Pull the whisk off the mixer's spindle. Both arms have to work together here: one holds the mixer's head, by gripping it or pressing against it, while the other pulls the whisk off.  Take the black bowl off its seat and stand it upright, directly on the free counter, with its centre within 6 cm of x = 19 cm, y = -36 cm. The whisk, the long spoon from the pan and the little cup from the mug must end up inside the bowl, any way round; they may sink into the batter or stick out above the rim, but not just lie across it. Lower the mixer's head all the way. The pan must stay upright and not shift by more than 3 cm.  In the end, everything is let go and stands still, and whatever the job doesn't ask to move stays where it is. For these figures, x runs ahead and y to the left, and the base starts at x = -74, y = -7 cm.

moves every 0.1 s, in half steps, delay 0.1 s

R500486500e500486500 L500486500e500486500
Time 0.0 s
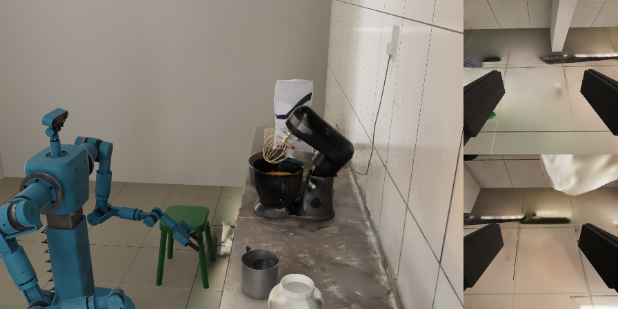C520 R449837599574567491487500401072e318797608 L459846807575565493490501401072e327800825 E500517

R503468506e502472502 L504466502e502472500
R505462506e502464502 L506460501e502464500
R502464504e502464502 L504462500e502464500
R502462504e500466502 L502460500e502466500
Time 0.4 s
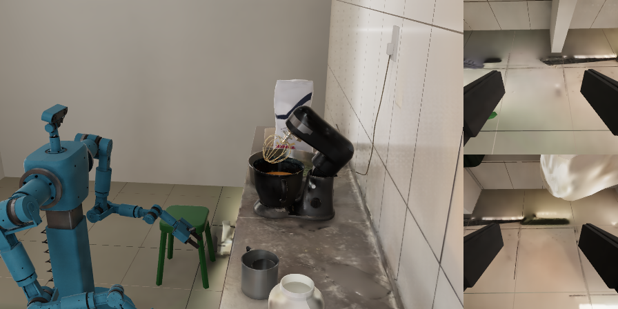C520 R449831599574567491487500401072e318792608 L459840807575565493489501401072e327795825 E500517

R502462502e502466502 L502462502e502466500
R502462504e500466502 L504462500e502466500
R502464504e500464502 L504462500e502464500
R502464504e500464502 L502462500e502464500
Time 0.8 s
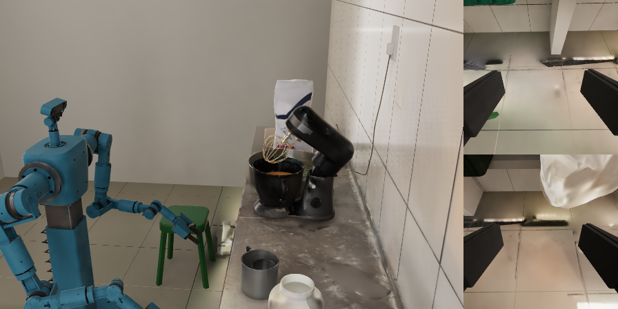C520 R449825599574567491487500401072e318786608 L459834807575565493489501401072e327789825 E500517

R500462504e500464500 L502460502e500464500
R502462504e500466500 L504462502e502466500
R502464504e502466502 L504462500e502466500
R502464504e500466502 L502462500e502466500
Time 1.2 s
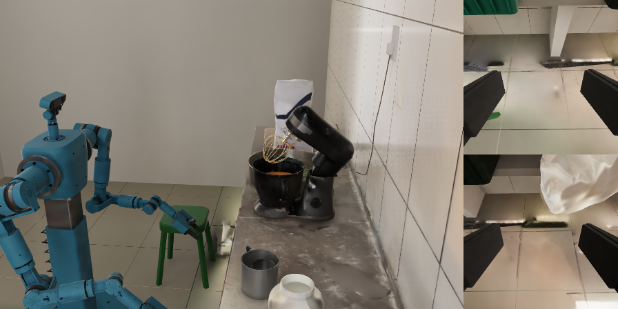C520 R449818599574567491487500401072e318779608 L459827807575565493489501401072e327782825 E500517

R502462502e500464502 L502460502e500464500
R502462504e500464502 L502460502e502464500
R502464504e500464502 L504462502e502464500
R502464504e500466500 L504462500e502466498
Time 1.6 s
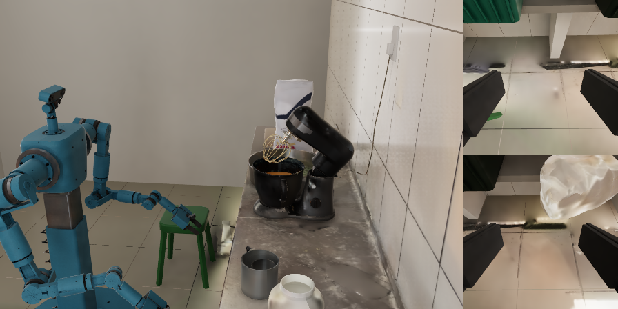C520 R449810599574567490487500401072e318771608 L459819807575565493489501401072e327774825 E500517

R502462504e500466500 L502462500e502466500
R502462502e500466502 L502462502e502464500
R502462504e500464502 L504462502e502464500
R502464504e500464502 L504462500e502464500
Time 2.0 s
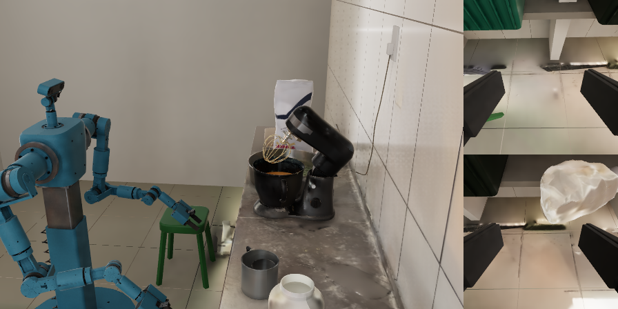C520 R449804599574567491487500401072e318765608 L459813807575565493489501401072e327768825 E500517

R502462504e500466502 L502460500e502466500
R500462504e500466502 L502460502e502466500
R502464504e500464500 L504464502e502464500
R502464504e502464500 L504462500e502464500
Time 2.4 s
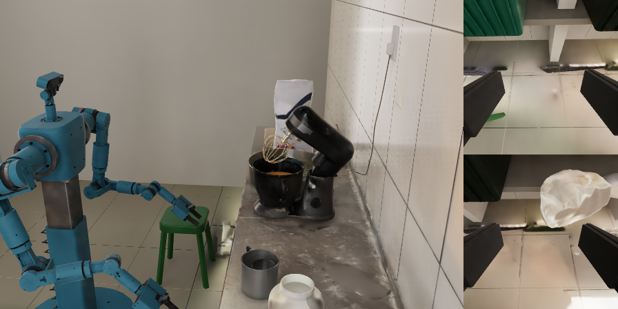C520 R449796599574567491487500401072e318757608 L459805807575565493489501401072e327760825 E500517

R502462502e500466502 L502460500e502466500
R502462502e500466502 L502462500e502466500
R502462504e500464502 L504462502e502464500
R502464504e500464502 L504462502e502464500
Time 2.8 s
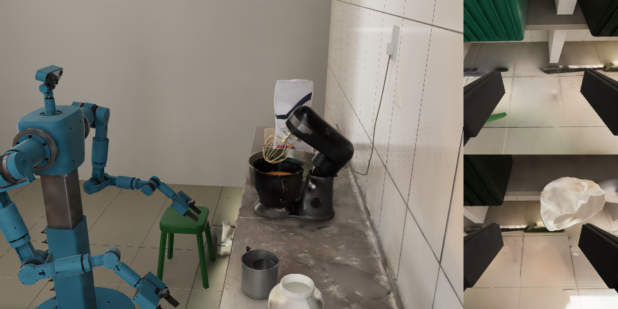C520 R449789599574567491487500401072e318750608 L459798807575565493489501401072e327753825 E500517

R502464504e500466502 L502460500e502466500
R502462504e500466502 L502460500e502466498
R502462504e500464500 L504462502e502464500
R502464504e500464500 L504462502e502464500
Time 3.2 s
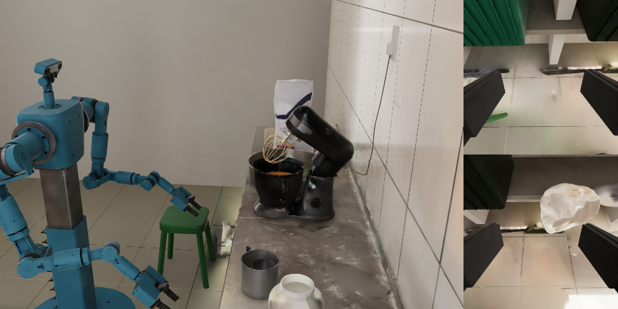C520 R449783599574567491487500401072e318744608 L459792807575565493489501401072e327747825 E500517

R500464502e500466502 L502462500e502466500
R500462504e500466502 L502462500e502466500
R502462504e502464502 L504462502e502464500
R502464504e502464502 L504460502e502464500
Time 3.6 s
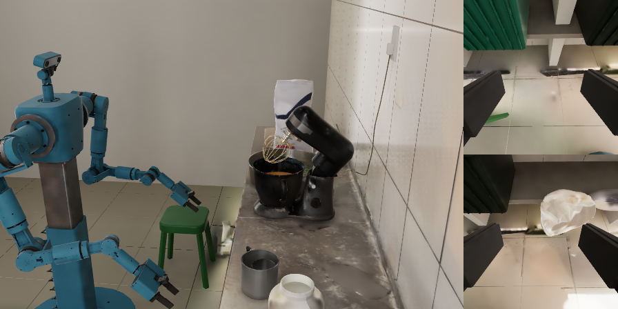C520 R449776599574567491487500401072e318737608 L459785807575565493489501401072e327740825 E500517

R502464504e502464502 L502460500e502464500
R502462504e502466502 L502462500e502466500
R502462504e502466502 L504462502e502466500
R502464504e500464500 L504462502e502464500
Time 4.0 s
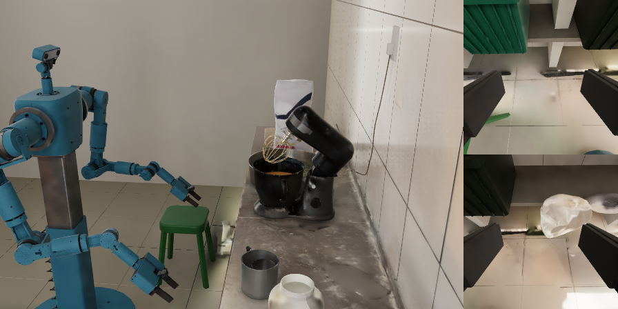C520 R449769599574567491487500401072e318730608 L459778807575565493489501401072e327733825 E500517

R502464504e500464500 L502462500e502464500
R502462502e502466502 L502462500e502466500
R502462504e500466502 L504462502e502466500
R503462506e500464502 L504460502e502464500
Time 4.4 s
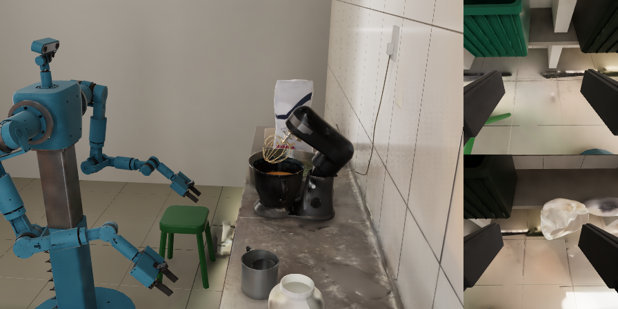C520 R449761599574567491487500401072e318722608 L459770807575565493489501401072e327725825 E500517

R502464504e500464502 L502460502e502464500
R502464502e500466502 L502462500e502464500
R500462504e500466502 L502462500e502466500
R500462504e500466500 L504462502e502464500
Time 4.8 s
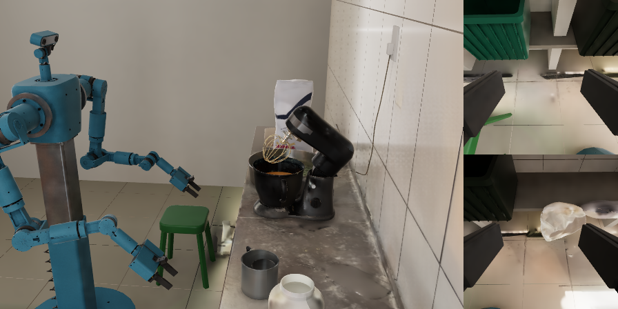C520 R449754599574567491487500401072e318715608 L459763807575565493489501401072e327718825 E500517

R502464504e502464500 L504462502e502464500
R502464502e502464502 L502460500e502464498
R502464504e502466502 L504462500e502466500
R502478504e502480502 L504476502e502480500
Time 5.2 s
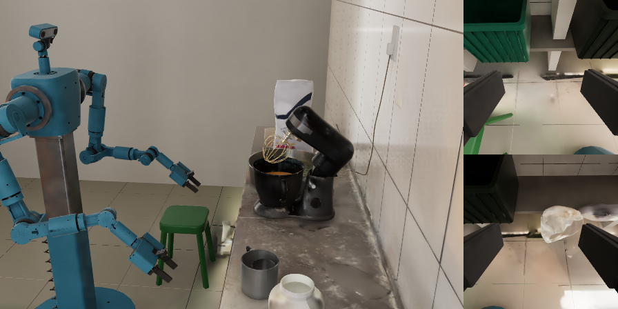C520 R449748599574567491487500401072e318709608 L459757807575565493489501401072e327712825 E500517

R502490504e502494502 L502490502e502494500
R502496504e502498502 L502496500e502498500
R502496504e502498502 L504496500e502498500
R502498504e500498502 L504496502e502498500
R502498504 L502494502
L502496500
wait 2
E500610
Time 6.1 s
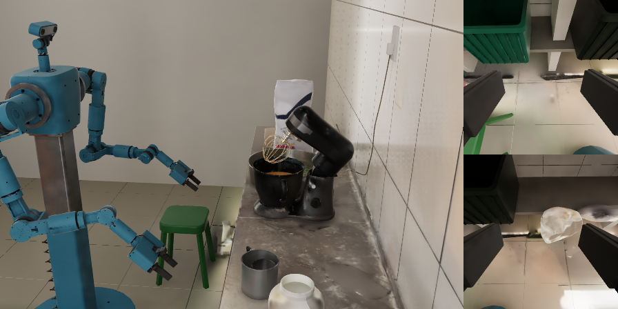C520 R449746599574567491487500401072e318707608 L459755807575565493489501401072e327710825 E500523

E500610
E500563
E500514
hold
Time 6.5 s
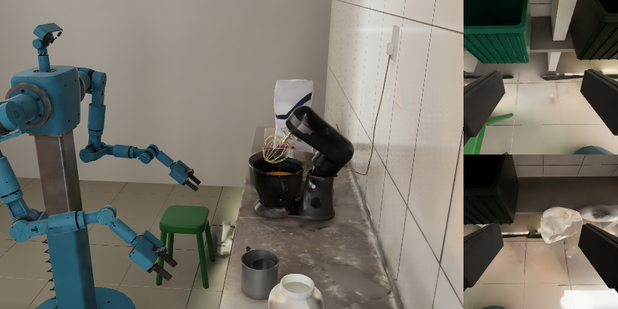C520 R449746599574567491487500401072e318707608 L459755807575565493489501401072e327710825 E500539

hold
R502478520501494494460 L503474488496506500500
R504456540505486489460 L503452474492512501500
R506436558507480485460e486488445 L508426463488518499500
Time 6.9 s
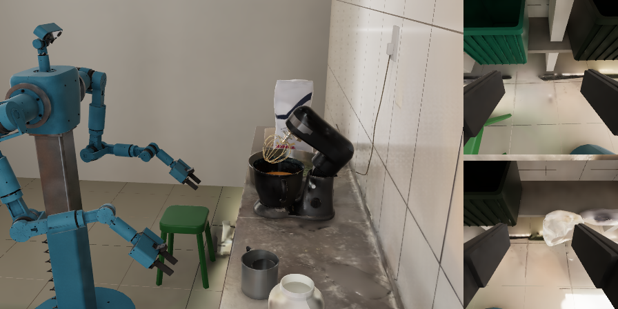C520 R450741605577564496493503400043e317707605 L459751804575565487485498401072e330709830 E500539

R509422569506476481460e489484429 L507410453484524500500
R507422570504472481472 L509404453484526500500
R509420571506472479488 L511404455484524500500
R510420573508474479500 L511402455484526500500
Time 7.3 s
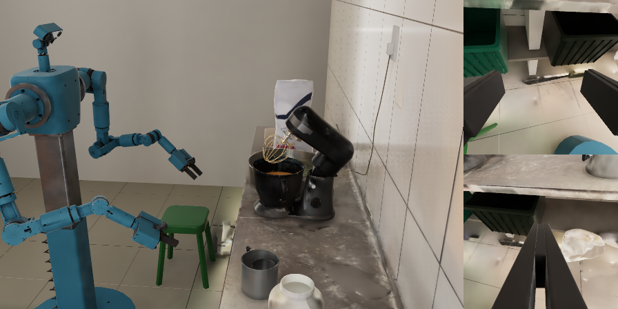C520 R452724621585551516514507401000e316704594 L461731793570562465468484407072e340705844 E500539

R509422571508474479500e517470430 L511404453484526500500
R511418571508474479500e528462419 L512402457484524500500
R507422570504472481500 L509402455484526502500e576446559
R508418574506474479500 L506402457486524501500e573446549
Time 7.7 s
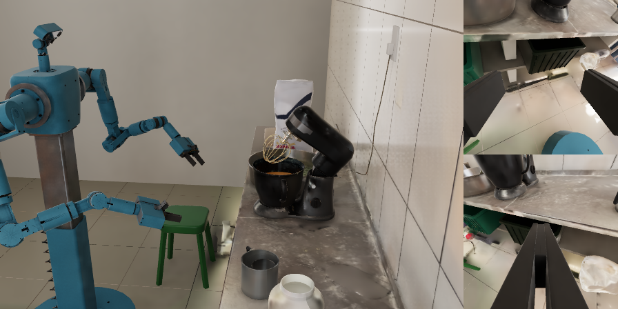C520 R454709635586537534533510406000e320699583 L462713783561558446452473417072e352697855 E500539

R507416572506476479500 L504402459488522499500
R505418572506474481500e551456451 L502402458488520499500
R505418572506474481500e559448448 L499400456488518499500
R507420568504476481500 L498400456488518497500
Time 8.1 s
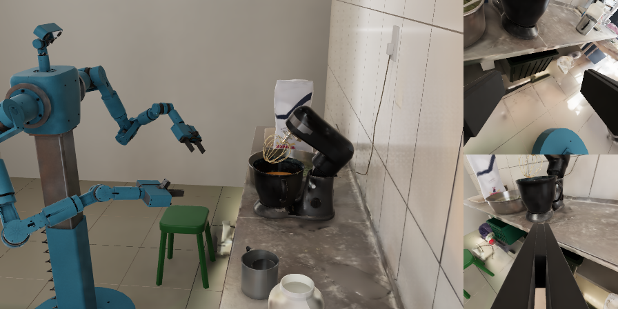C520 R456691652582522553552508415000e329692576 L462692773550552431440464429072e367687862 E500539

R507416572506476481500 L496402456488518497500
R507418572506476479500 L493402454488516497500
R507418572506476479500e571444483 L495402454488516497500
R506434556505480485500e559450486 L493402454488516497500
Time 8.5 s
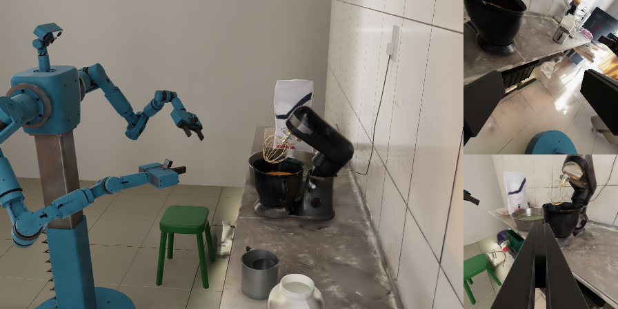C520 R457670671571504570570504429000e343682571 L460668762540543419429458443072e380678861 E500539

R504452542501486488500 L494402456488514497500
R502476520501494494500 L496424464490512499500
R500494504 L497444474494510499500
L499470486
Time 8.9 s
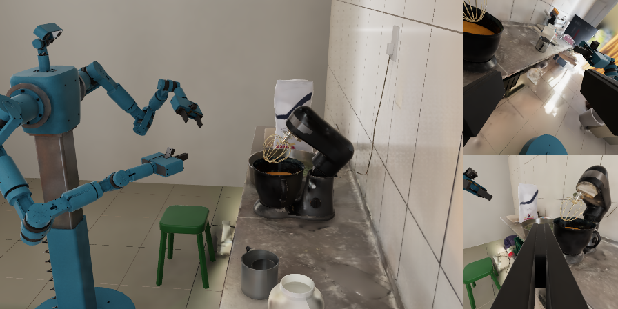C520 R458664676567500574574499433000e350677570 L459651754532536412424455453072e388671859 E500539

L500492496
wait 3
B505498501
B509497502
B514496503
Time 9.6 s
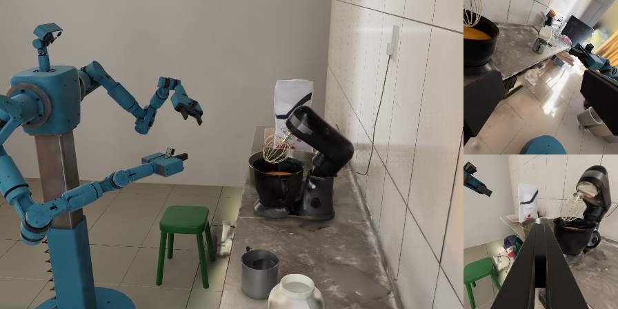C520 R458664675567500574574499433000e350677570 L459650754532536412424455454072e390670858 E500539

B517495503
B518494503
B518494504
B518494504
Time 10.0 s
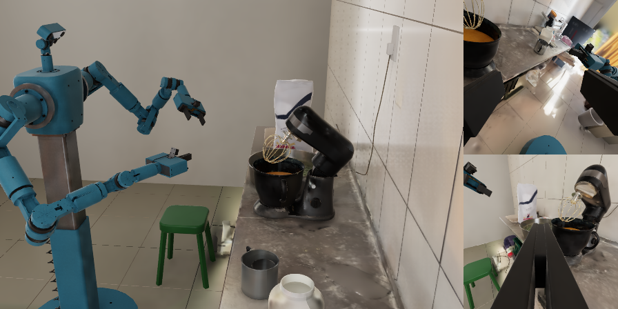C520 R462664675566500575575499434000e355677569 L463650753532536412424455453072e393670857 E500539

B518494504
B518494504
B518494504
B518494504
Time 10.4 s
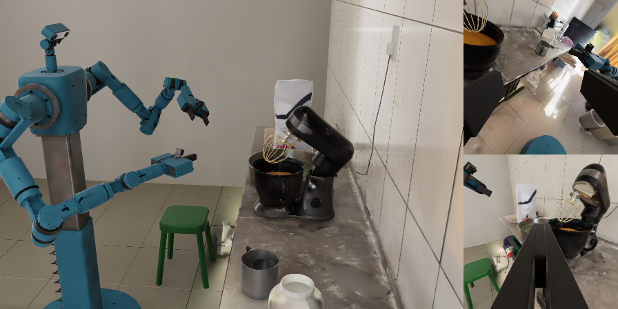C520 R468664674566500575575499434000e361677567 L468650752533536413424455453072e397670855 E500539

B518494503
B518494503
B518494504
B518494504
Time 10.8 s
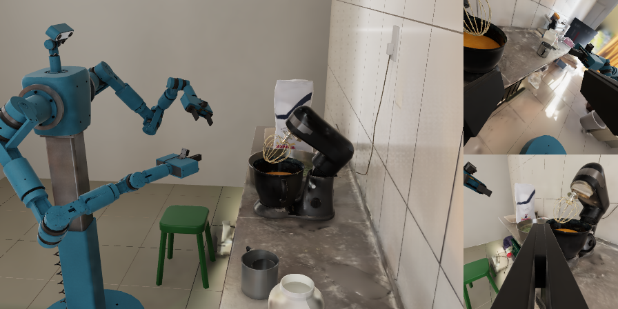C520 R472664673565500576576499435000e366677565 L472650751534536413424455452072e401670854 E500539

B518494504
B518494504
B518494504
B518494504
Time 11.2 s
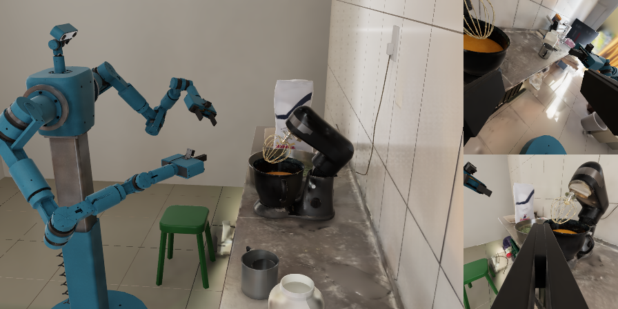C520 R478664672565500576576499435000e373677564 L477650750534536413425455452072e405670853 E500539

B518495504
B518495504
B518495503
B518494503
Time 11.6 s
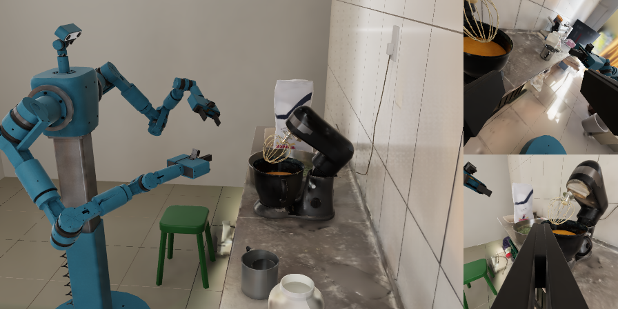C520 R483664671564500577577499436000e379677562 L482650750535536413425455451072e409670851 E500539

B518494504
B518494504
B518494504
B518494504
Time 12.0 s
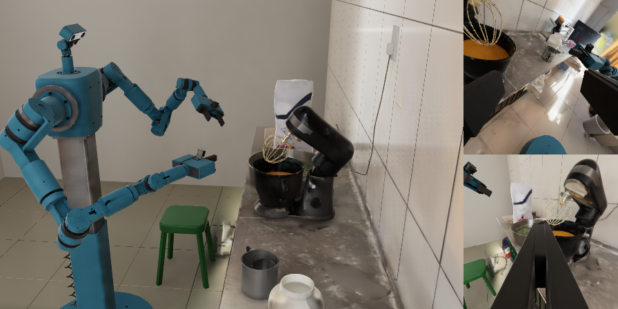C520 R487664671564500577577499436000e384677561 L486650749536536414425455451072e412670850 E500539

B518494504
B518494504
B518494504
B518494503
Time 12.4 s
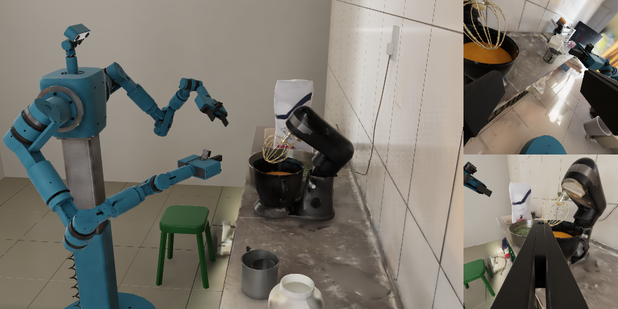C520 R492664670563500577577499437000e390677560 L490650748536536414426455450072e416670849 E500539

B518494503
B518494504
B518494504
B518494504
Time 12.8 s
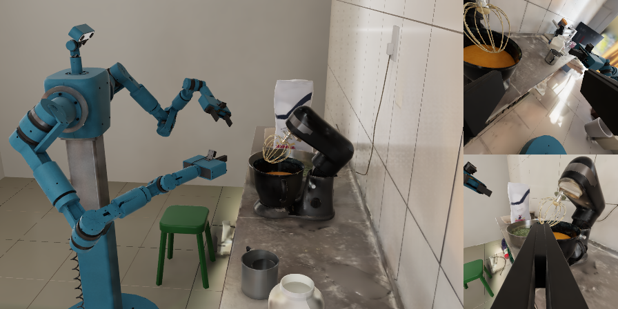C520 R497664669563500578578499437000e395677558 L495650748537536414426455450072e420670848 E500539

B518494504
B518494504
B518494504
B518494504
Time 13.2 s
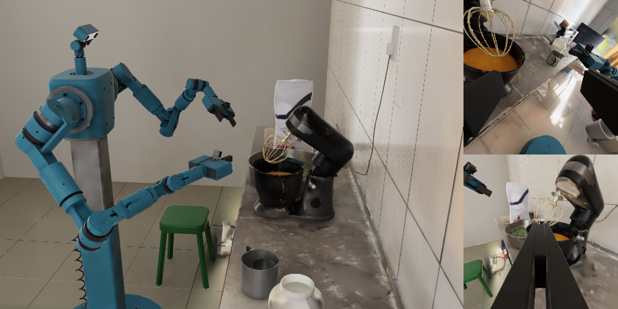C520 R503664669562500578578499438000e402677557 L500650747537536414427455449072e424670847 E500539

B518494503
B518494503
B518494504
B518495504
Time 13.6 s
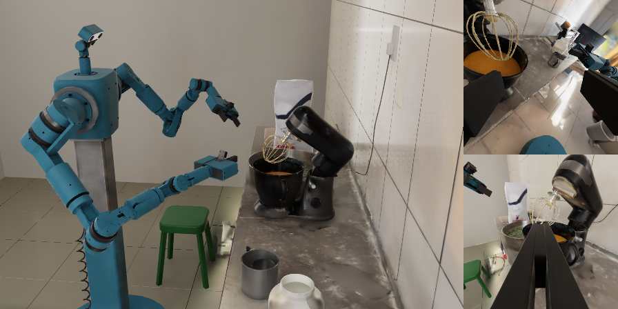C520 R507664668562500579579499438000e407677556 L504650746538536415427455449072e427670846 E500539

B518495504
B518494504
B518494504
B518494504
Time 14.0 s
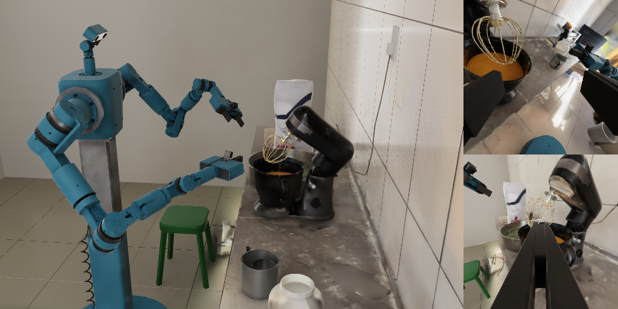C520 R513664668561500579579499439000e414677554 L509650746539536415427455448072e432670844 E500539

B518494503
B518494503
B518494504
B518494504
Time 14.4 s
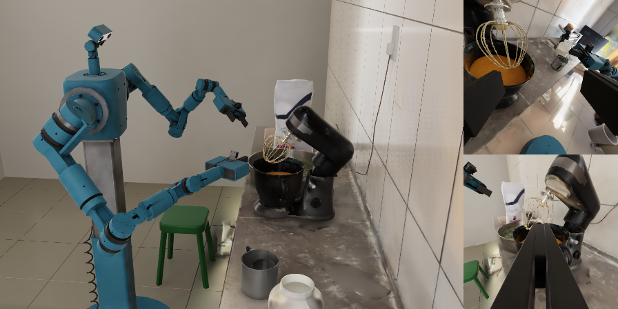C520 R517664667561500580580499439000e419677553 L513650745539536415428455448072e435670843 E500539

B518494504
B518494504
B518494504
B518494504
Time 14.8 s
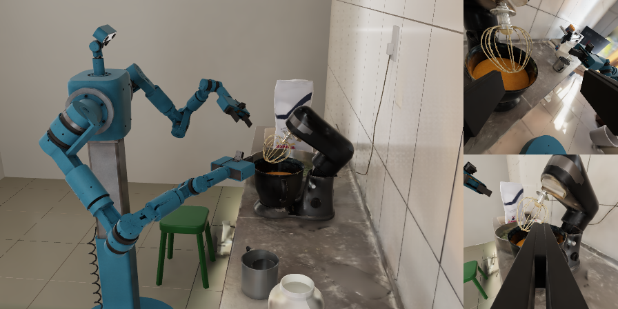C520 R523664667560500580580499440000e425677552 L517650745540536415428455447072e439670842 E500539

B518494504
B518494503
B518494503
B518494504
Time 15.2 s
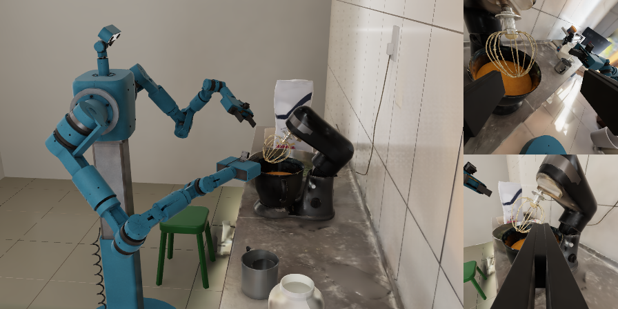C520 R528664666559500580580499441000e430677551 L522650744540536416428455447072e443670841 E500539

B518494504
B518494504
B518495504
B518495504
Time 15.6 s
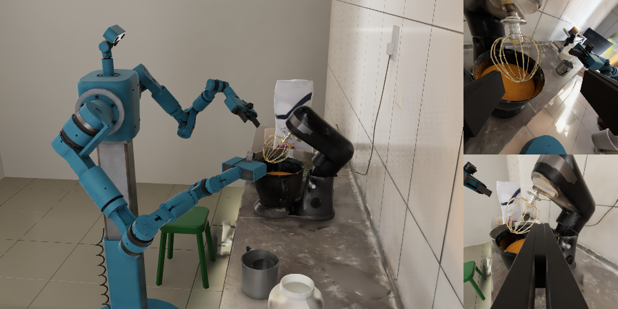C520 R533664666559500581581499441000e437677550 L527650744541536416429455446072e447670840 E500539

B518494504
B518494504
B518494504
B518494503
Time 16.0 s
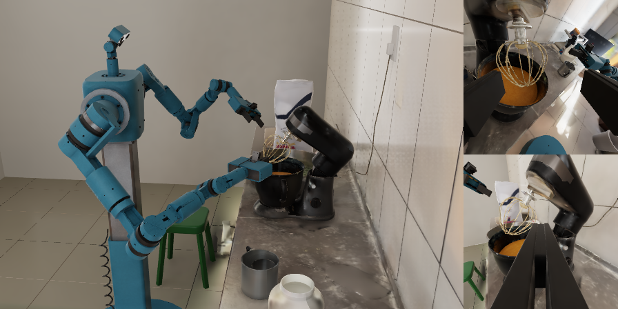C520 R538664666558500581581499442000e443677549 L531650744542536416429455446072e451670839 E500539

B518494503
B518494504
B518494504
B518494504
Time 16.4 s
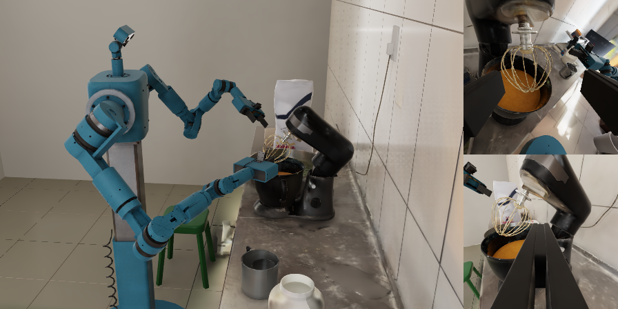C520 R543664665558500582582499442000e448677548 L535650743542536417429455445072e454670839 E500539

B518494504
B518494504
B517494504
B517494503
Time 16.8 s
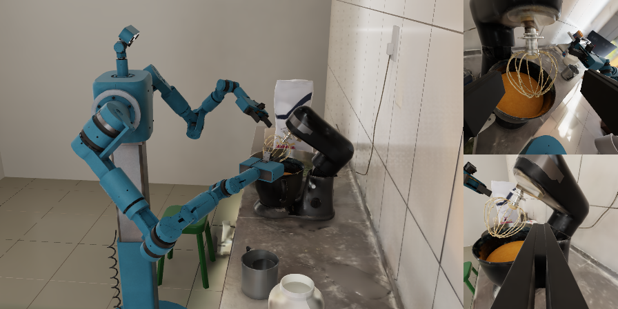C520 R548664665557500582582499443000e454677547 L540650743543536417430455445072e458670838 E500539

B518494503
B518494504
B518494504
B518494504
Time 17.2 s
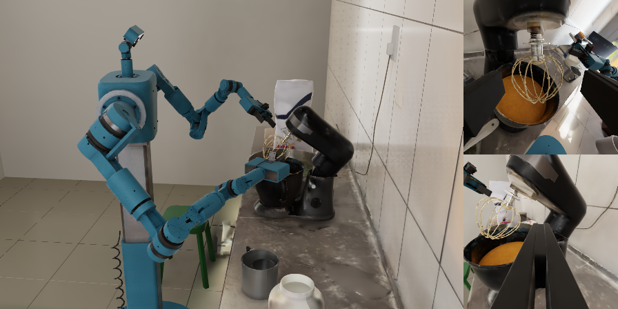C520 R553664665557500582582499443000e460677546 L544650742543536417430455444072e462670837 E500539

B518494504
B513496503
B508497502
hold
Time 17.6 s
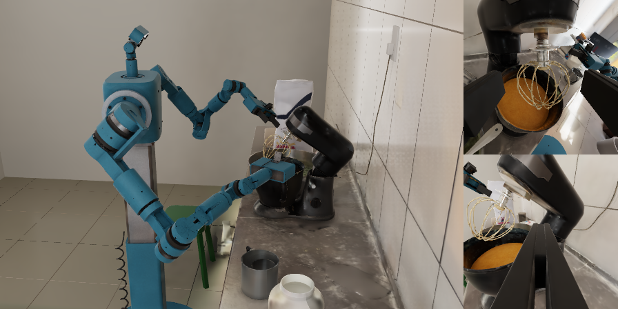C520 R558664664556500583583499444000e465677546 L549650742544536417430455444072e465670836 E500539

hold
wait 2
R513500524 L506504488
R526502549 L513508474
R535500573 L513510468
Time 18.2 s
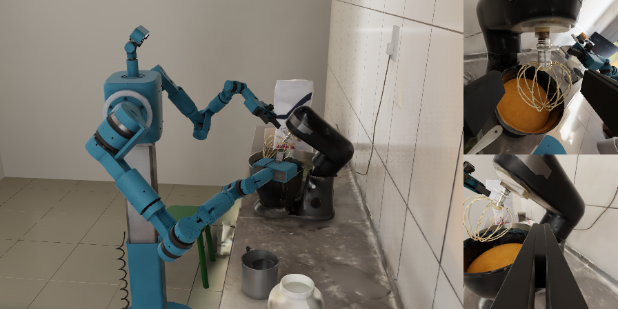C520 R560665668556501583583500444000e468678549 L550652740543536418431455444072e467671834 E500539

R543500592 L513508466498500500500
R545498598502498500500 L515508467
R547496596e549482588 L515510467
R539496577 L515510467
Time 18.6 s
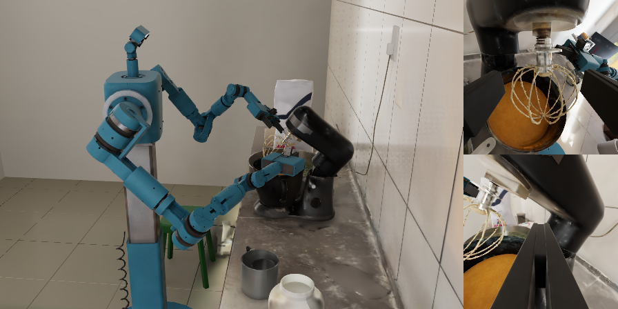C520 R570666686556500583583500444000e477678567 L553654733543536417431455444072e469672828 E500539

R530496561 L513510466
R530496553 L513508468
R532496549 L513508470500498500500
R527492541 L507504484
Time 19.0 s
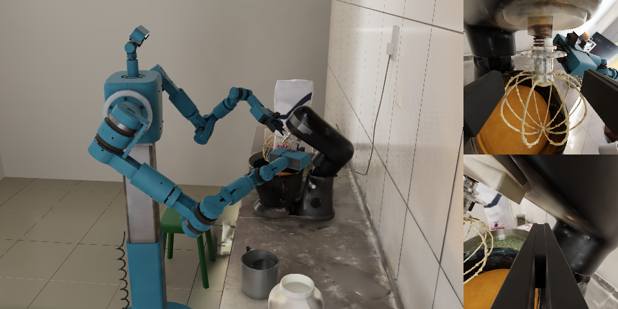C520 R578665699556500583583500444000e484675580 L556657727544536418431455444072e471674823 E500539

R523490533 L500500496
R519488521
R516486513
R510492506
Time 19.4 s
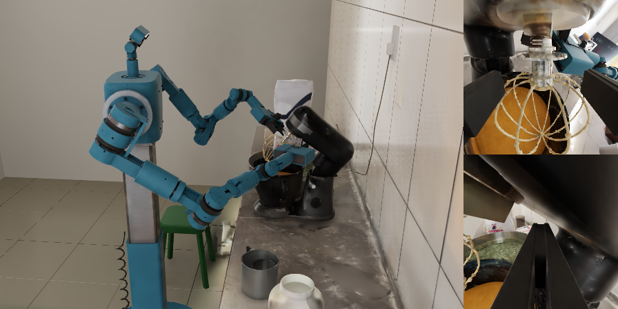C520 R583663706556500583583500444000e487671587 L556657725544536418431455443072e472674821 E500539

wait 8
R500498498
hold
R502498500
hold
hold
hold
hold
hold
hold
L506502488
L515508477
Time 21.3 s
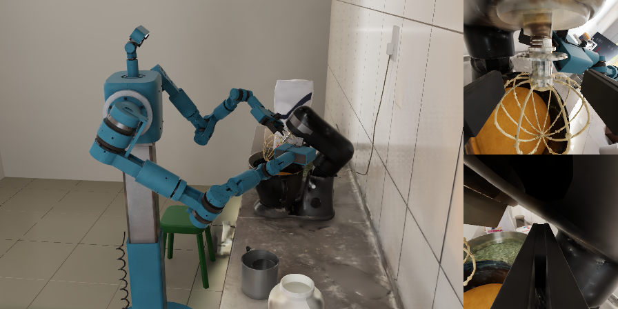C520 R583664706556501583583500444000e488670588 L557657725544536418431455443072e472674821 E500539

L517508471
R498498500 L515508471
L515506473
R500498498 L515506475
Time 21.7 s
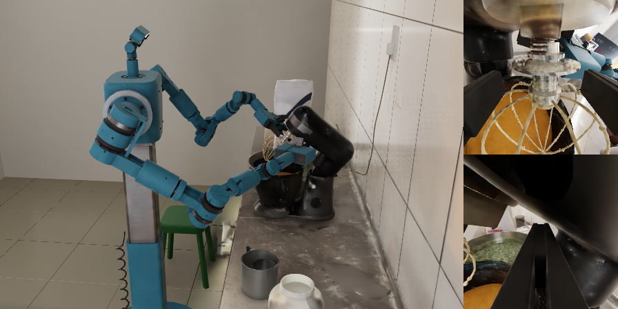C520 R583664706556501583583500444000e488670588 L561660719544536418432454443072e475674816 E500539

L509502486500502500460
L502500496500502500460
R500498500 L500498500500500498460
L500498500500500498460
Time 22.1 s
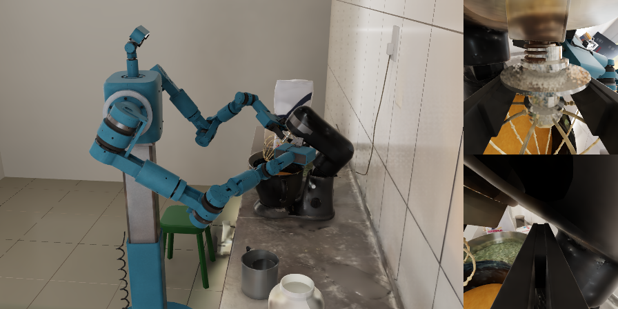C520 R583664706556501583583500444000e488670588 L562660716543536417431455444050e476674814 E500539

L500500500500500500460
L500500500500500500460
L494506500
L490514502
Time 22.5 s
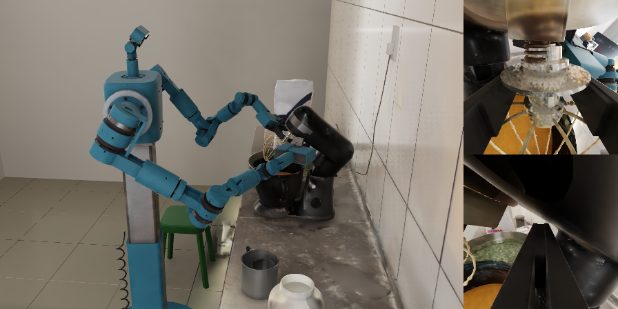C520 R583664706556501583583500444000e488670588 L562660716544535417431455444050e475675814 E500539

L486520501
L484522499
L482528501
L480528501
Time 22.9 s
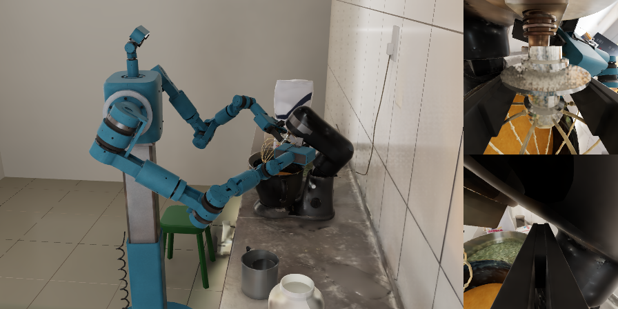C520 R583664706556501583583500444000e488670588 L559664716544535417431455444050e473678814 E500539

L488516500
L496504500
hold
R500500500
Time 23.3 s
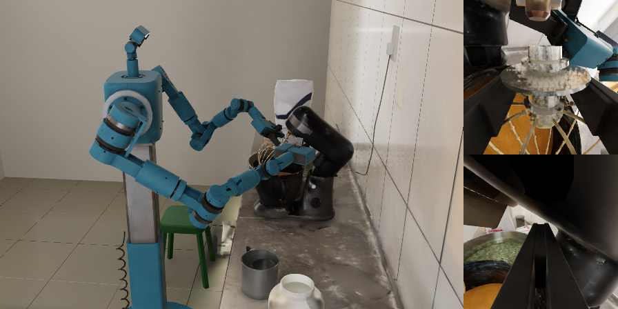C520 R583664706556501583583500444000e487671587 L557668716544536417431455444050e470680814 E500539

hold
R492510496 L500510496506504498490
R482518493 L500522492514508497490
R469512467 L500524490516510495490
R458506440 L498526488518512493490
R449508420 L498528490518510493490
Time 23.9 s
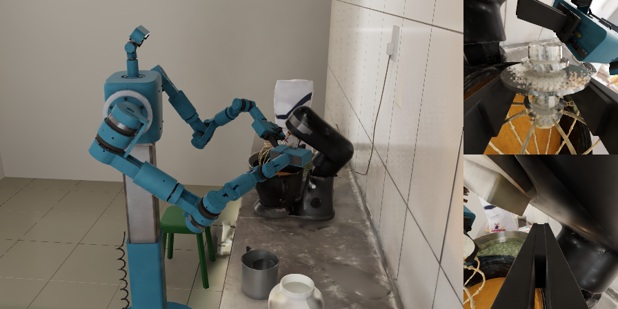C520 R577664702555500584584500445000e484674583 L557672715540542419426463444050e473677815 E500539

R441508412498500504500 L500526490518510495490
R453514428489506516540 L500528488518512495490
R464520451481510523540 L500526488518512493490
R475518479479510523535 L498526490518510495490
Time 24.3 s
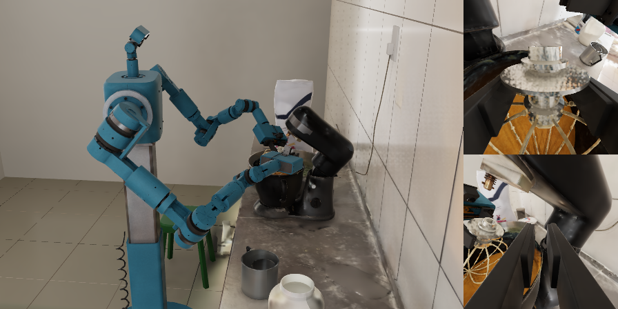C520 R567667686557509581581503442019e479676566 L557678713536552422419475446050e477673814 E500539

R490518498477512525519 L500526488518510495490
R492514508479512525500e548444510 L500526488518512493490
R492512508479510523500e549442518 L498526488518512493490
R494516506477510525500 L498528488518510495490
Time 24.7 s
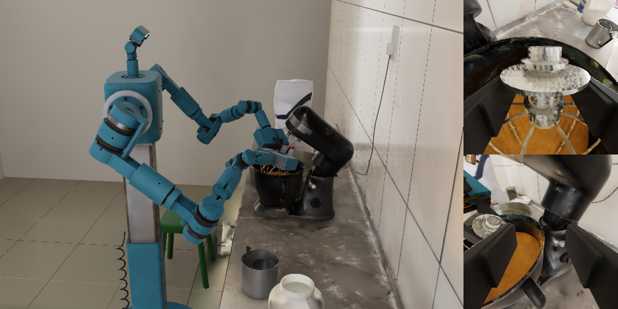C520 R564672684561535572574509433045e485667565 L557685710532561427414487451050e481669812 E500539

R494512508479510525500 L500528488518510495490
R494512508479510525500 L501536486516510495490
R494514508477512525500e525480571 L503542484514510495490
R492512508477512525500e519492583 L503540484510506496490
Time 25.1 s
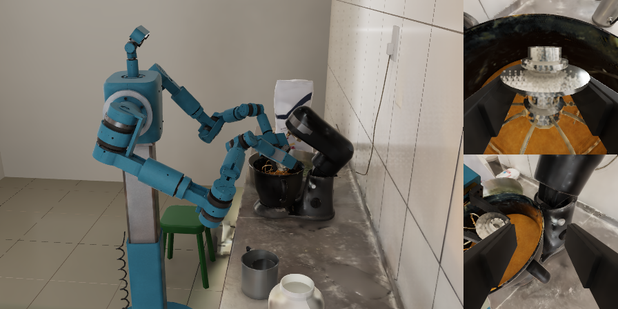C520 R563677684557561555564510424045e495655575 L557694707529570434409498458050e484667807 E500539

R486516513481510527500 L505536484506504498490
R492512512479510525500 L505536486
R494512508479512525500e513474585 L504536488
R494508510485508519500e499498580 L502536488e487524480
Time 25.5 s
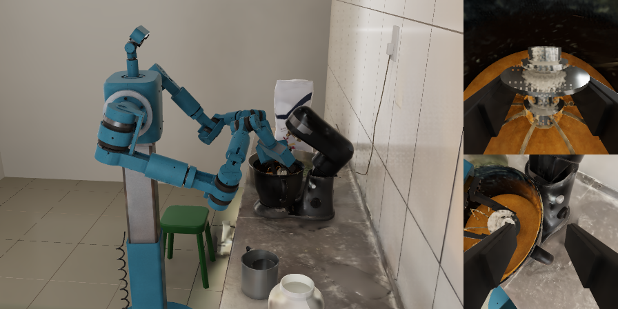C520 R561681685547578541556510418045e499651589 L558701705528571436409500459050e484668804 E500539

R492508512489506516500 L502534488e487524478
R496504506494504508500 L500518490498500500524
R500498504 L500504498498500500524
L500500500500500500518
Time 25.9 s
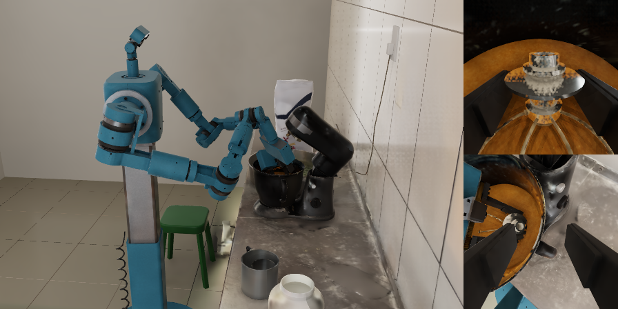C520 R560682687542584534552509415045e499649599 L558707703528571436409500460063e482671801 E500539

hold
hold
hold
hold
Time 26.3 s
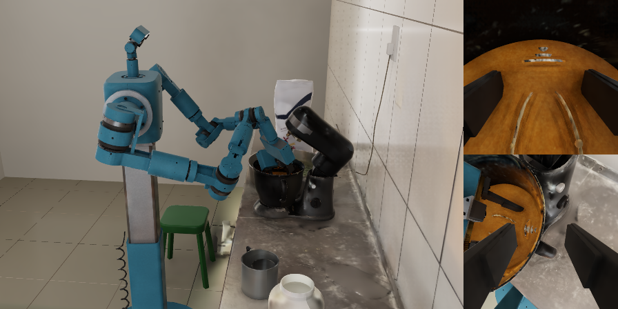C520 R560682687542584534552509415045e499649599 L558707703528571436409500460073e482671801 E500539

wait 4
L493482516
L487464532
R508520508 L480448549
R517540519e481536535 L476434561
R521550521e476540543 L476430563
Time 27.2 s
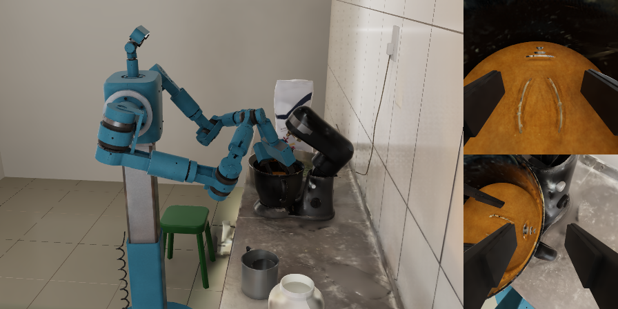C520 R562685687542584534551509415045e499650600 L554698710528571435408499460073e482669808 E500539

R521556527 L474430563
R517546521 L474430565
R514532512 L476430565
R514526512 L476432565
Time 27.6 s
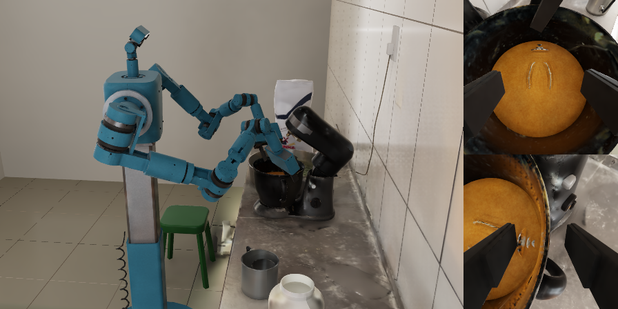C520 R567696692541585534551509415045e495656607 L548681726528571435408499460073e480663822 E500539

R512526510 L476432563
R506516506498500500460 L482446549
R500504502498500500460 L489460536
R500498502500500500468 L493480518
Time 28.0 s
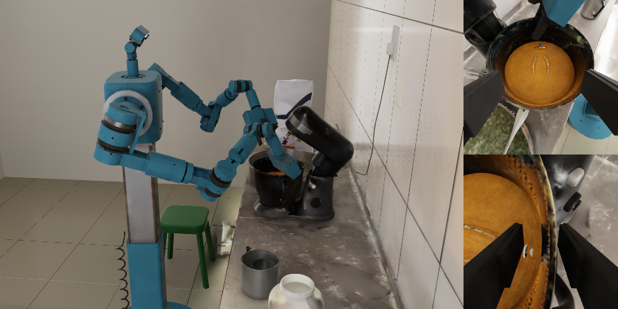C520 R568700694541585533551509415024e494656610 L544670736528571435409500460073e479657831 E500539

R500498500500500500483 L500494506
R500498500500498500492
R500500500500498500492
R500500500500498500492
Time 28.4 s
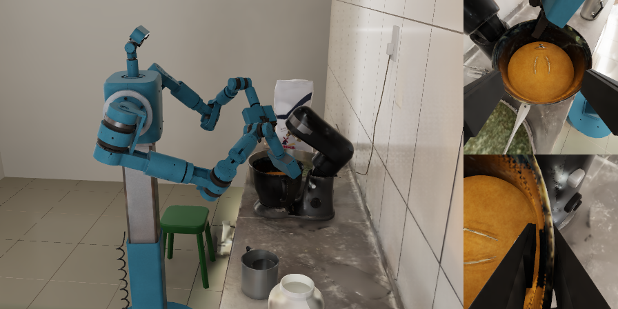C520 R568700694541585534551509414009e494656610 L543668737529571435409500459073e479656832 E500539

hold
hold
hold
R500480500 L494480496498500500460
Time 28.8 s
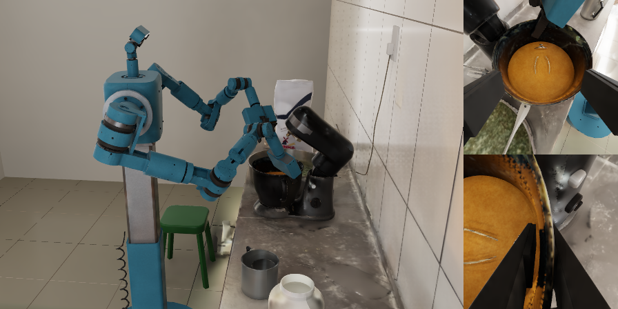C520 R568700694541585534551509415008e495656610 L543668737529571435409500459073e479656832 E500539

R500460500502500500492 L488460490494500498460
R500452496504500502492 L483436485490500496460
R498452490506502504492 L477418483488498494460
R495464464506504502492 L491406486488496494472
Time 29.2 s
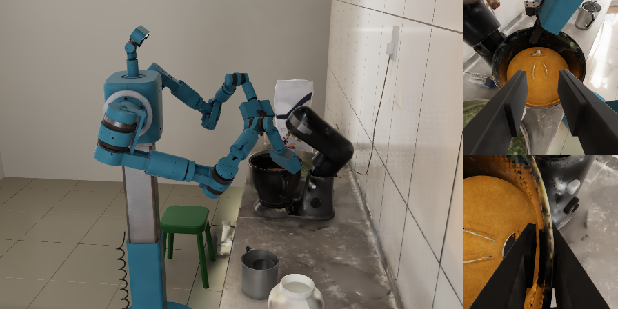C520 R567692692539585535554510416008e496654607 L539656734531565431409499459013e481652833 E500539

R490478440 L502400488490496494488
R487492421e490538442 L520398495492492494500
R483498411e482546439 L536402499492490496500
R481500411 L544404502494490496500
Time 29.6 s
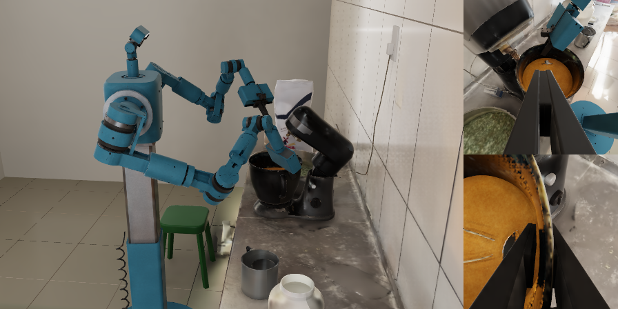C520 R564690677539585535554511416008e495658595 L543635734537560429412500453000e485642831 E500539

R484500409 L546404504494488496500
R484500409 L556412498494486496500
R484500409 L566422491496486498500
R484500409e475526435 L577446475496484498500e535468433
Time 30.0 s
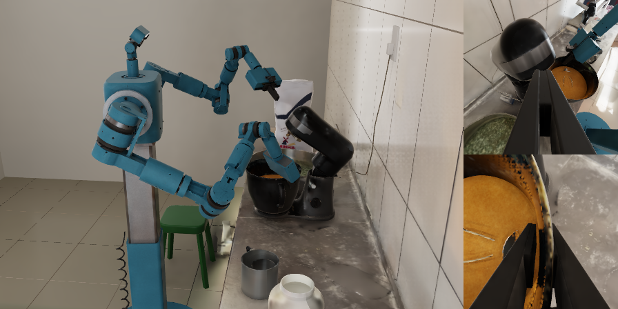C520 R560690659539585535553510416008e492664582 L554618734545556431416500445000e491632826 E500539

R484502407e471524435 L586468463498482498500e533486417
R482504409 L584496451498484500500
R482504407 L584512447498486500500
R484504407 L582520447500486500500
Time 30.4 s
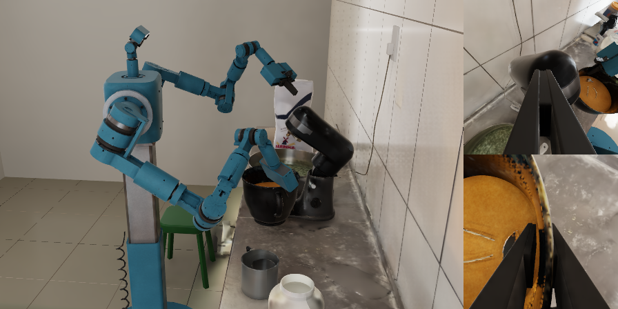C520 R556690640539585536554511416008e486669567 L573614726554555437424500435000e497627811 E500539

R484504407 L582520447500486500500e518500409
R484506407e461494414 L576520451500486500500e514502408
R484506407e459486410 L568518451500488500500
R484508407 L549512464500492502500
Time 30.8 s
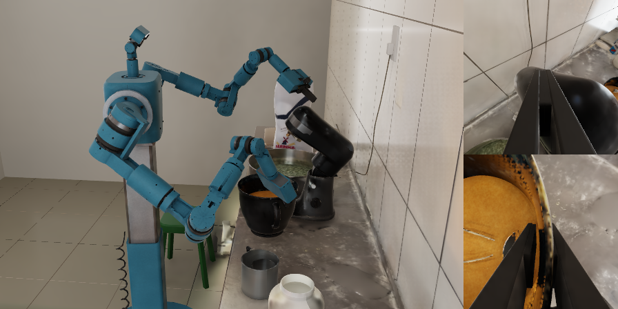C520 R552692620539585536554511417008e478670551 L591618716561555443432500427000e501627795 E500539

R483512413 L533506475500494502500
R488526442 L517502487e501500470
R495538466e468488453 L502500496e499508482
R497544486e475484459
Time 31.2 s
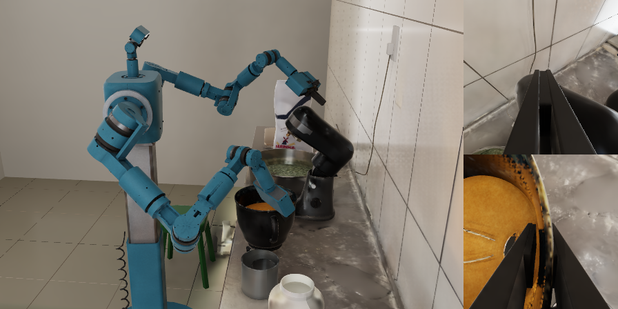C520 R549697605539585536553511416008e468670538 L597619711563555445435500424000e502625787 E500539

R498544490
R498536496
R500526500500504500492e493486482
R500520500e497476478
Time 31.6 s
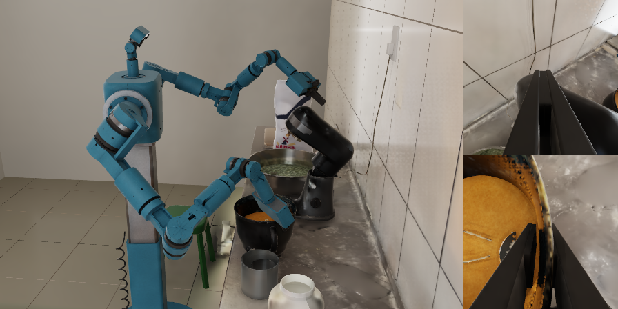C520 R548706604539585535553510416008e464669533 L597619711563555445435500424000e502625786 E500539

R500516496498504500492
R502506498
hold
hold
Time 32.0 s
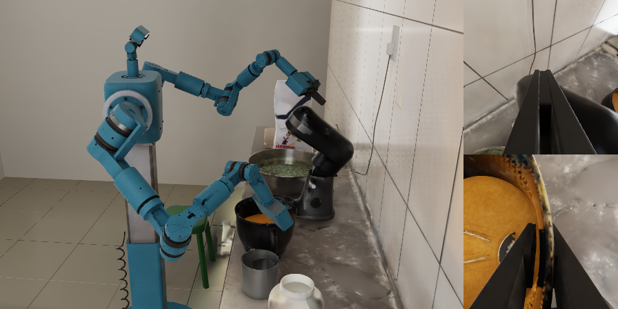C520 R549707603540585534551510415008e464667531 L597619711563555445435500424000e502626786 E500539

hold
R500500500500500500520 L486508501
R500498500500500500520 L472516501500500498500
R488476492500500500512e501468474 L472516501
R479454481e497454462 L476514503
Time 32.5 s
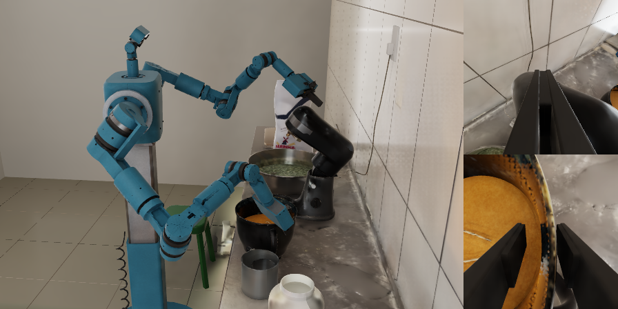C520 R547706604540585535553510416027e464665529 L593622711564554445435500424000e501630788 E500539

R475442471 L480508503
R471436473500502500500 L482506501
R477450475504516502512 L482506501e494522494
R481464477506526504512 L482506501e494524492
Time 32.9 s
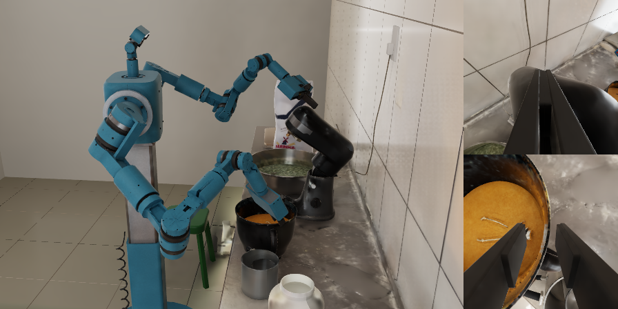C520 R543695599541585534550510414031e463659524 L589623712564554445435500424000e500634789 E500539

R485482483508530504500 L478508499
R490494488508534506500 L474510501
R488498490508534506500 L470514501
R490498490508534506500 L466516501
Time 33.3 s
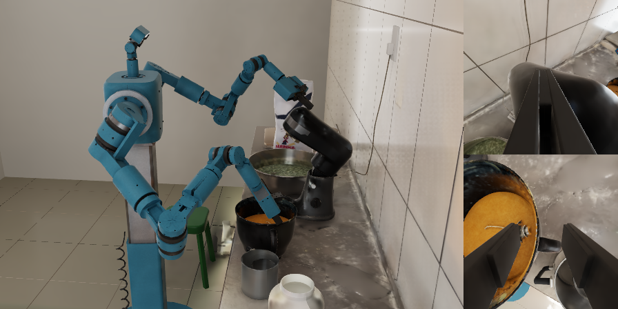C520 R540691595546585527523518404039e461660523 L584625713565554446435501424000e498640790 E500539

R490500490508534506500e501524518 L462520502
R490496492510536504500e501528522 L460522502
R488498494510536506500 L458526502
R490498492508534506500 L456530500
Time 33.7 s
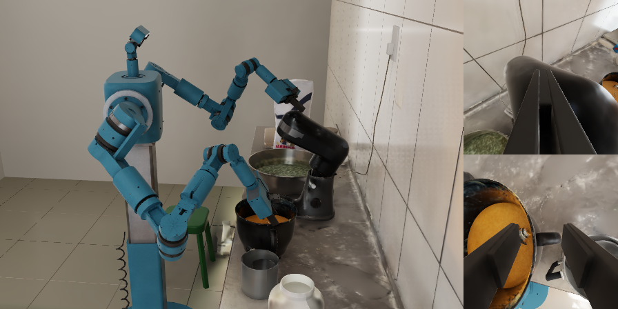C520 R538691592548585520498524403039e462663526 L576628714565553446435501424000e496646791 E500539

R490498492508534506500 L458532500
R490498490510534506500 L458534502
R490498490510534506500e509526530 L462534502
R490498490508536506500e513528537 L466532503
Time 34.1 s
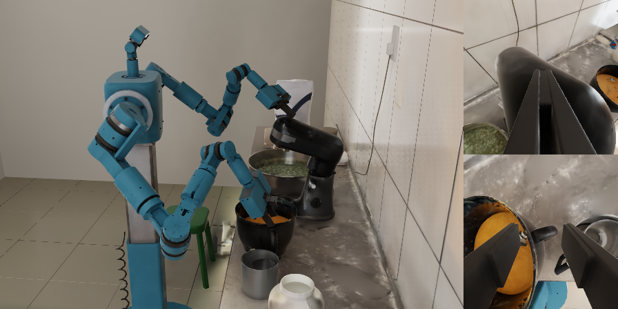C520 R536690589548587512471529409039e463666529 L566634713564553445435501424000e493654793 E500539

R490500496508534506500 L468530503
R490498492508534506500 L470530501
R490496492510534506500 L476528501
R492498492510534506500 L482524501
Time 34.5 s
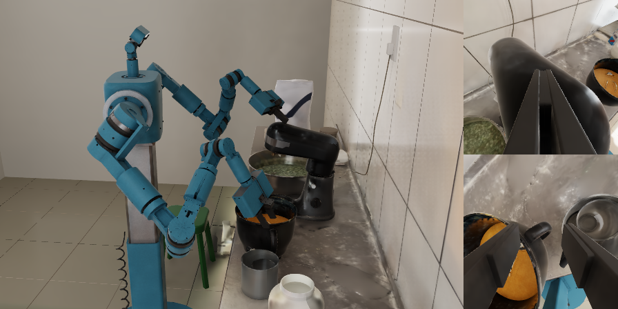C520 R533691587546589504446532423039e466670536 L560640714564553445435500424000e490661794 E500539

R492498492508536504500e514522541 L486518501
R490496492508536504500e514524545 L488514502
R488500496510534506500 L490512502
R490498492510534506500 L490512500
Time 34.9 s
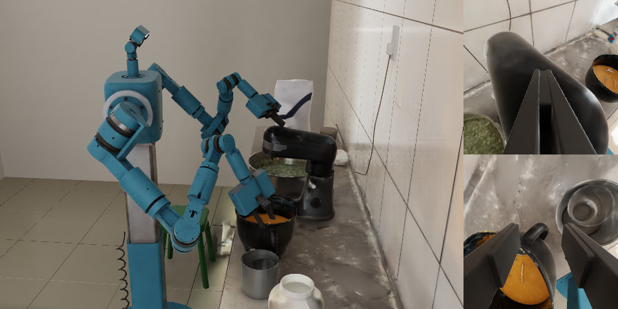C520 R531690585543590498425534443039e469673543 L557644714564553445435500424000e488664794 E500539

R490498492508534506500 L490512500
R490498492508534506500 L490514502
R492496492510536506500e514514543 L494508502
R492496492510536506500e514514543
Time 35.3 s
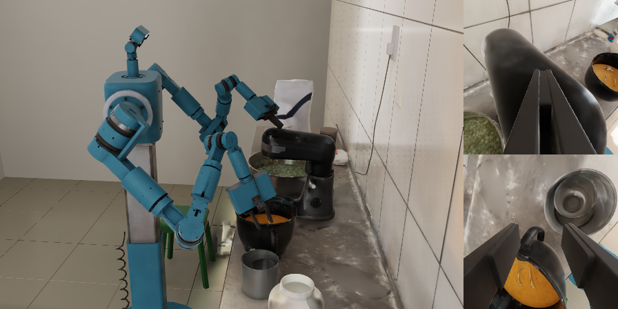C520 R529690582537593492411533468039e472675548 L555646714564553445435500424000e486666795 E500539

R490500496510534506500
R490498492508534506500
R490504492508534506500
R492508492508534504500
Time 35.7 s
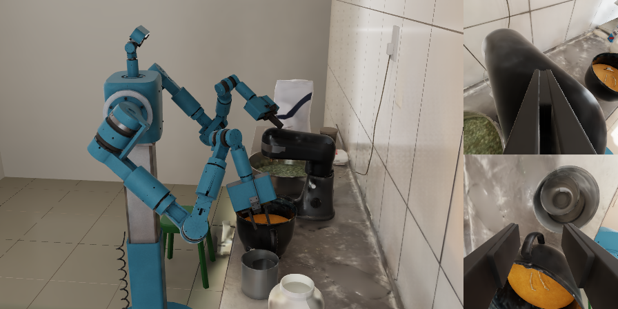C520 R526690579529595489404529499039e474677556 L555646714564553445435500424000e486667795 E500539

R490514492508532504500
R490520494508528506500
R492524494508528506500
R492524492506530504500
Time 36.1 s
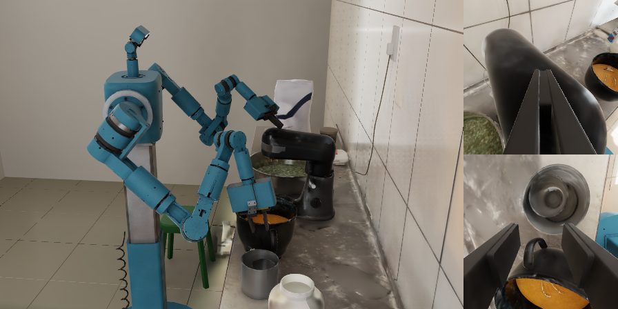C520 R525694577523597488406525523039e473680559 L555646714564553445435500424000e486667795 E500539

R490526492506530506500e488508498
R490526492508528506500e488508496
R490524490506528504500
R490526492506530504500
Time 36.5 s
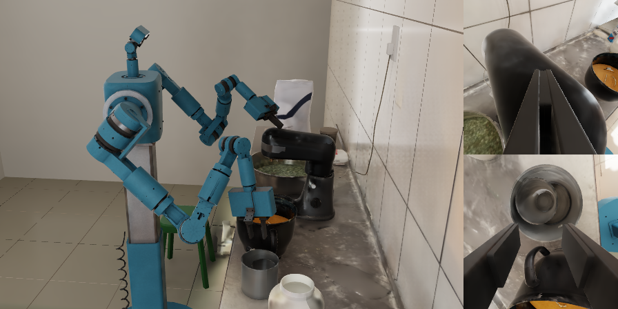C520 R523699575517598488412520543039e471682559 L555646714564553445435500424000e486667795 E500539

R490526494508530506500
R490526492508528506500
R492522494506524504500e490506494
R494518496504520504500e492502492
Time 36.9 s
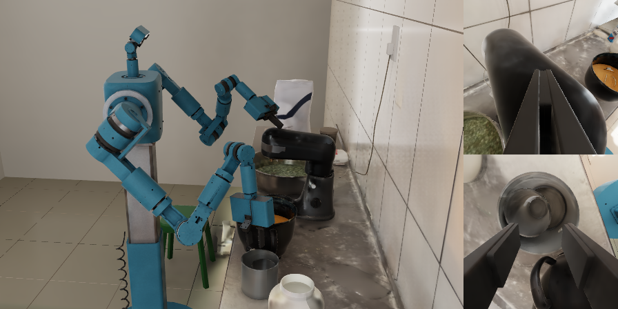C520 R521705574510599491424514564039e469685561 L555646714564553445435500424000e486666795 E500539

R496508496502510502500 Le502494510
Le502494510
hold
hold
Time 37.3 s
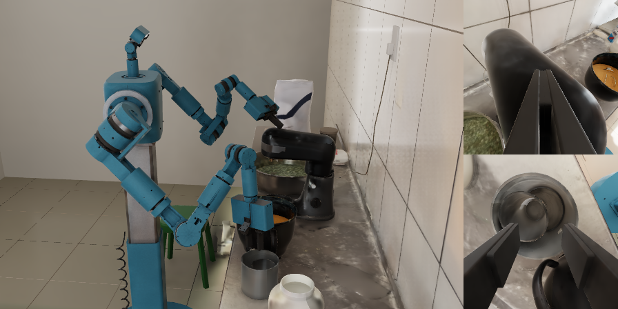C520 R521706574509599491427513567039e468685560 L555646714564553445435500424000e487666796 E500539

hold
R500506498496496504479 L500482500
R498514498492490506479 L500460500
R498518498492488506491 L509460528
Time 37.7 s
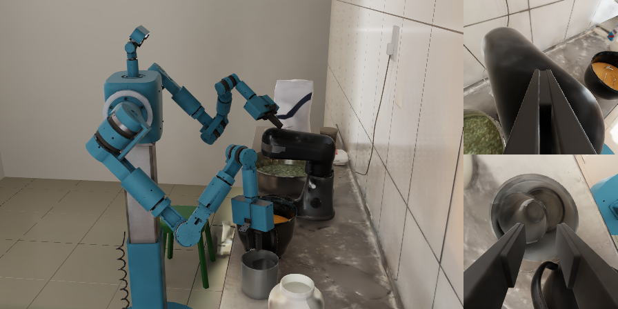C520 R520707574507599489424513564021e468685560 L555644714563555445435500424000e488664797 E500539

R496520496492488508500 L518468555502500498500
R496518496490488508500 L534512555516500491500
R496518496490488508500 L546550546527500483500
R498520496492490506500e499492484 L541566530527496479500
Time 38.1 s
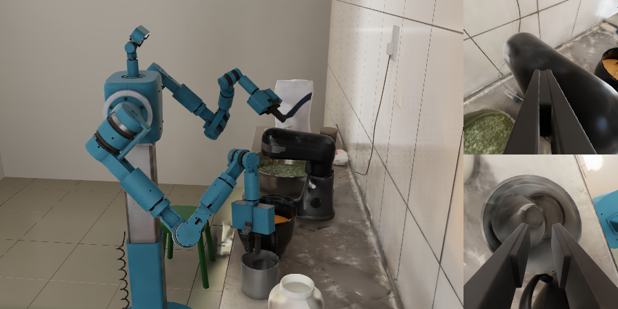C520 R520711573504599483419513557020e467685559 L560643724566555450434510425000e488661802 E500539

R498520498492490506500e497492482 L535566517525492473500
R498524496496494504500 L526566507519490471500
R500526498 L522564505515488471500
R498526498 L514562505515488471500
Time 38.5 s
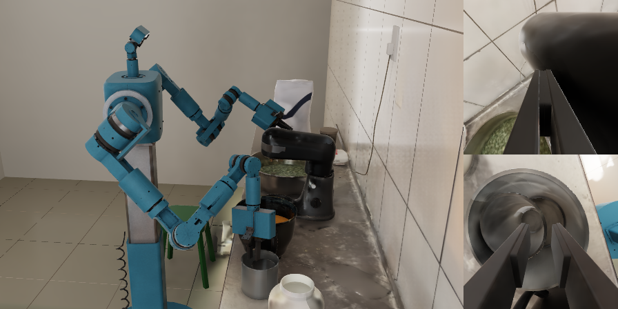C520 R520717573502598480415512551019e466684557 L566654727578548461443532424000e482670804 E500539

R500500500 L500500500500500500500
R500500500 L500500500500500500500
R502506500 L506500506500496494500
hold
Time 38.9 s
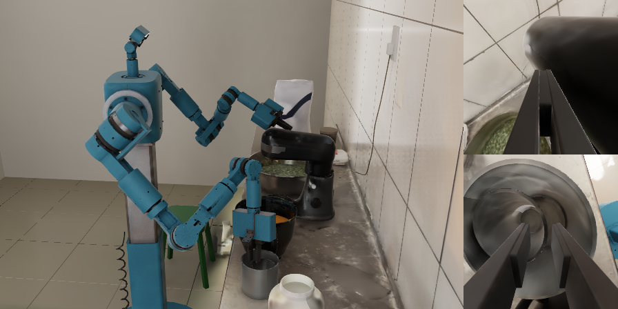C520 R520718573502598480415512551019e466685556 L567653729581545463446534423000e481670805 E500539

hold
hold
R500510500 L505496526502502500500
R500522500 L510494550504502500500
R498524500 L515496569506502500500
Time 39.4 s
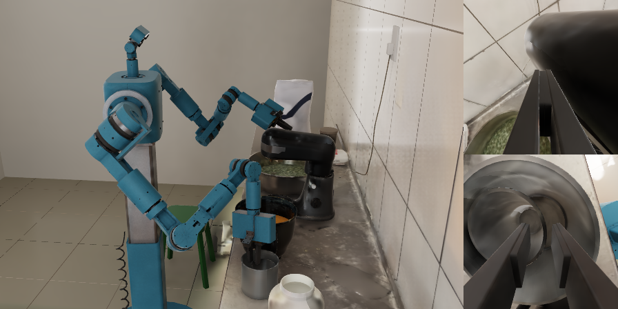C520 R520721572502598480415512551019e464686556 L568653733580546462444535424000e480670810 E500539

R496524500 L517498575508504498500
R498524498 L527522569512504490500
R498522498 L536548559515504483500
R498512500498498500480 L520566543513500474500
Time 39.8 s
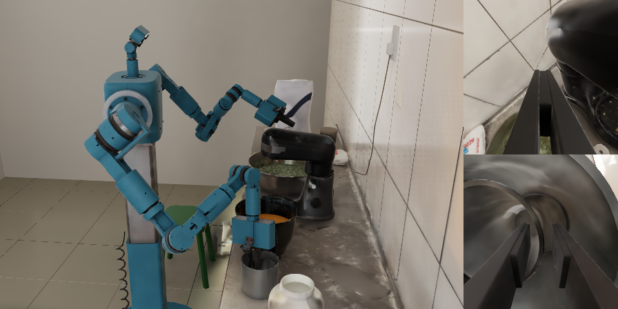C520 R520725572502598480415512551019e462687556 L573654745582543462444543429000e476670821 E500539

R498502500498498500480 L507570526511496468500
R500488500500500500493 L491572516509494468500
R500476500500500500495 L482562511505492468500
R500468500500500500495 L473558515505490468500e389588462
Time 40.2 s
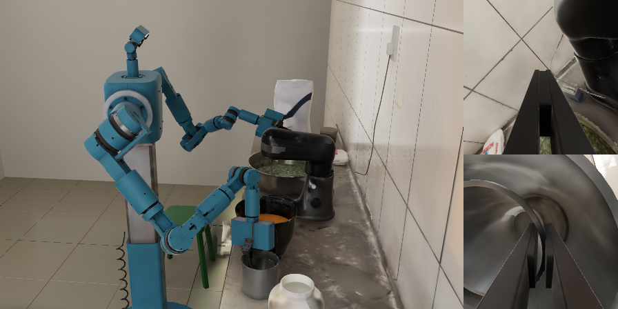C520 R519725572502598478415513550005e462687556 L575667751592524468460562432000e457687821 E500539

R502466500500502500495 L465556517507490468500e382580447
R502456500 L449556520511488470500
R502444502 L439552526511484472500
R504438502 L423550531513484474500
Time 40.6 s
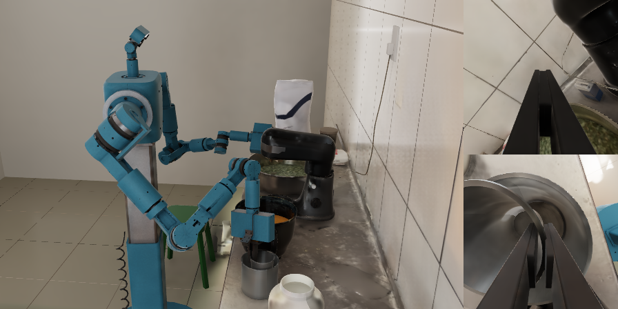C520 R519715571501598478415512551005e467684556 L564677756597497478488575436000e426705801 E500539

R502438500 L411550537517484477500
R502440500 L417566523516486491540
R504438502 L428580511514488503540e402472330
R504444502 L450580490510494506534
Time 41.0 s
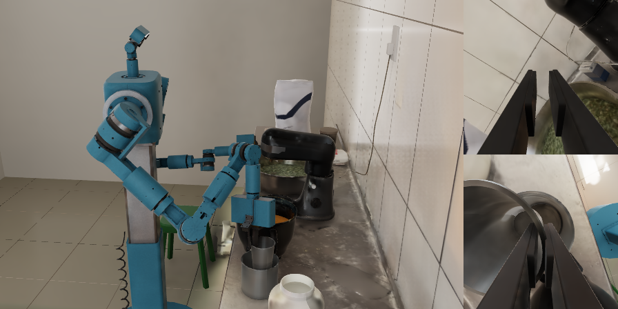C520 R519703571501598478415512551005e473680558 L548687760598488485501583445019e400709771 E500539

R502452502 L471584477502496510519
R502474502 L479580465500500510500e473484463
R502494502e503484476 L482580461500500512500e474494493
Re499484468 L483566465500500510500
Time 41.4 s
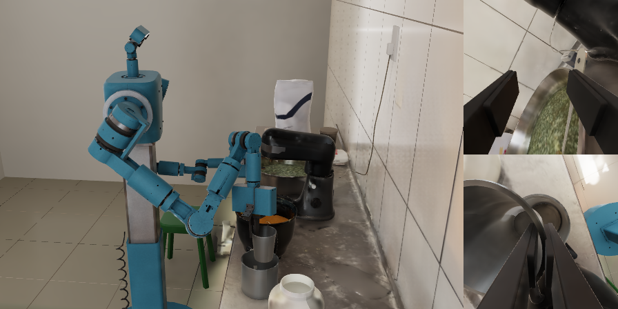C520 R519696573501598479415512551005e478676559 L541706754599496487496585448045e391704753 E500539

R500498494 L485552471500502508500
L493528486
L498506496
hold
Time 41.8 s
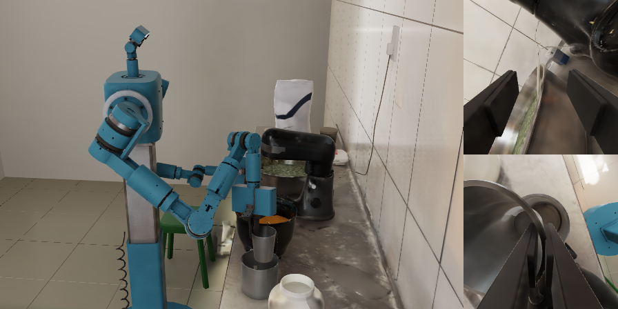C520 R520695572502598478415513551005e478674556 L539713750599500486493585448045e389704753 E500539

hold
hold
hold
hold
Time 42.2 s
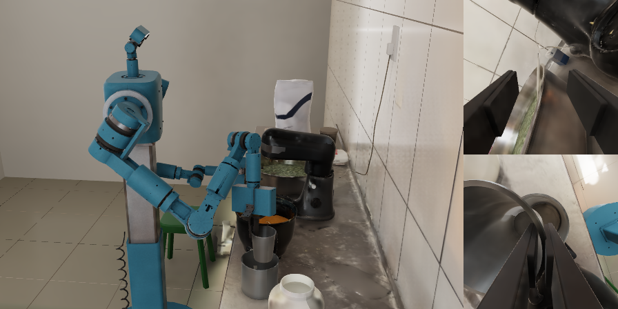C520 R519695572501598479415512551005e479673558 L539713750599500486493585448045e389704753 E500539

R501476520500492500495
R501454538500486500495
R504434556502482498495
R506418566502478498495e558444544
R507422580500478500495e559430536
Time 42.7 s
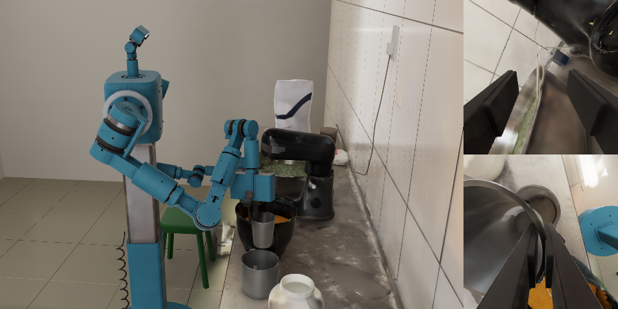C520 R519684581503598479410512542005e485669564 L539713750599500485492585448045e389704753 E500539

R509430584500480500495
R508454596500484498495
R506476606500486498495e532462563
R504490608500488500495e524464559
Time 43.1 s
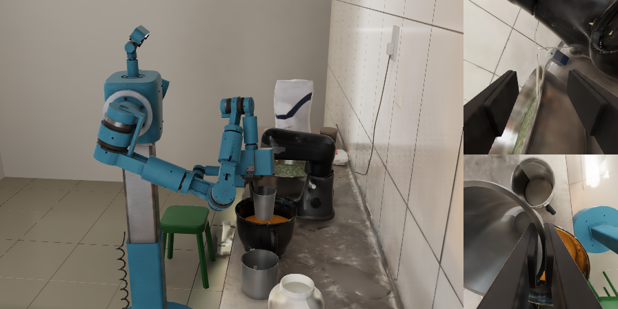C520 R521672601507598480405512529005e495657576 L539713750599500485492585448045e389704753 E500539

R506496606500490500495
R504498610500490500495
R504498610500492500495
R504512598500492500495
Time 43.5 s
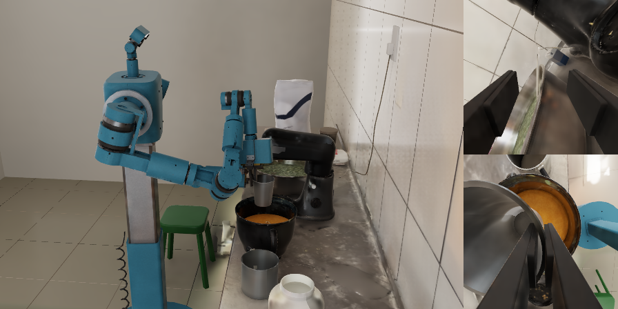C520 R522672627508598481403512522005e499652592 L539713750599500485492585448045e389704753 E500539

R503528586500494500495
R500552550
R499570514
R498574500
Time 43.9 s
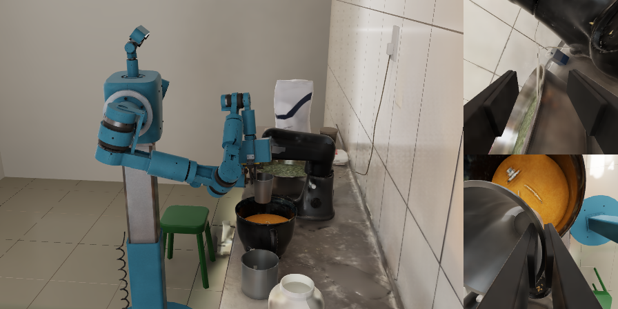C520 R523680640509598482403512519005e498653600 L539713750599500486493585448045e389704753 E500539

R498572498
R498554498
R498534498
R500526498
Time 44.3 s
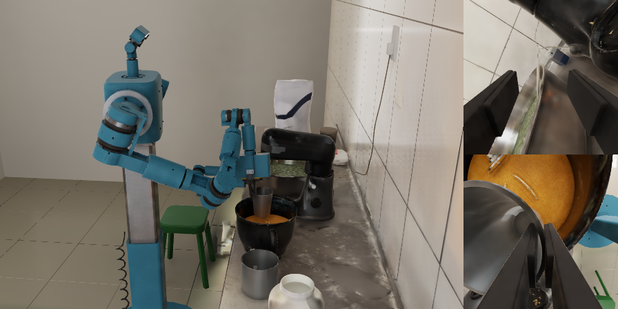C520 R522693640509598482403512519005e494661597 L539713750599500486493585448045e389704753 E500539

R500524498
R498524500e486524505
R498524500e484526507
R498526502
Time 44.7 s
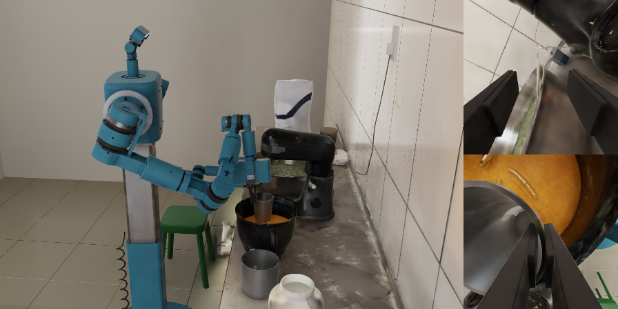C520 R523699639509598481403513519005e492664596 L539713750599500486493585448045e389704753 E500539

R500526500
R500524498
R498524498
R498512500
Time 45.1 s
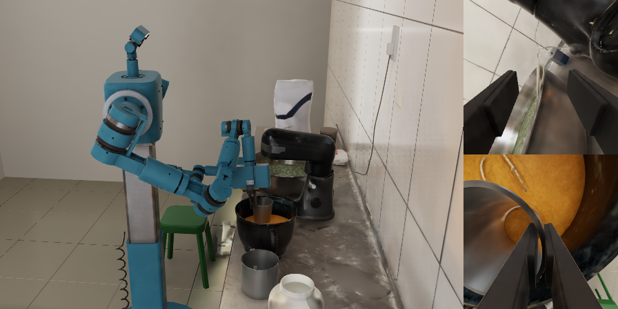C520 R523704640509598482402512519005e490667596 L539713750599500486493585448045e389704753 E500539

Re494508508
Re494506508
hold
hold
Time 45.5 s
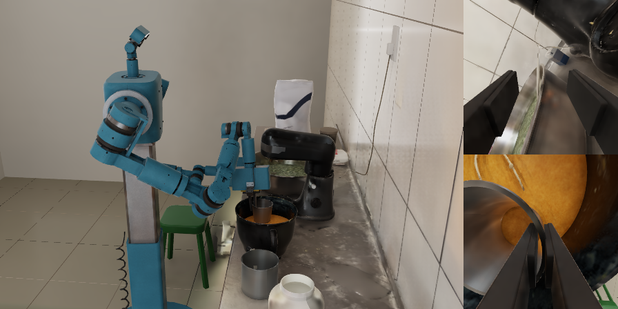C520 R523705640509598481403512519005e489669596 L539713750599500486493585448045e389704753 E500539

hold
R500500500500498500514 L520496497
R500500500500498500512 L538492493
R500474500500500500505 L540490492
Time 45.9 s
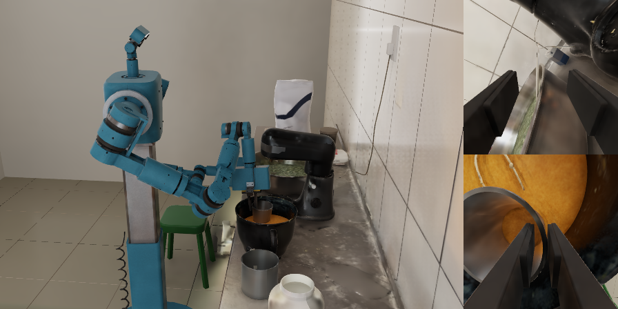C520 R523705640509598481402512518014e489668596 L542713750599500486492585448045e391704753 E500539

R500450500 L540492494
R502434502 L536494493
R502428502 L532496495
R504428494 L532498495
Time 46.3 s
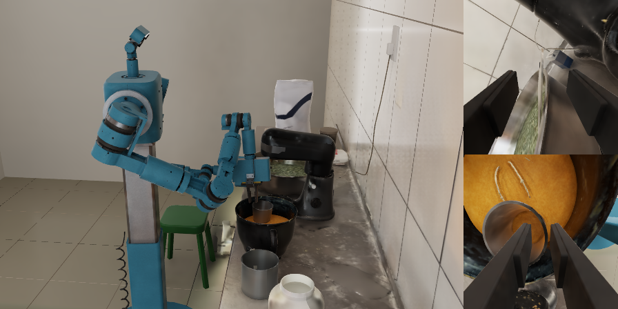C520 R522694639508598481403512519017e492664598 L550712748599500486492585448045e399705753 E500539

R505428486 L532498495
R510438458 L518496497500500498460
R517448433 L504496500500500498460
R519462413 L500484500500500500468
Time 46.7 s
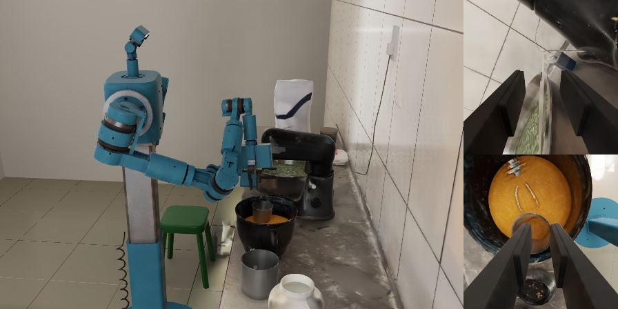C520 R524680633508598481402512518017e496657597 L555712747599500486493585449025e404705754 E500539

R520474403 L500468500500500500484
R522476397 L500458500
R522476397 L498456500
R520478397 L498460498
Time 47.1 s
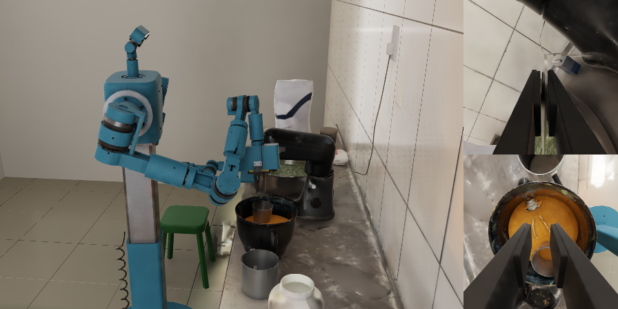C520 R528674612508598482402512518017e498654581 L555705747599500486493585448004e404706755 E500539

R520478397 L500464500
R520476399 L500480500
R520476399 L500494500
R515482419
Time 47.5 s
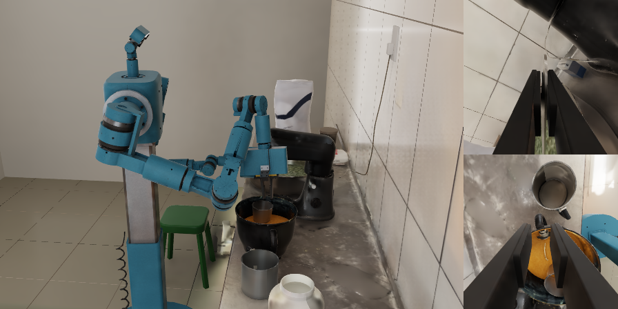C520 R533669587508598481402512518017e496650564 L555700747599500486493585448004e404706756 E500539

R510486440
R505492470
R502496492
hold
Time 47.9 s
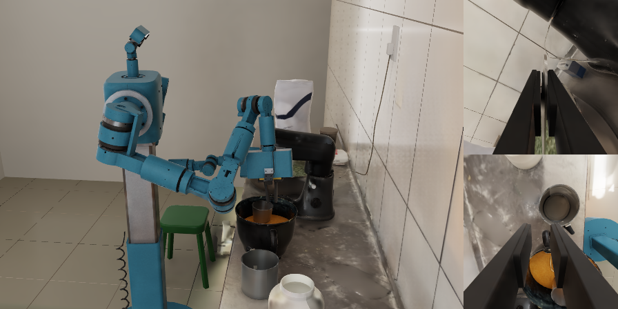C520 R534667579508598481403512519017e494647556 L555700747599500485493585448004e405707757 E500539

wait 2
L508474510492502498497
L515448521484502497497
L521422531478502495498
L525404537470502491498
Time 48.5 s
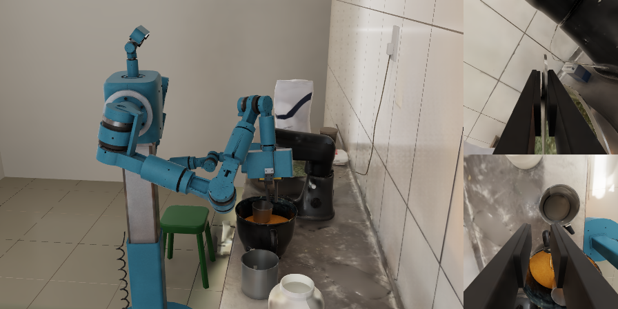C520 R534667579508598481403512519017e494647556 L557693751599497485493580440004e407708761 E500539

L527396533470502491498
L527396529470504493498e555502540
L525392523468506491498e558500544
L523390517470506493498
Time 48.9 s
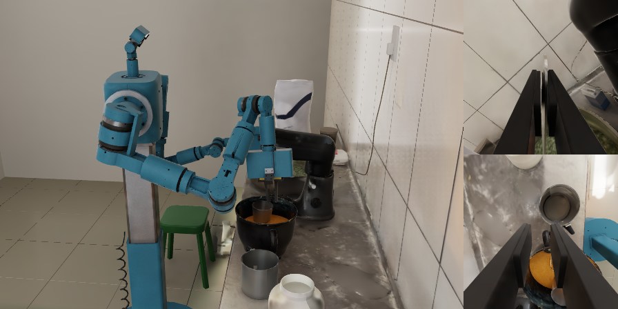C520 R534667579508598481403512519017e494647556 L563671757598488484495563423004e418709771 E500539

L506408510476516499498
L488422506480528503498
L476446503490532508498e542482672
L468464499496534510498
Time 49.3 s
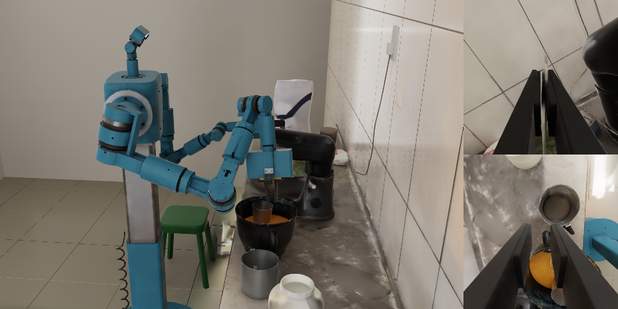C520 R534667578508598481403512519017e494647556 L563653759595486472481547414004e429706792 E500539

L466472499498534510498
L462476497502538510498e543354758
L462478499504538510498e529354695
L464480501504534510498
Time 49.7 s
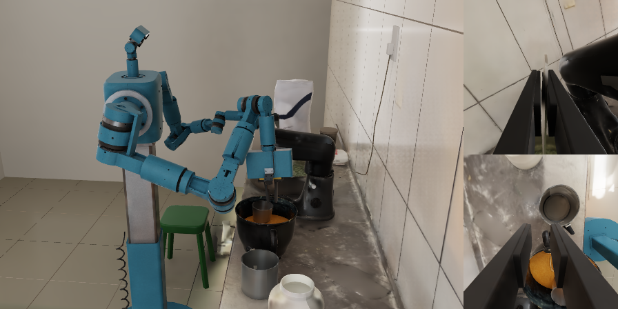C520 R534667578508598481403512519017e494647556 L554646758583492445452540422004e438682844 E500539

L464478497500532512498
L464474495498532512498
L464474493498534512498
L464474491498534512498
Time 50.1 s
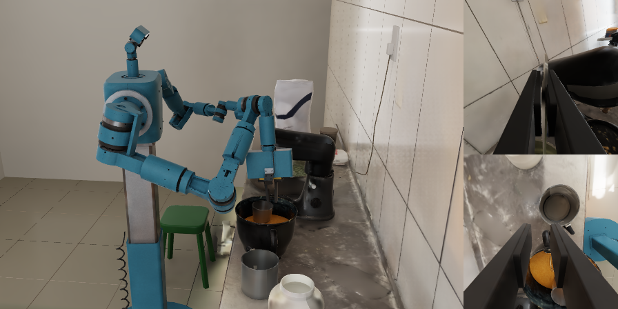C520 R534667578508598481403512519017e494647556 L547641756569497427432533435004e441661862 E500539

L464472489498532512498
L462470487498532512498
L461468483498532512498
L461468481497532514498
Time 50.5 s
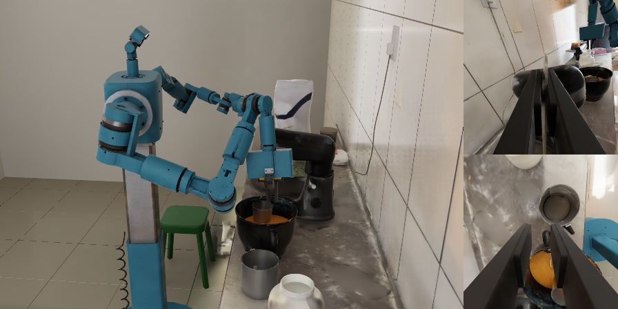C520 R534667578508598481403512519017e494647556 L537635752547500412414524454004e445640870 E500539

L461468475497532514498e530458495
L459466468498532512498e535482485
L456466446498532510498
L455466426498532512498
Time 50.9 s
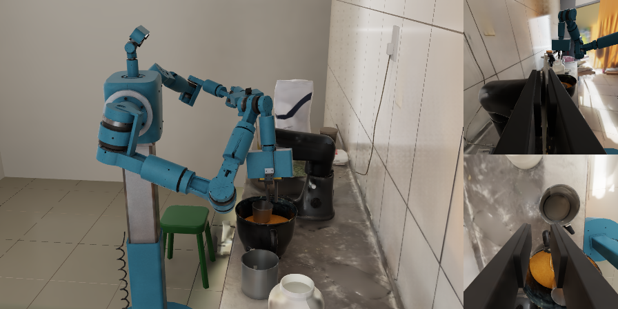C520 R534667579508598481403512519017e494647556 L528629746524501403404512477004e453630869 E500539

L459470410498526510498e564518454
L466474401498518506498e562534446
L470480395496512504498
L474484393498508502498
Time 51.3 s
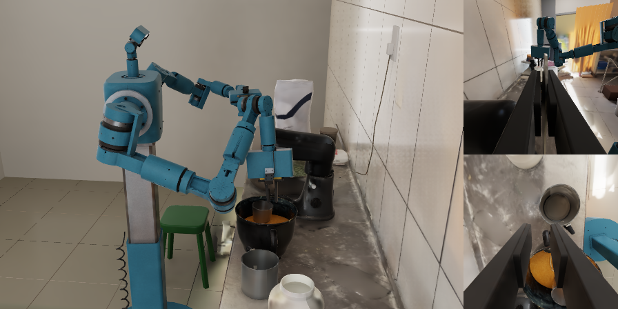C520 R534667579508598481403512519017e494647556 L520623726507501400400505494004e466632859 E500539

L478488393
L480492391e557528428
L482494391e555538418
L484492391498500498498
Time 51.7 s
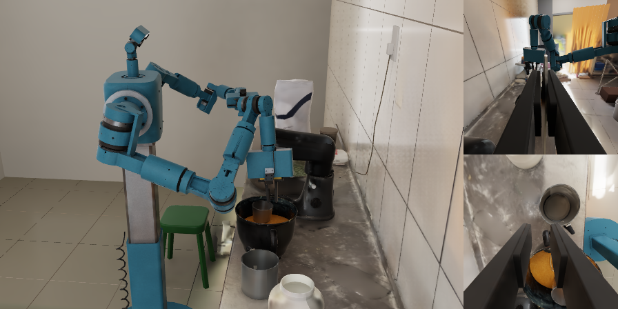C520 R534667579508598481403512519017e494647556 L515622703504501400400504496004e479636845 E500539

L484494391500498498498
L484494391
L486492389498498496498
L486492389
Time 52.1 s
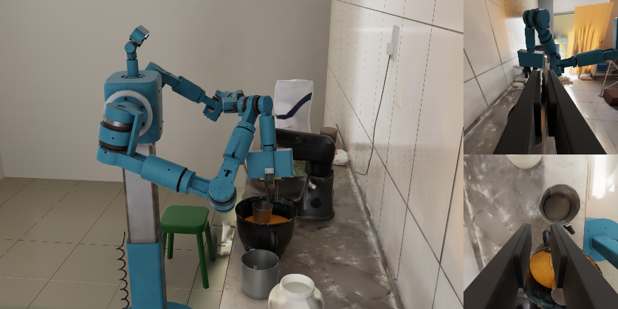C520 R534667579508598481403512519017e494647556 L512621676506501400400505494004e490642822 E500539

L482492391
L484494391500498498498
L484492391
L484492391498498496498
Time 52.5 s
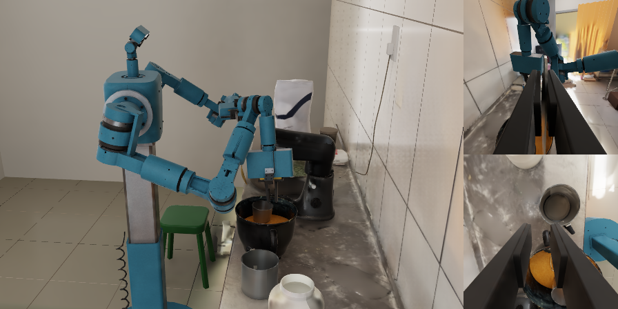C520 R534667579508598481403512519017e494647556 L510621652508501400400506492004e496644799 E500539

L484492389e506506386
L484492389500498498498
L484494391
L482494391498498500498
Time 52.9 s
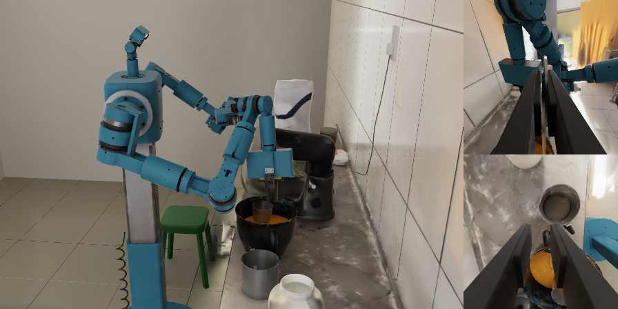C520 R534667579508598481403512519017e494647556 L508620631510501400401508490004e496647778 E500539

L489520424e458556406
L492544456
L499560482
L500568496e458568488
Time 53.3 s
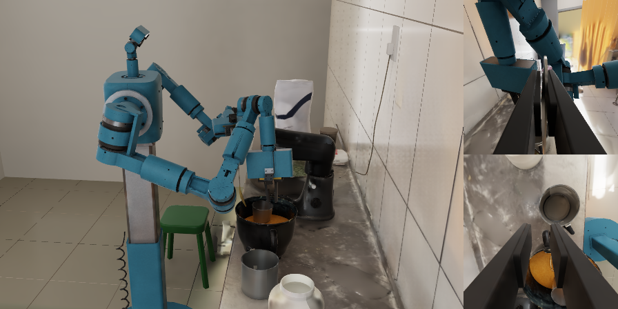C520 R534667578508598481403512519017e494647556 L506626617510500401401509490004e489657761 E500539

L498568498502500498498e447578484
L496566500
L492560500500500496498
L490556500500500494498
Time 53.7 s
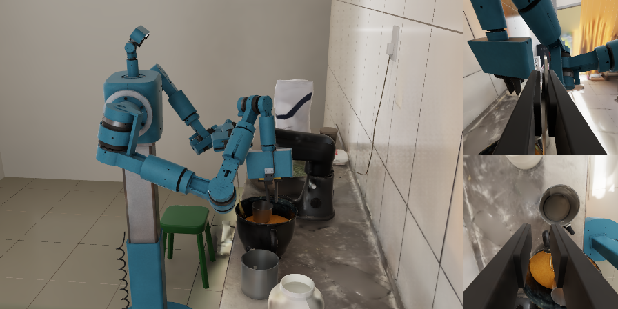C520 R534667578508598481403512519017e494647556 L505640617510500401401511490004e481670759 E500539

L488554500500500494498e456550492
L486554497502500492498e450552488
L486550497500500492498
L486550497500500490498
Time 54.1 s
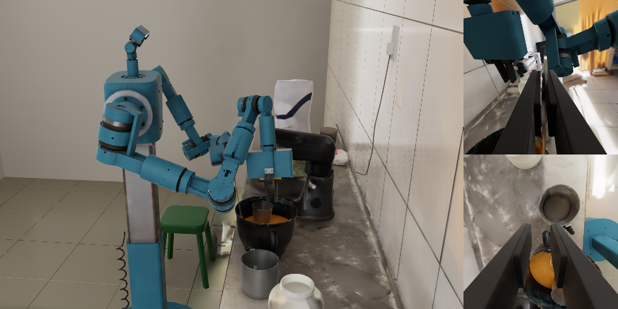C520 R534667578508598481403512519017e494647556 L502653617510500400402520490004e472680759 E500539

L490546498502500492498
L492538500500500494498
L492536500500500494498e458532488
L492536500500500494498e458530486
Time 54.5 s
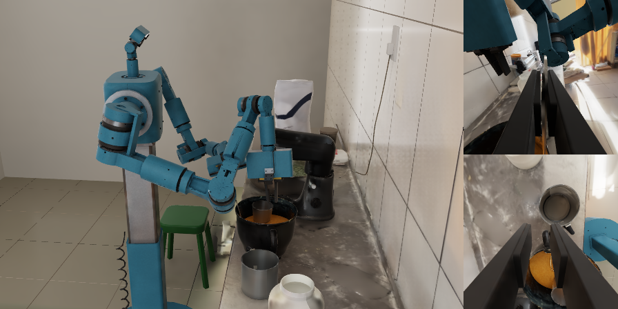C520 R534667578508598481403512519017e494647556 L500662616510500401404526490004e466685758 E500539

L494534500500500492498
L496536500502500492498
L496534498500500492498
L494532498500500492498
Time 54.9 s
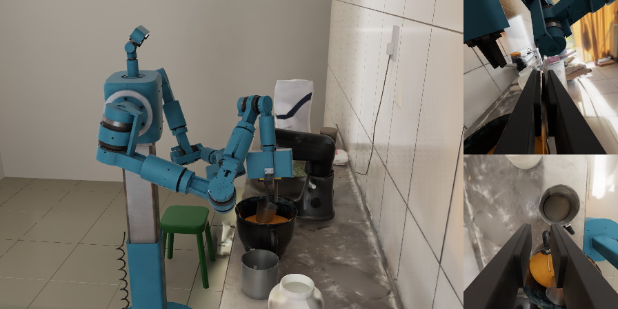C520 R534667578508598481403512519017e494647556 L499670616510500401406533490004e459690757 E500539

L496518500
hold
hold
hold
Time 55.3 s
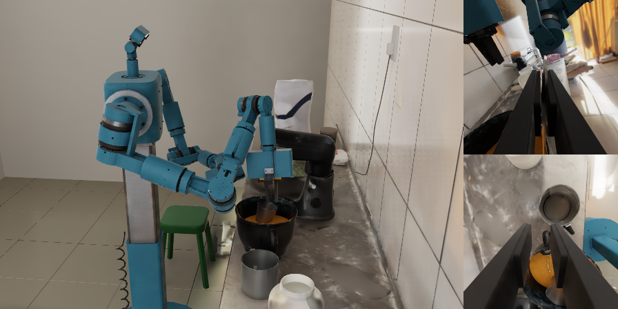C520 R534667578508598481403512519017e494647556 L499672616510500401407535490004e457692756 E500539

L500500500500500500540
L500500500500500500540
L500500500500500500531
L500500500500500500515
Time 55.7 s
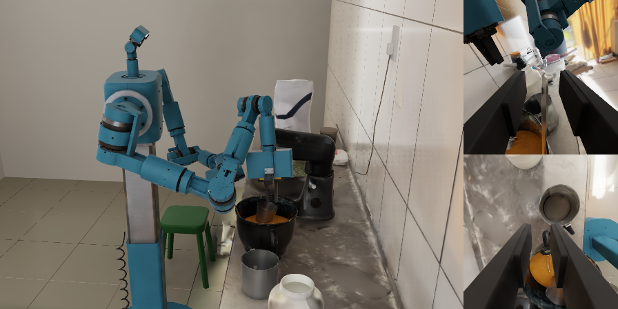C520 R534667578508598481403512519017e494647556 L499672616510500401407535490038e456692756 E500539

hold
hold
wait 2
L497500524
L496500550
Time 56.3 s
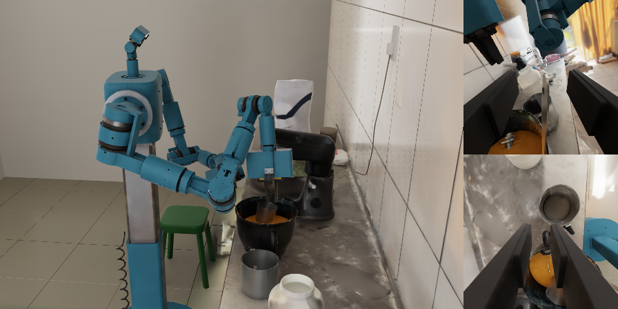C520 R534667578508598481403512519017e494647556 L498672617510500401407534490046e457692757 E500539

L496498564
L495492570
L493480582
L493470592
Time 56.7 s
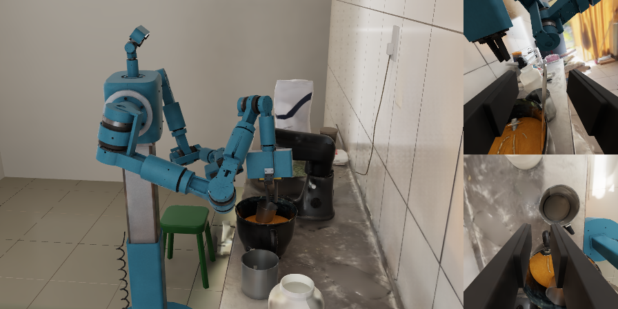C520 R534667578508598481403512519017e494647556 L497670631510500401406533490046e458695770 E500539

L493472576e488512556
L496478558e475516529
L499486530
L502498506
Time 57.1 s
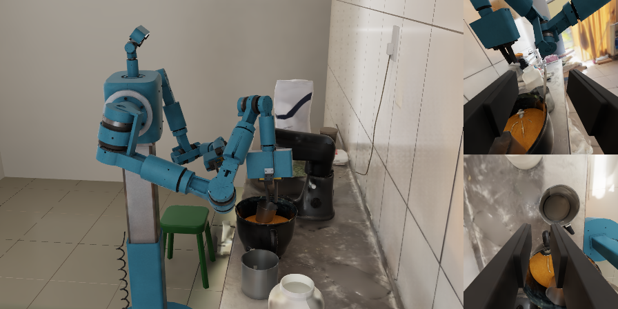C520 R534667578508598481403512519017e494647556 L495665645510500401406534491046e457696781 E500539

hold
hold
hold
hold
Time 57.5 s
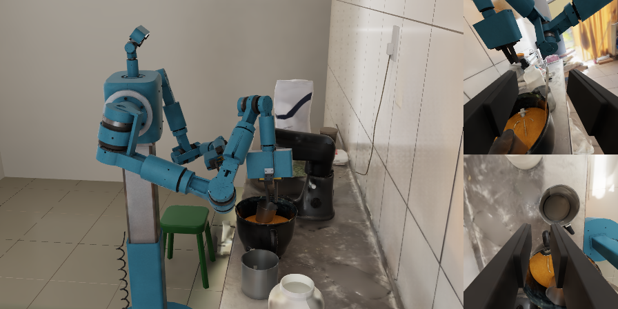C520 R534667578508598481403512519017e494647556 L496664646510500401407534490046e457696782 E500539

hold
hold
hold
hold
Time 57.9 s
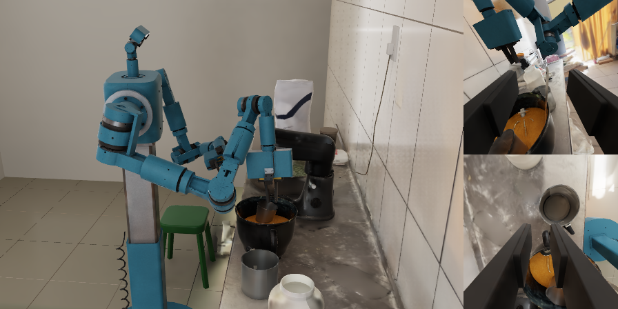C520 R534667578508598481403512519017e494647556 L496664646510500401407534490046e457696782 E500539

hold
hold
hold
hold
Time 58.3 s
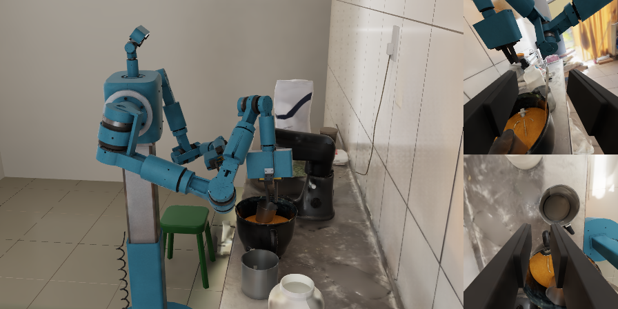C520 R534667578508598481403512519017e494647556 L496664646510500401407534490046e457696782 E500539

done
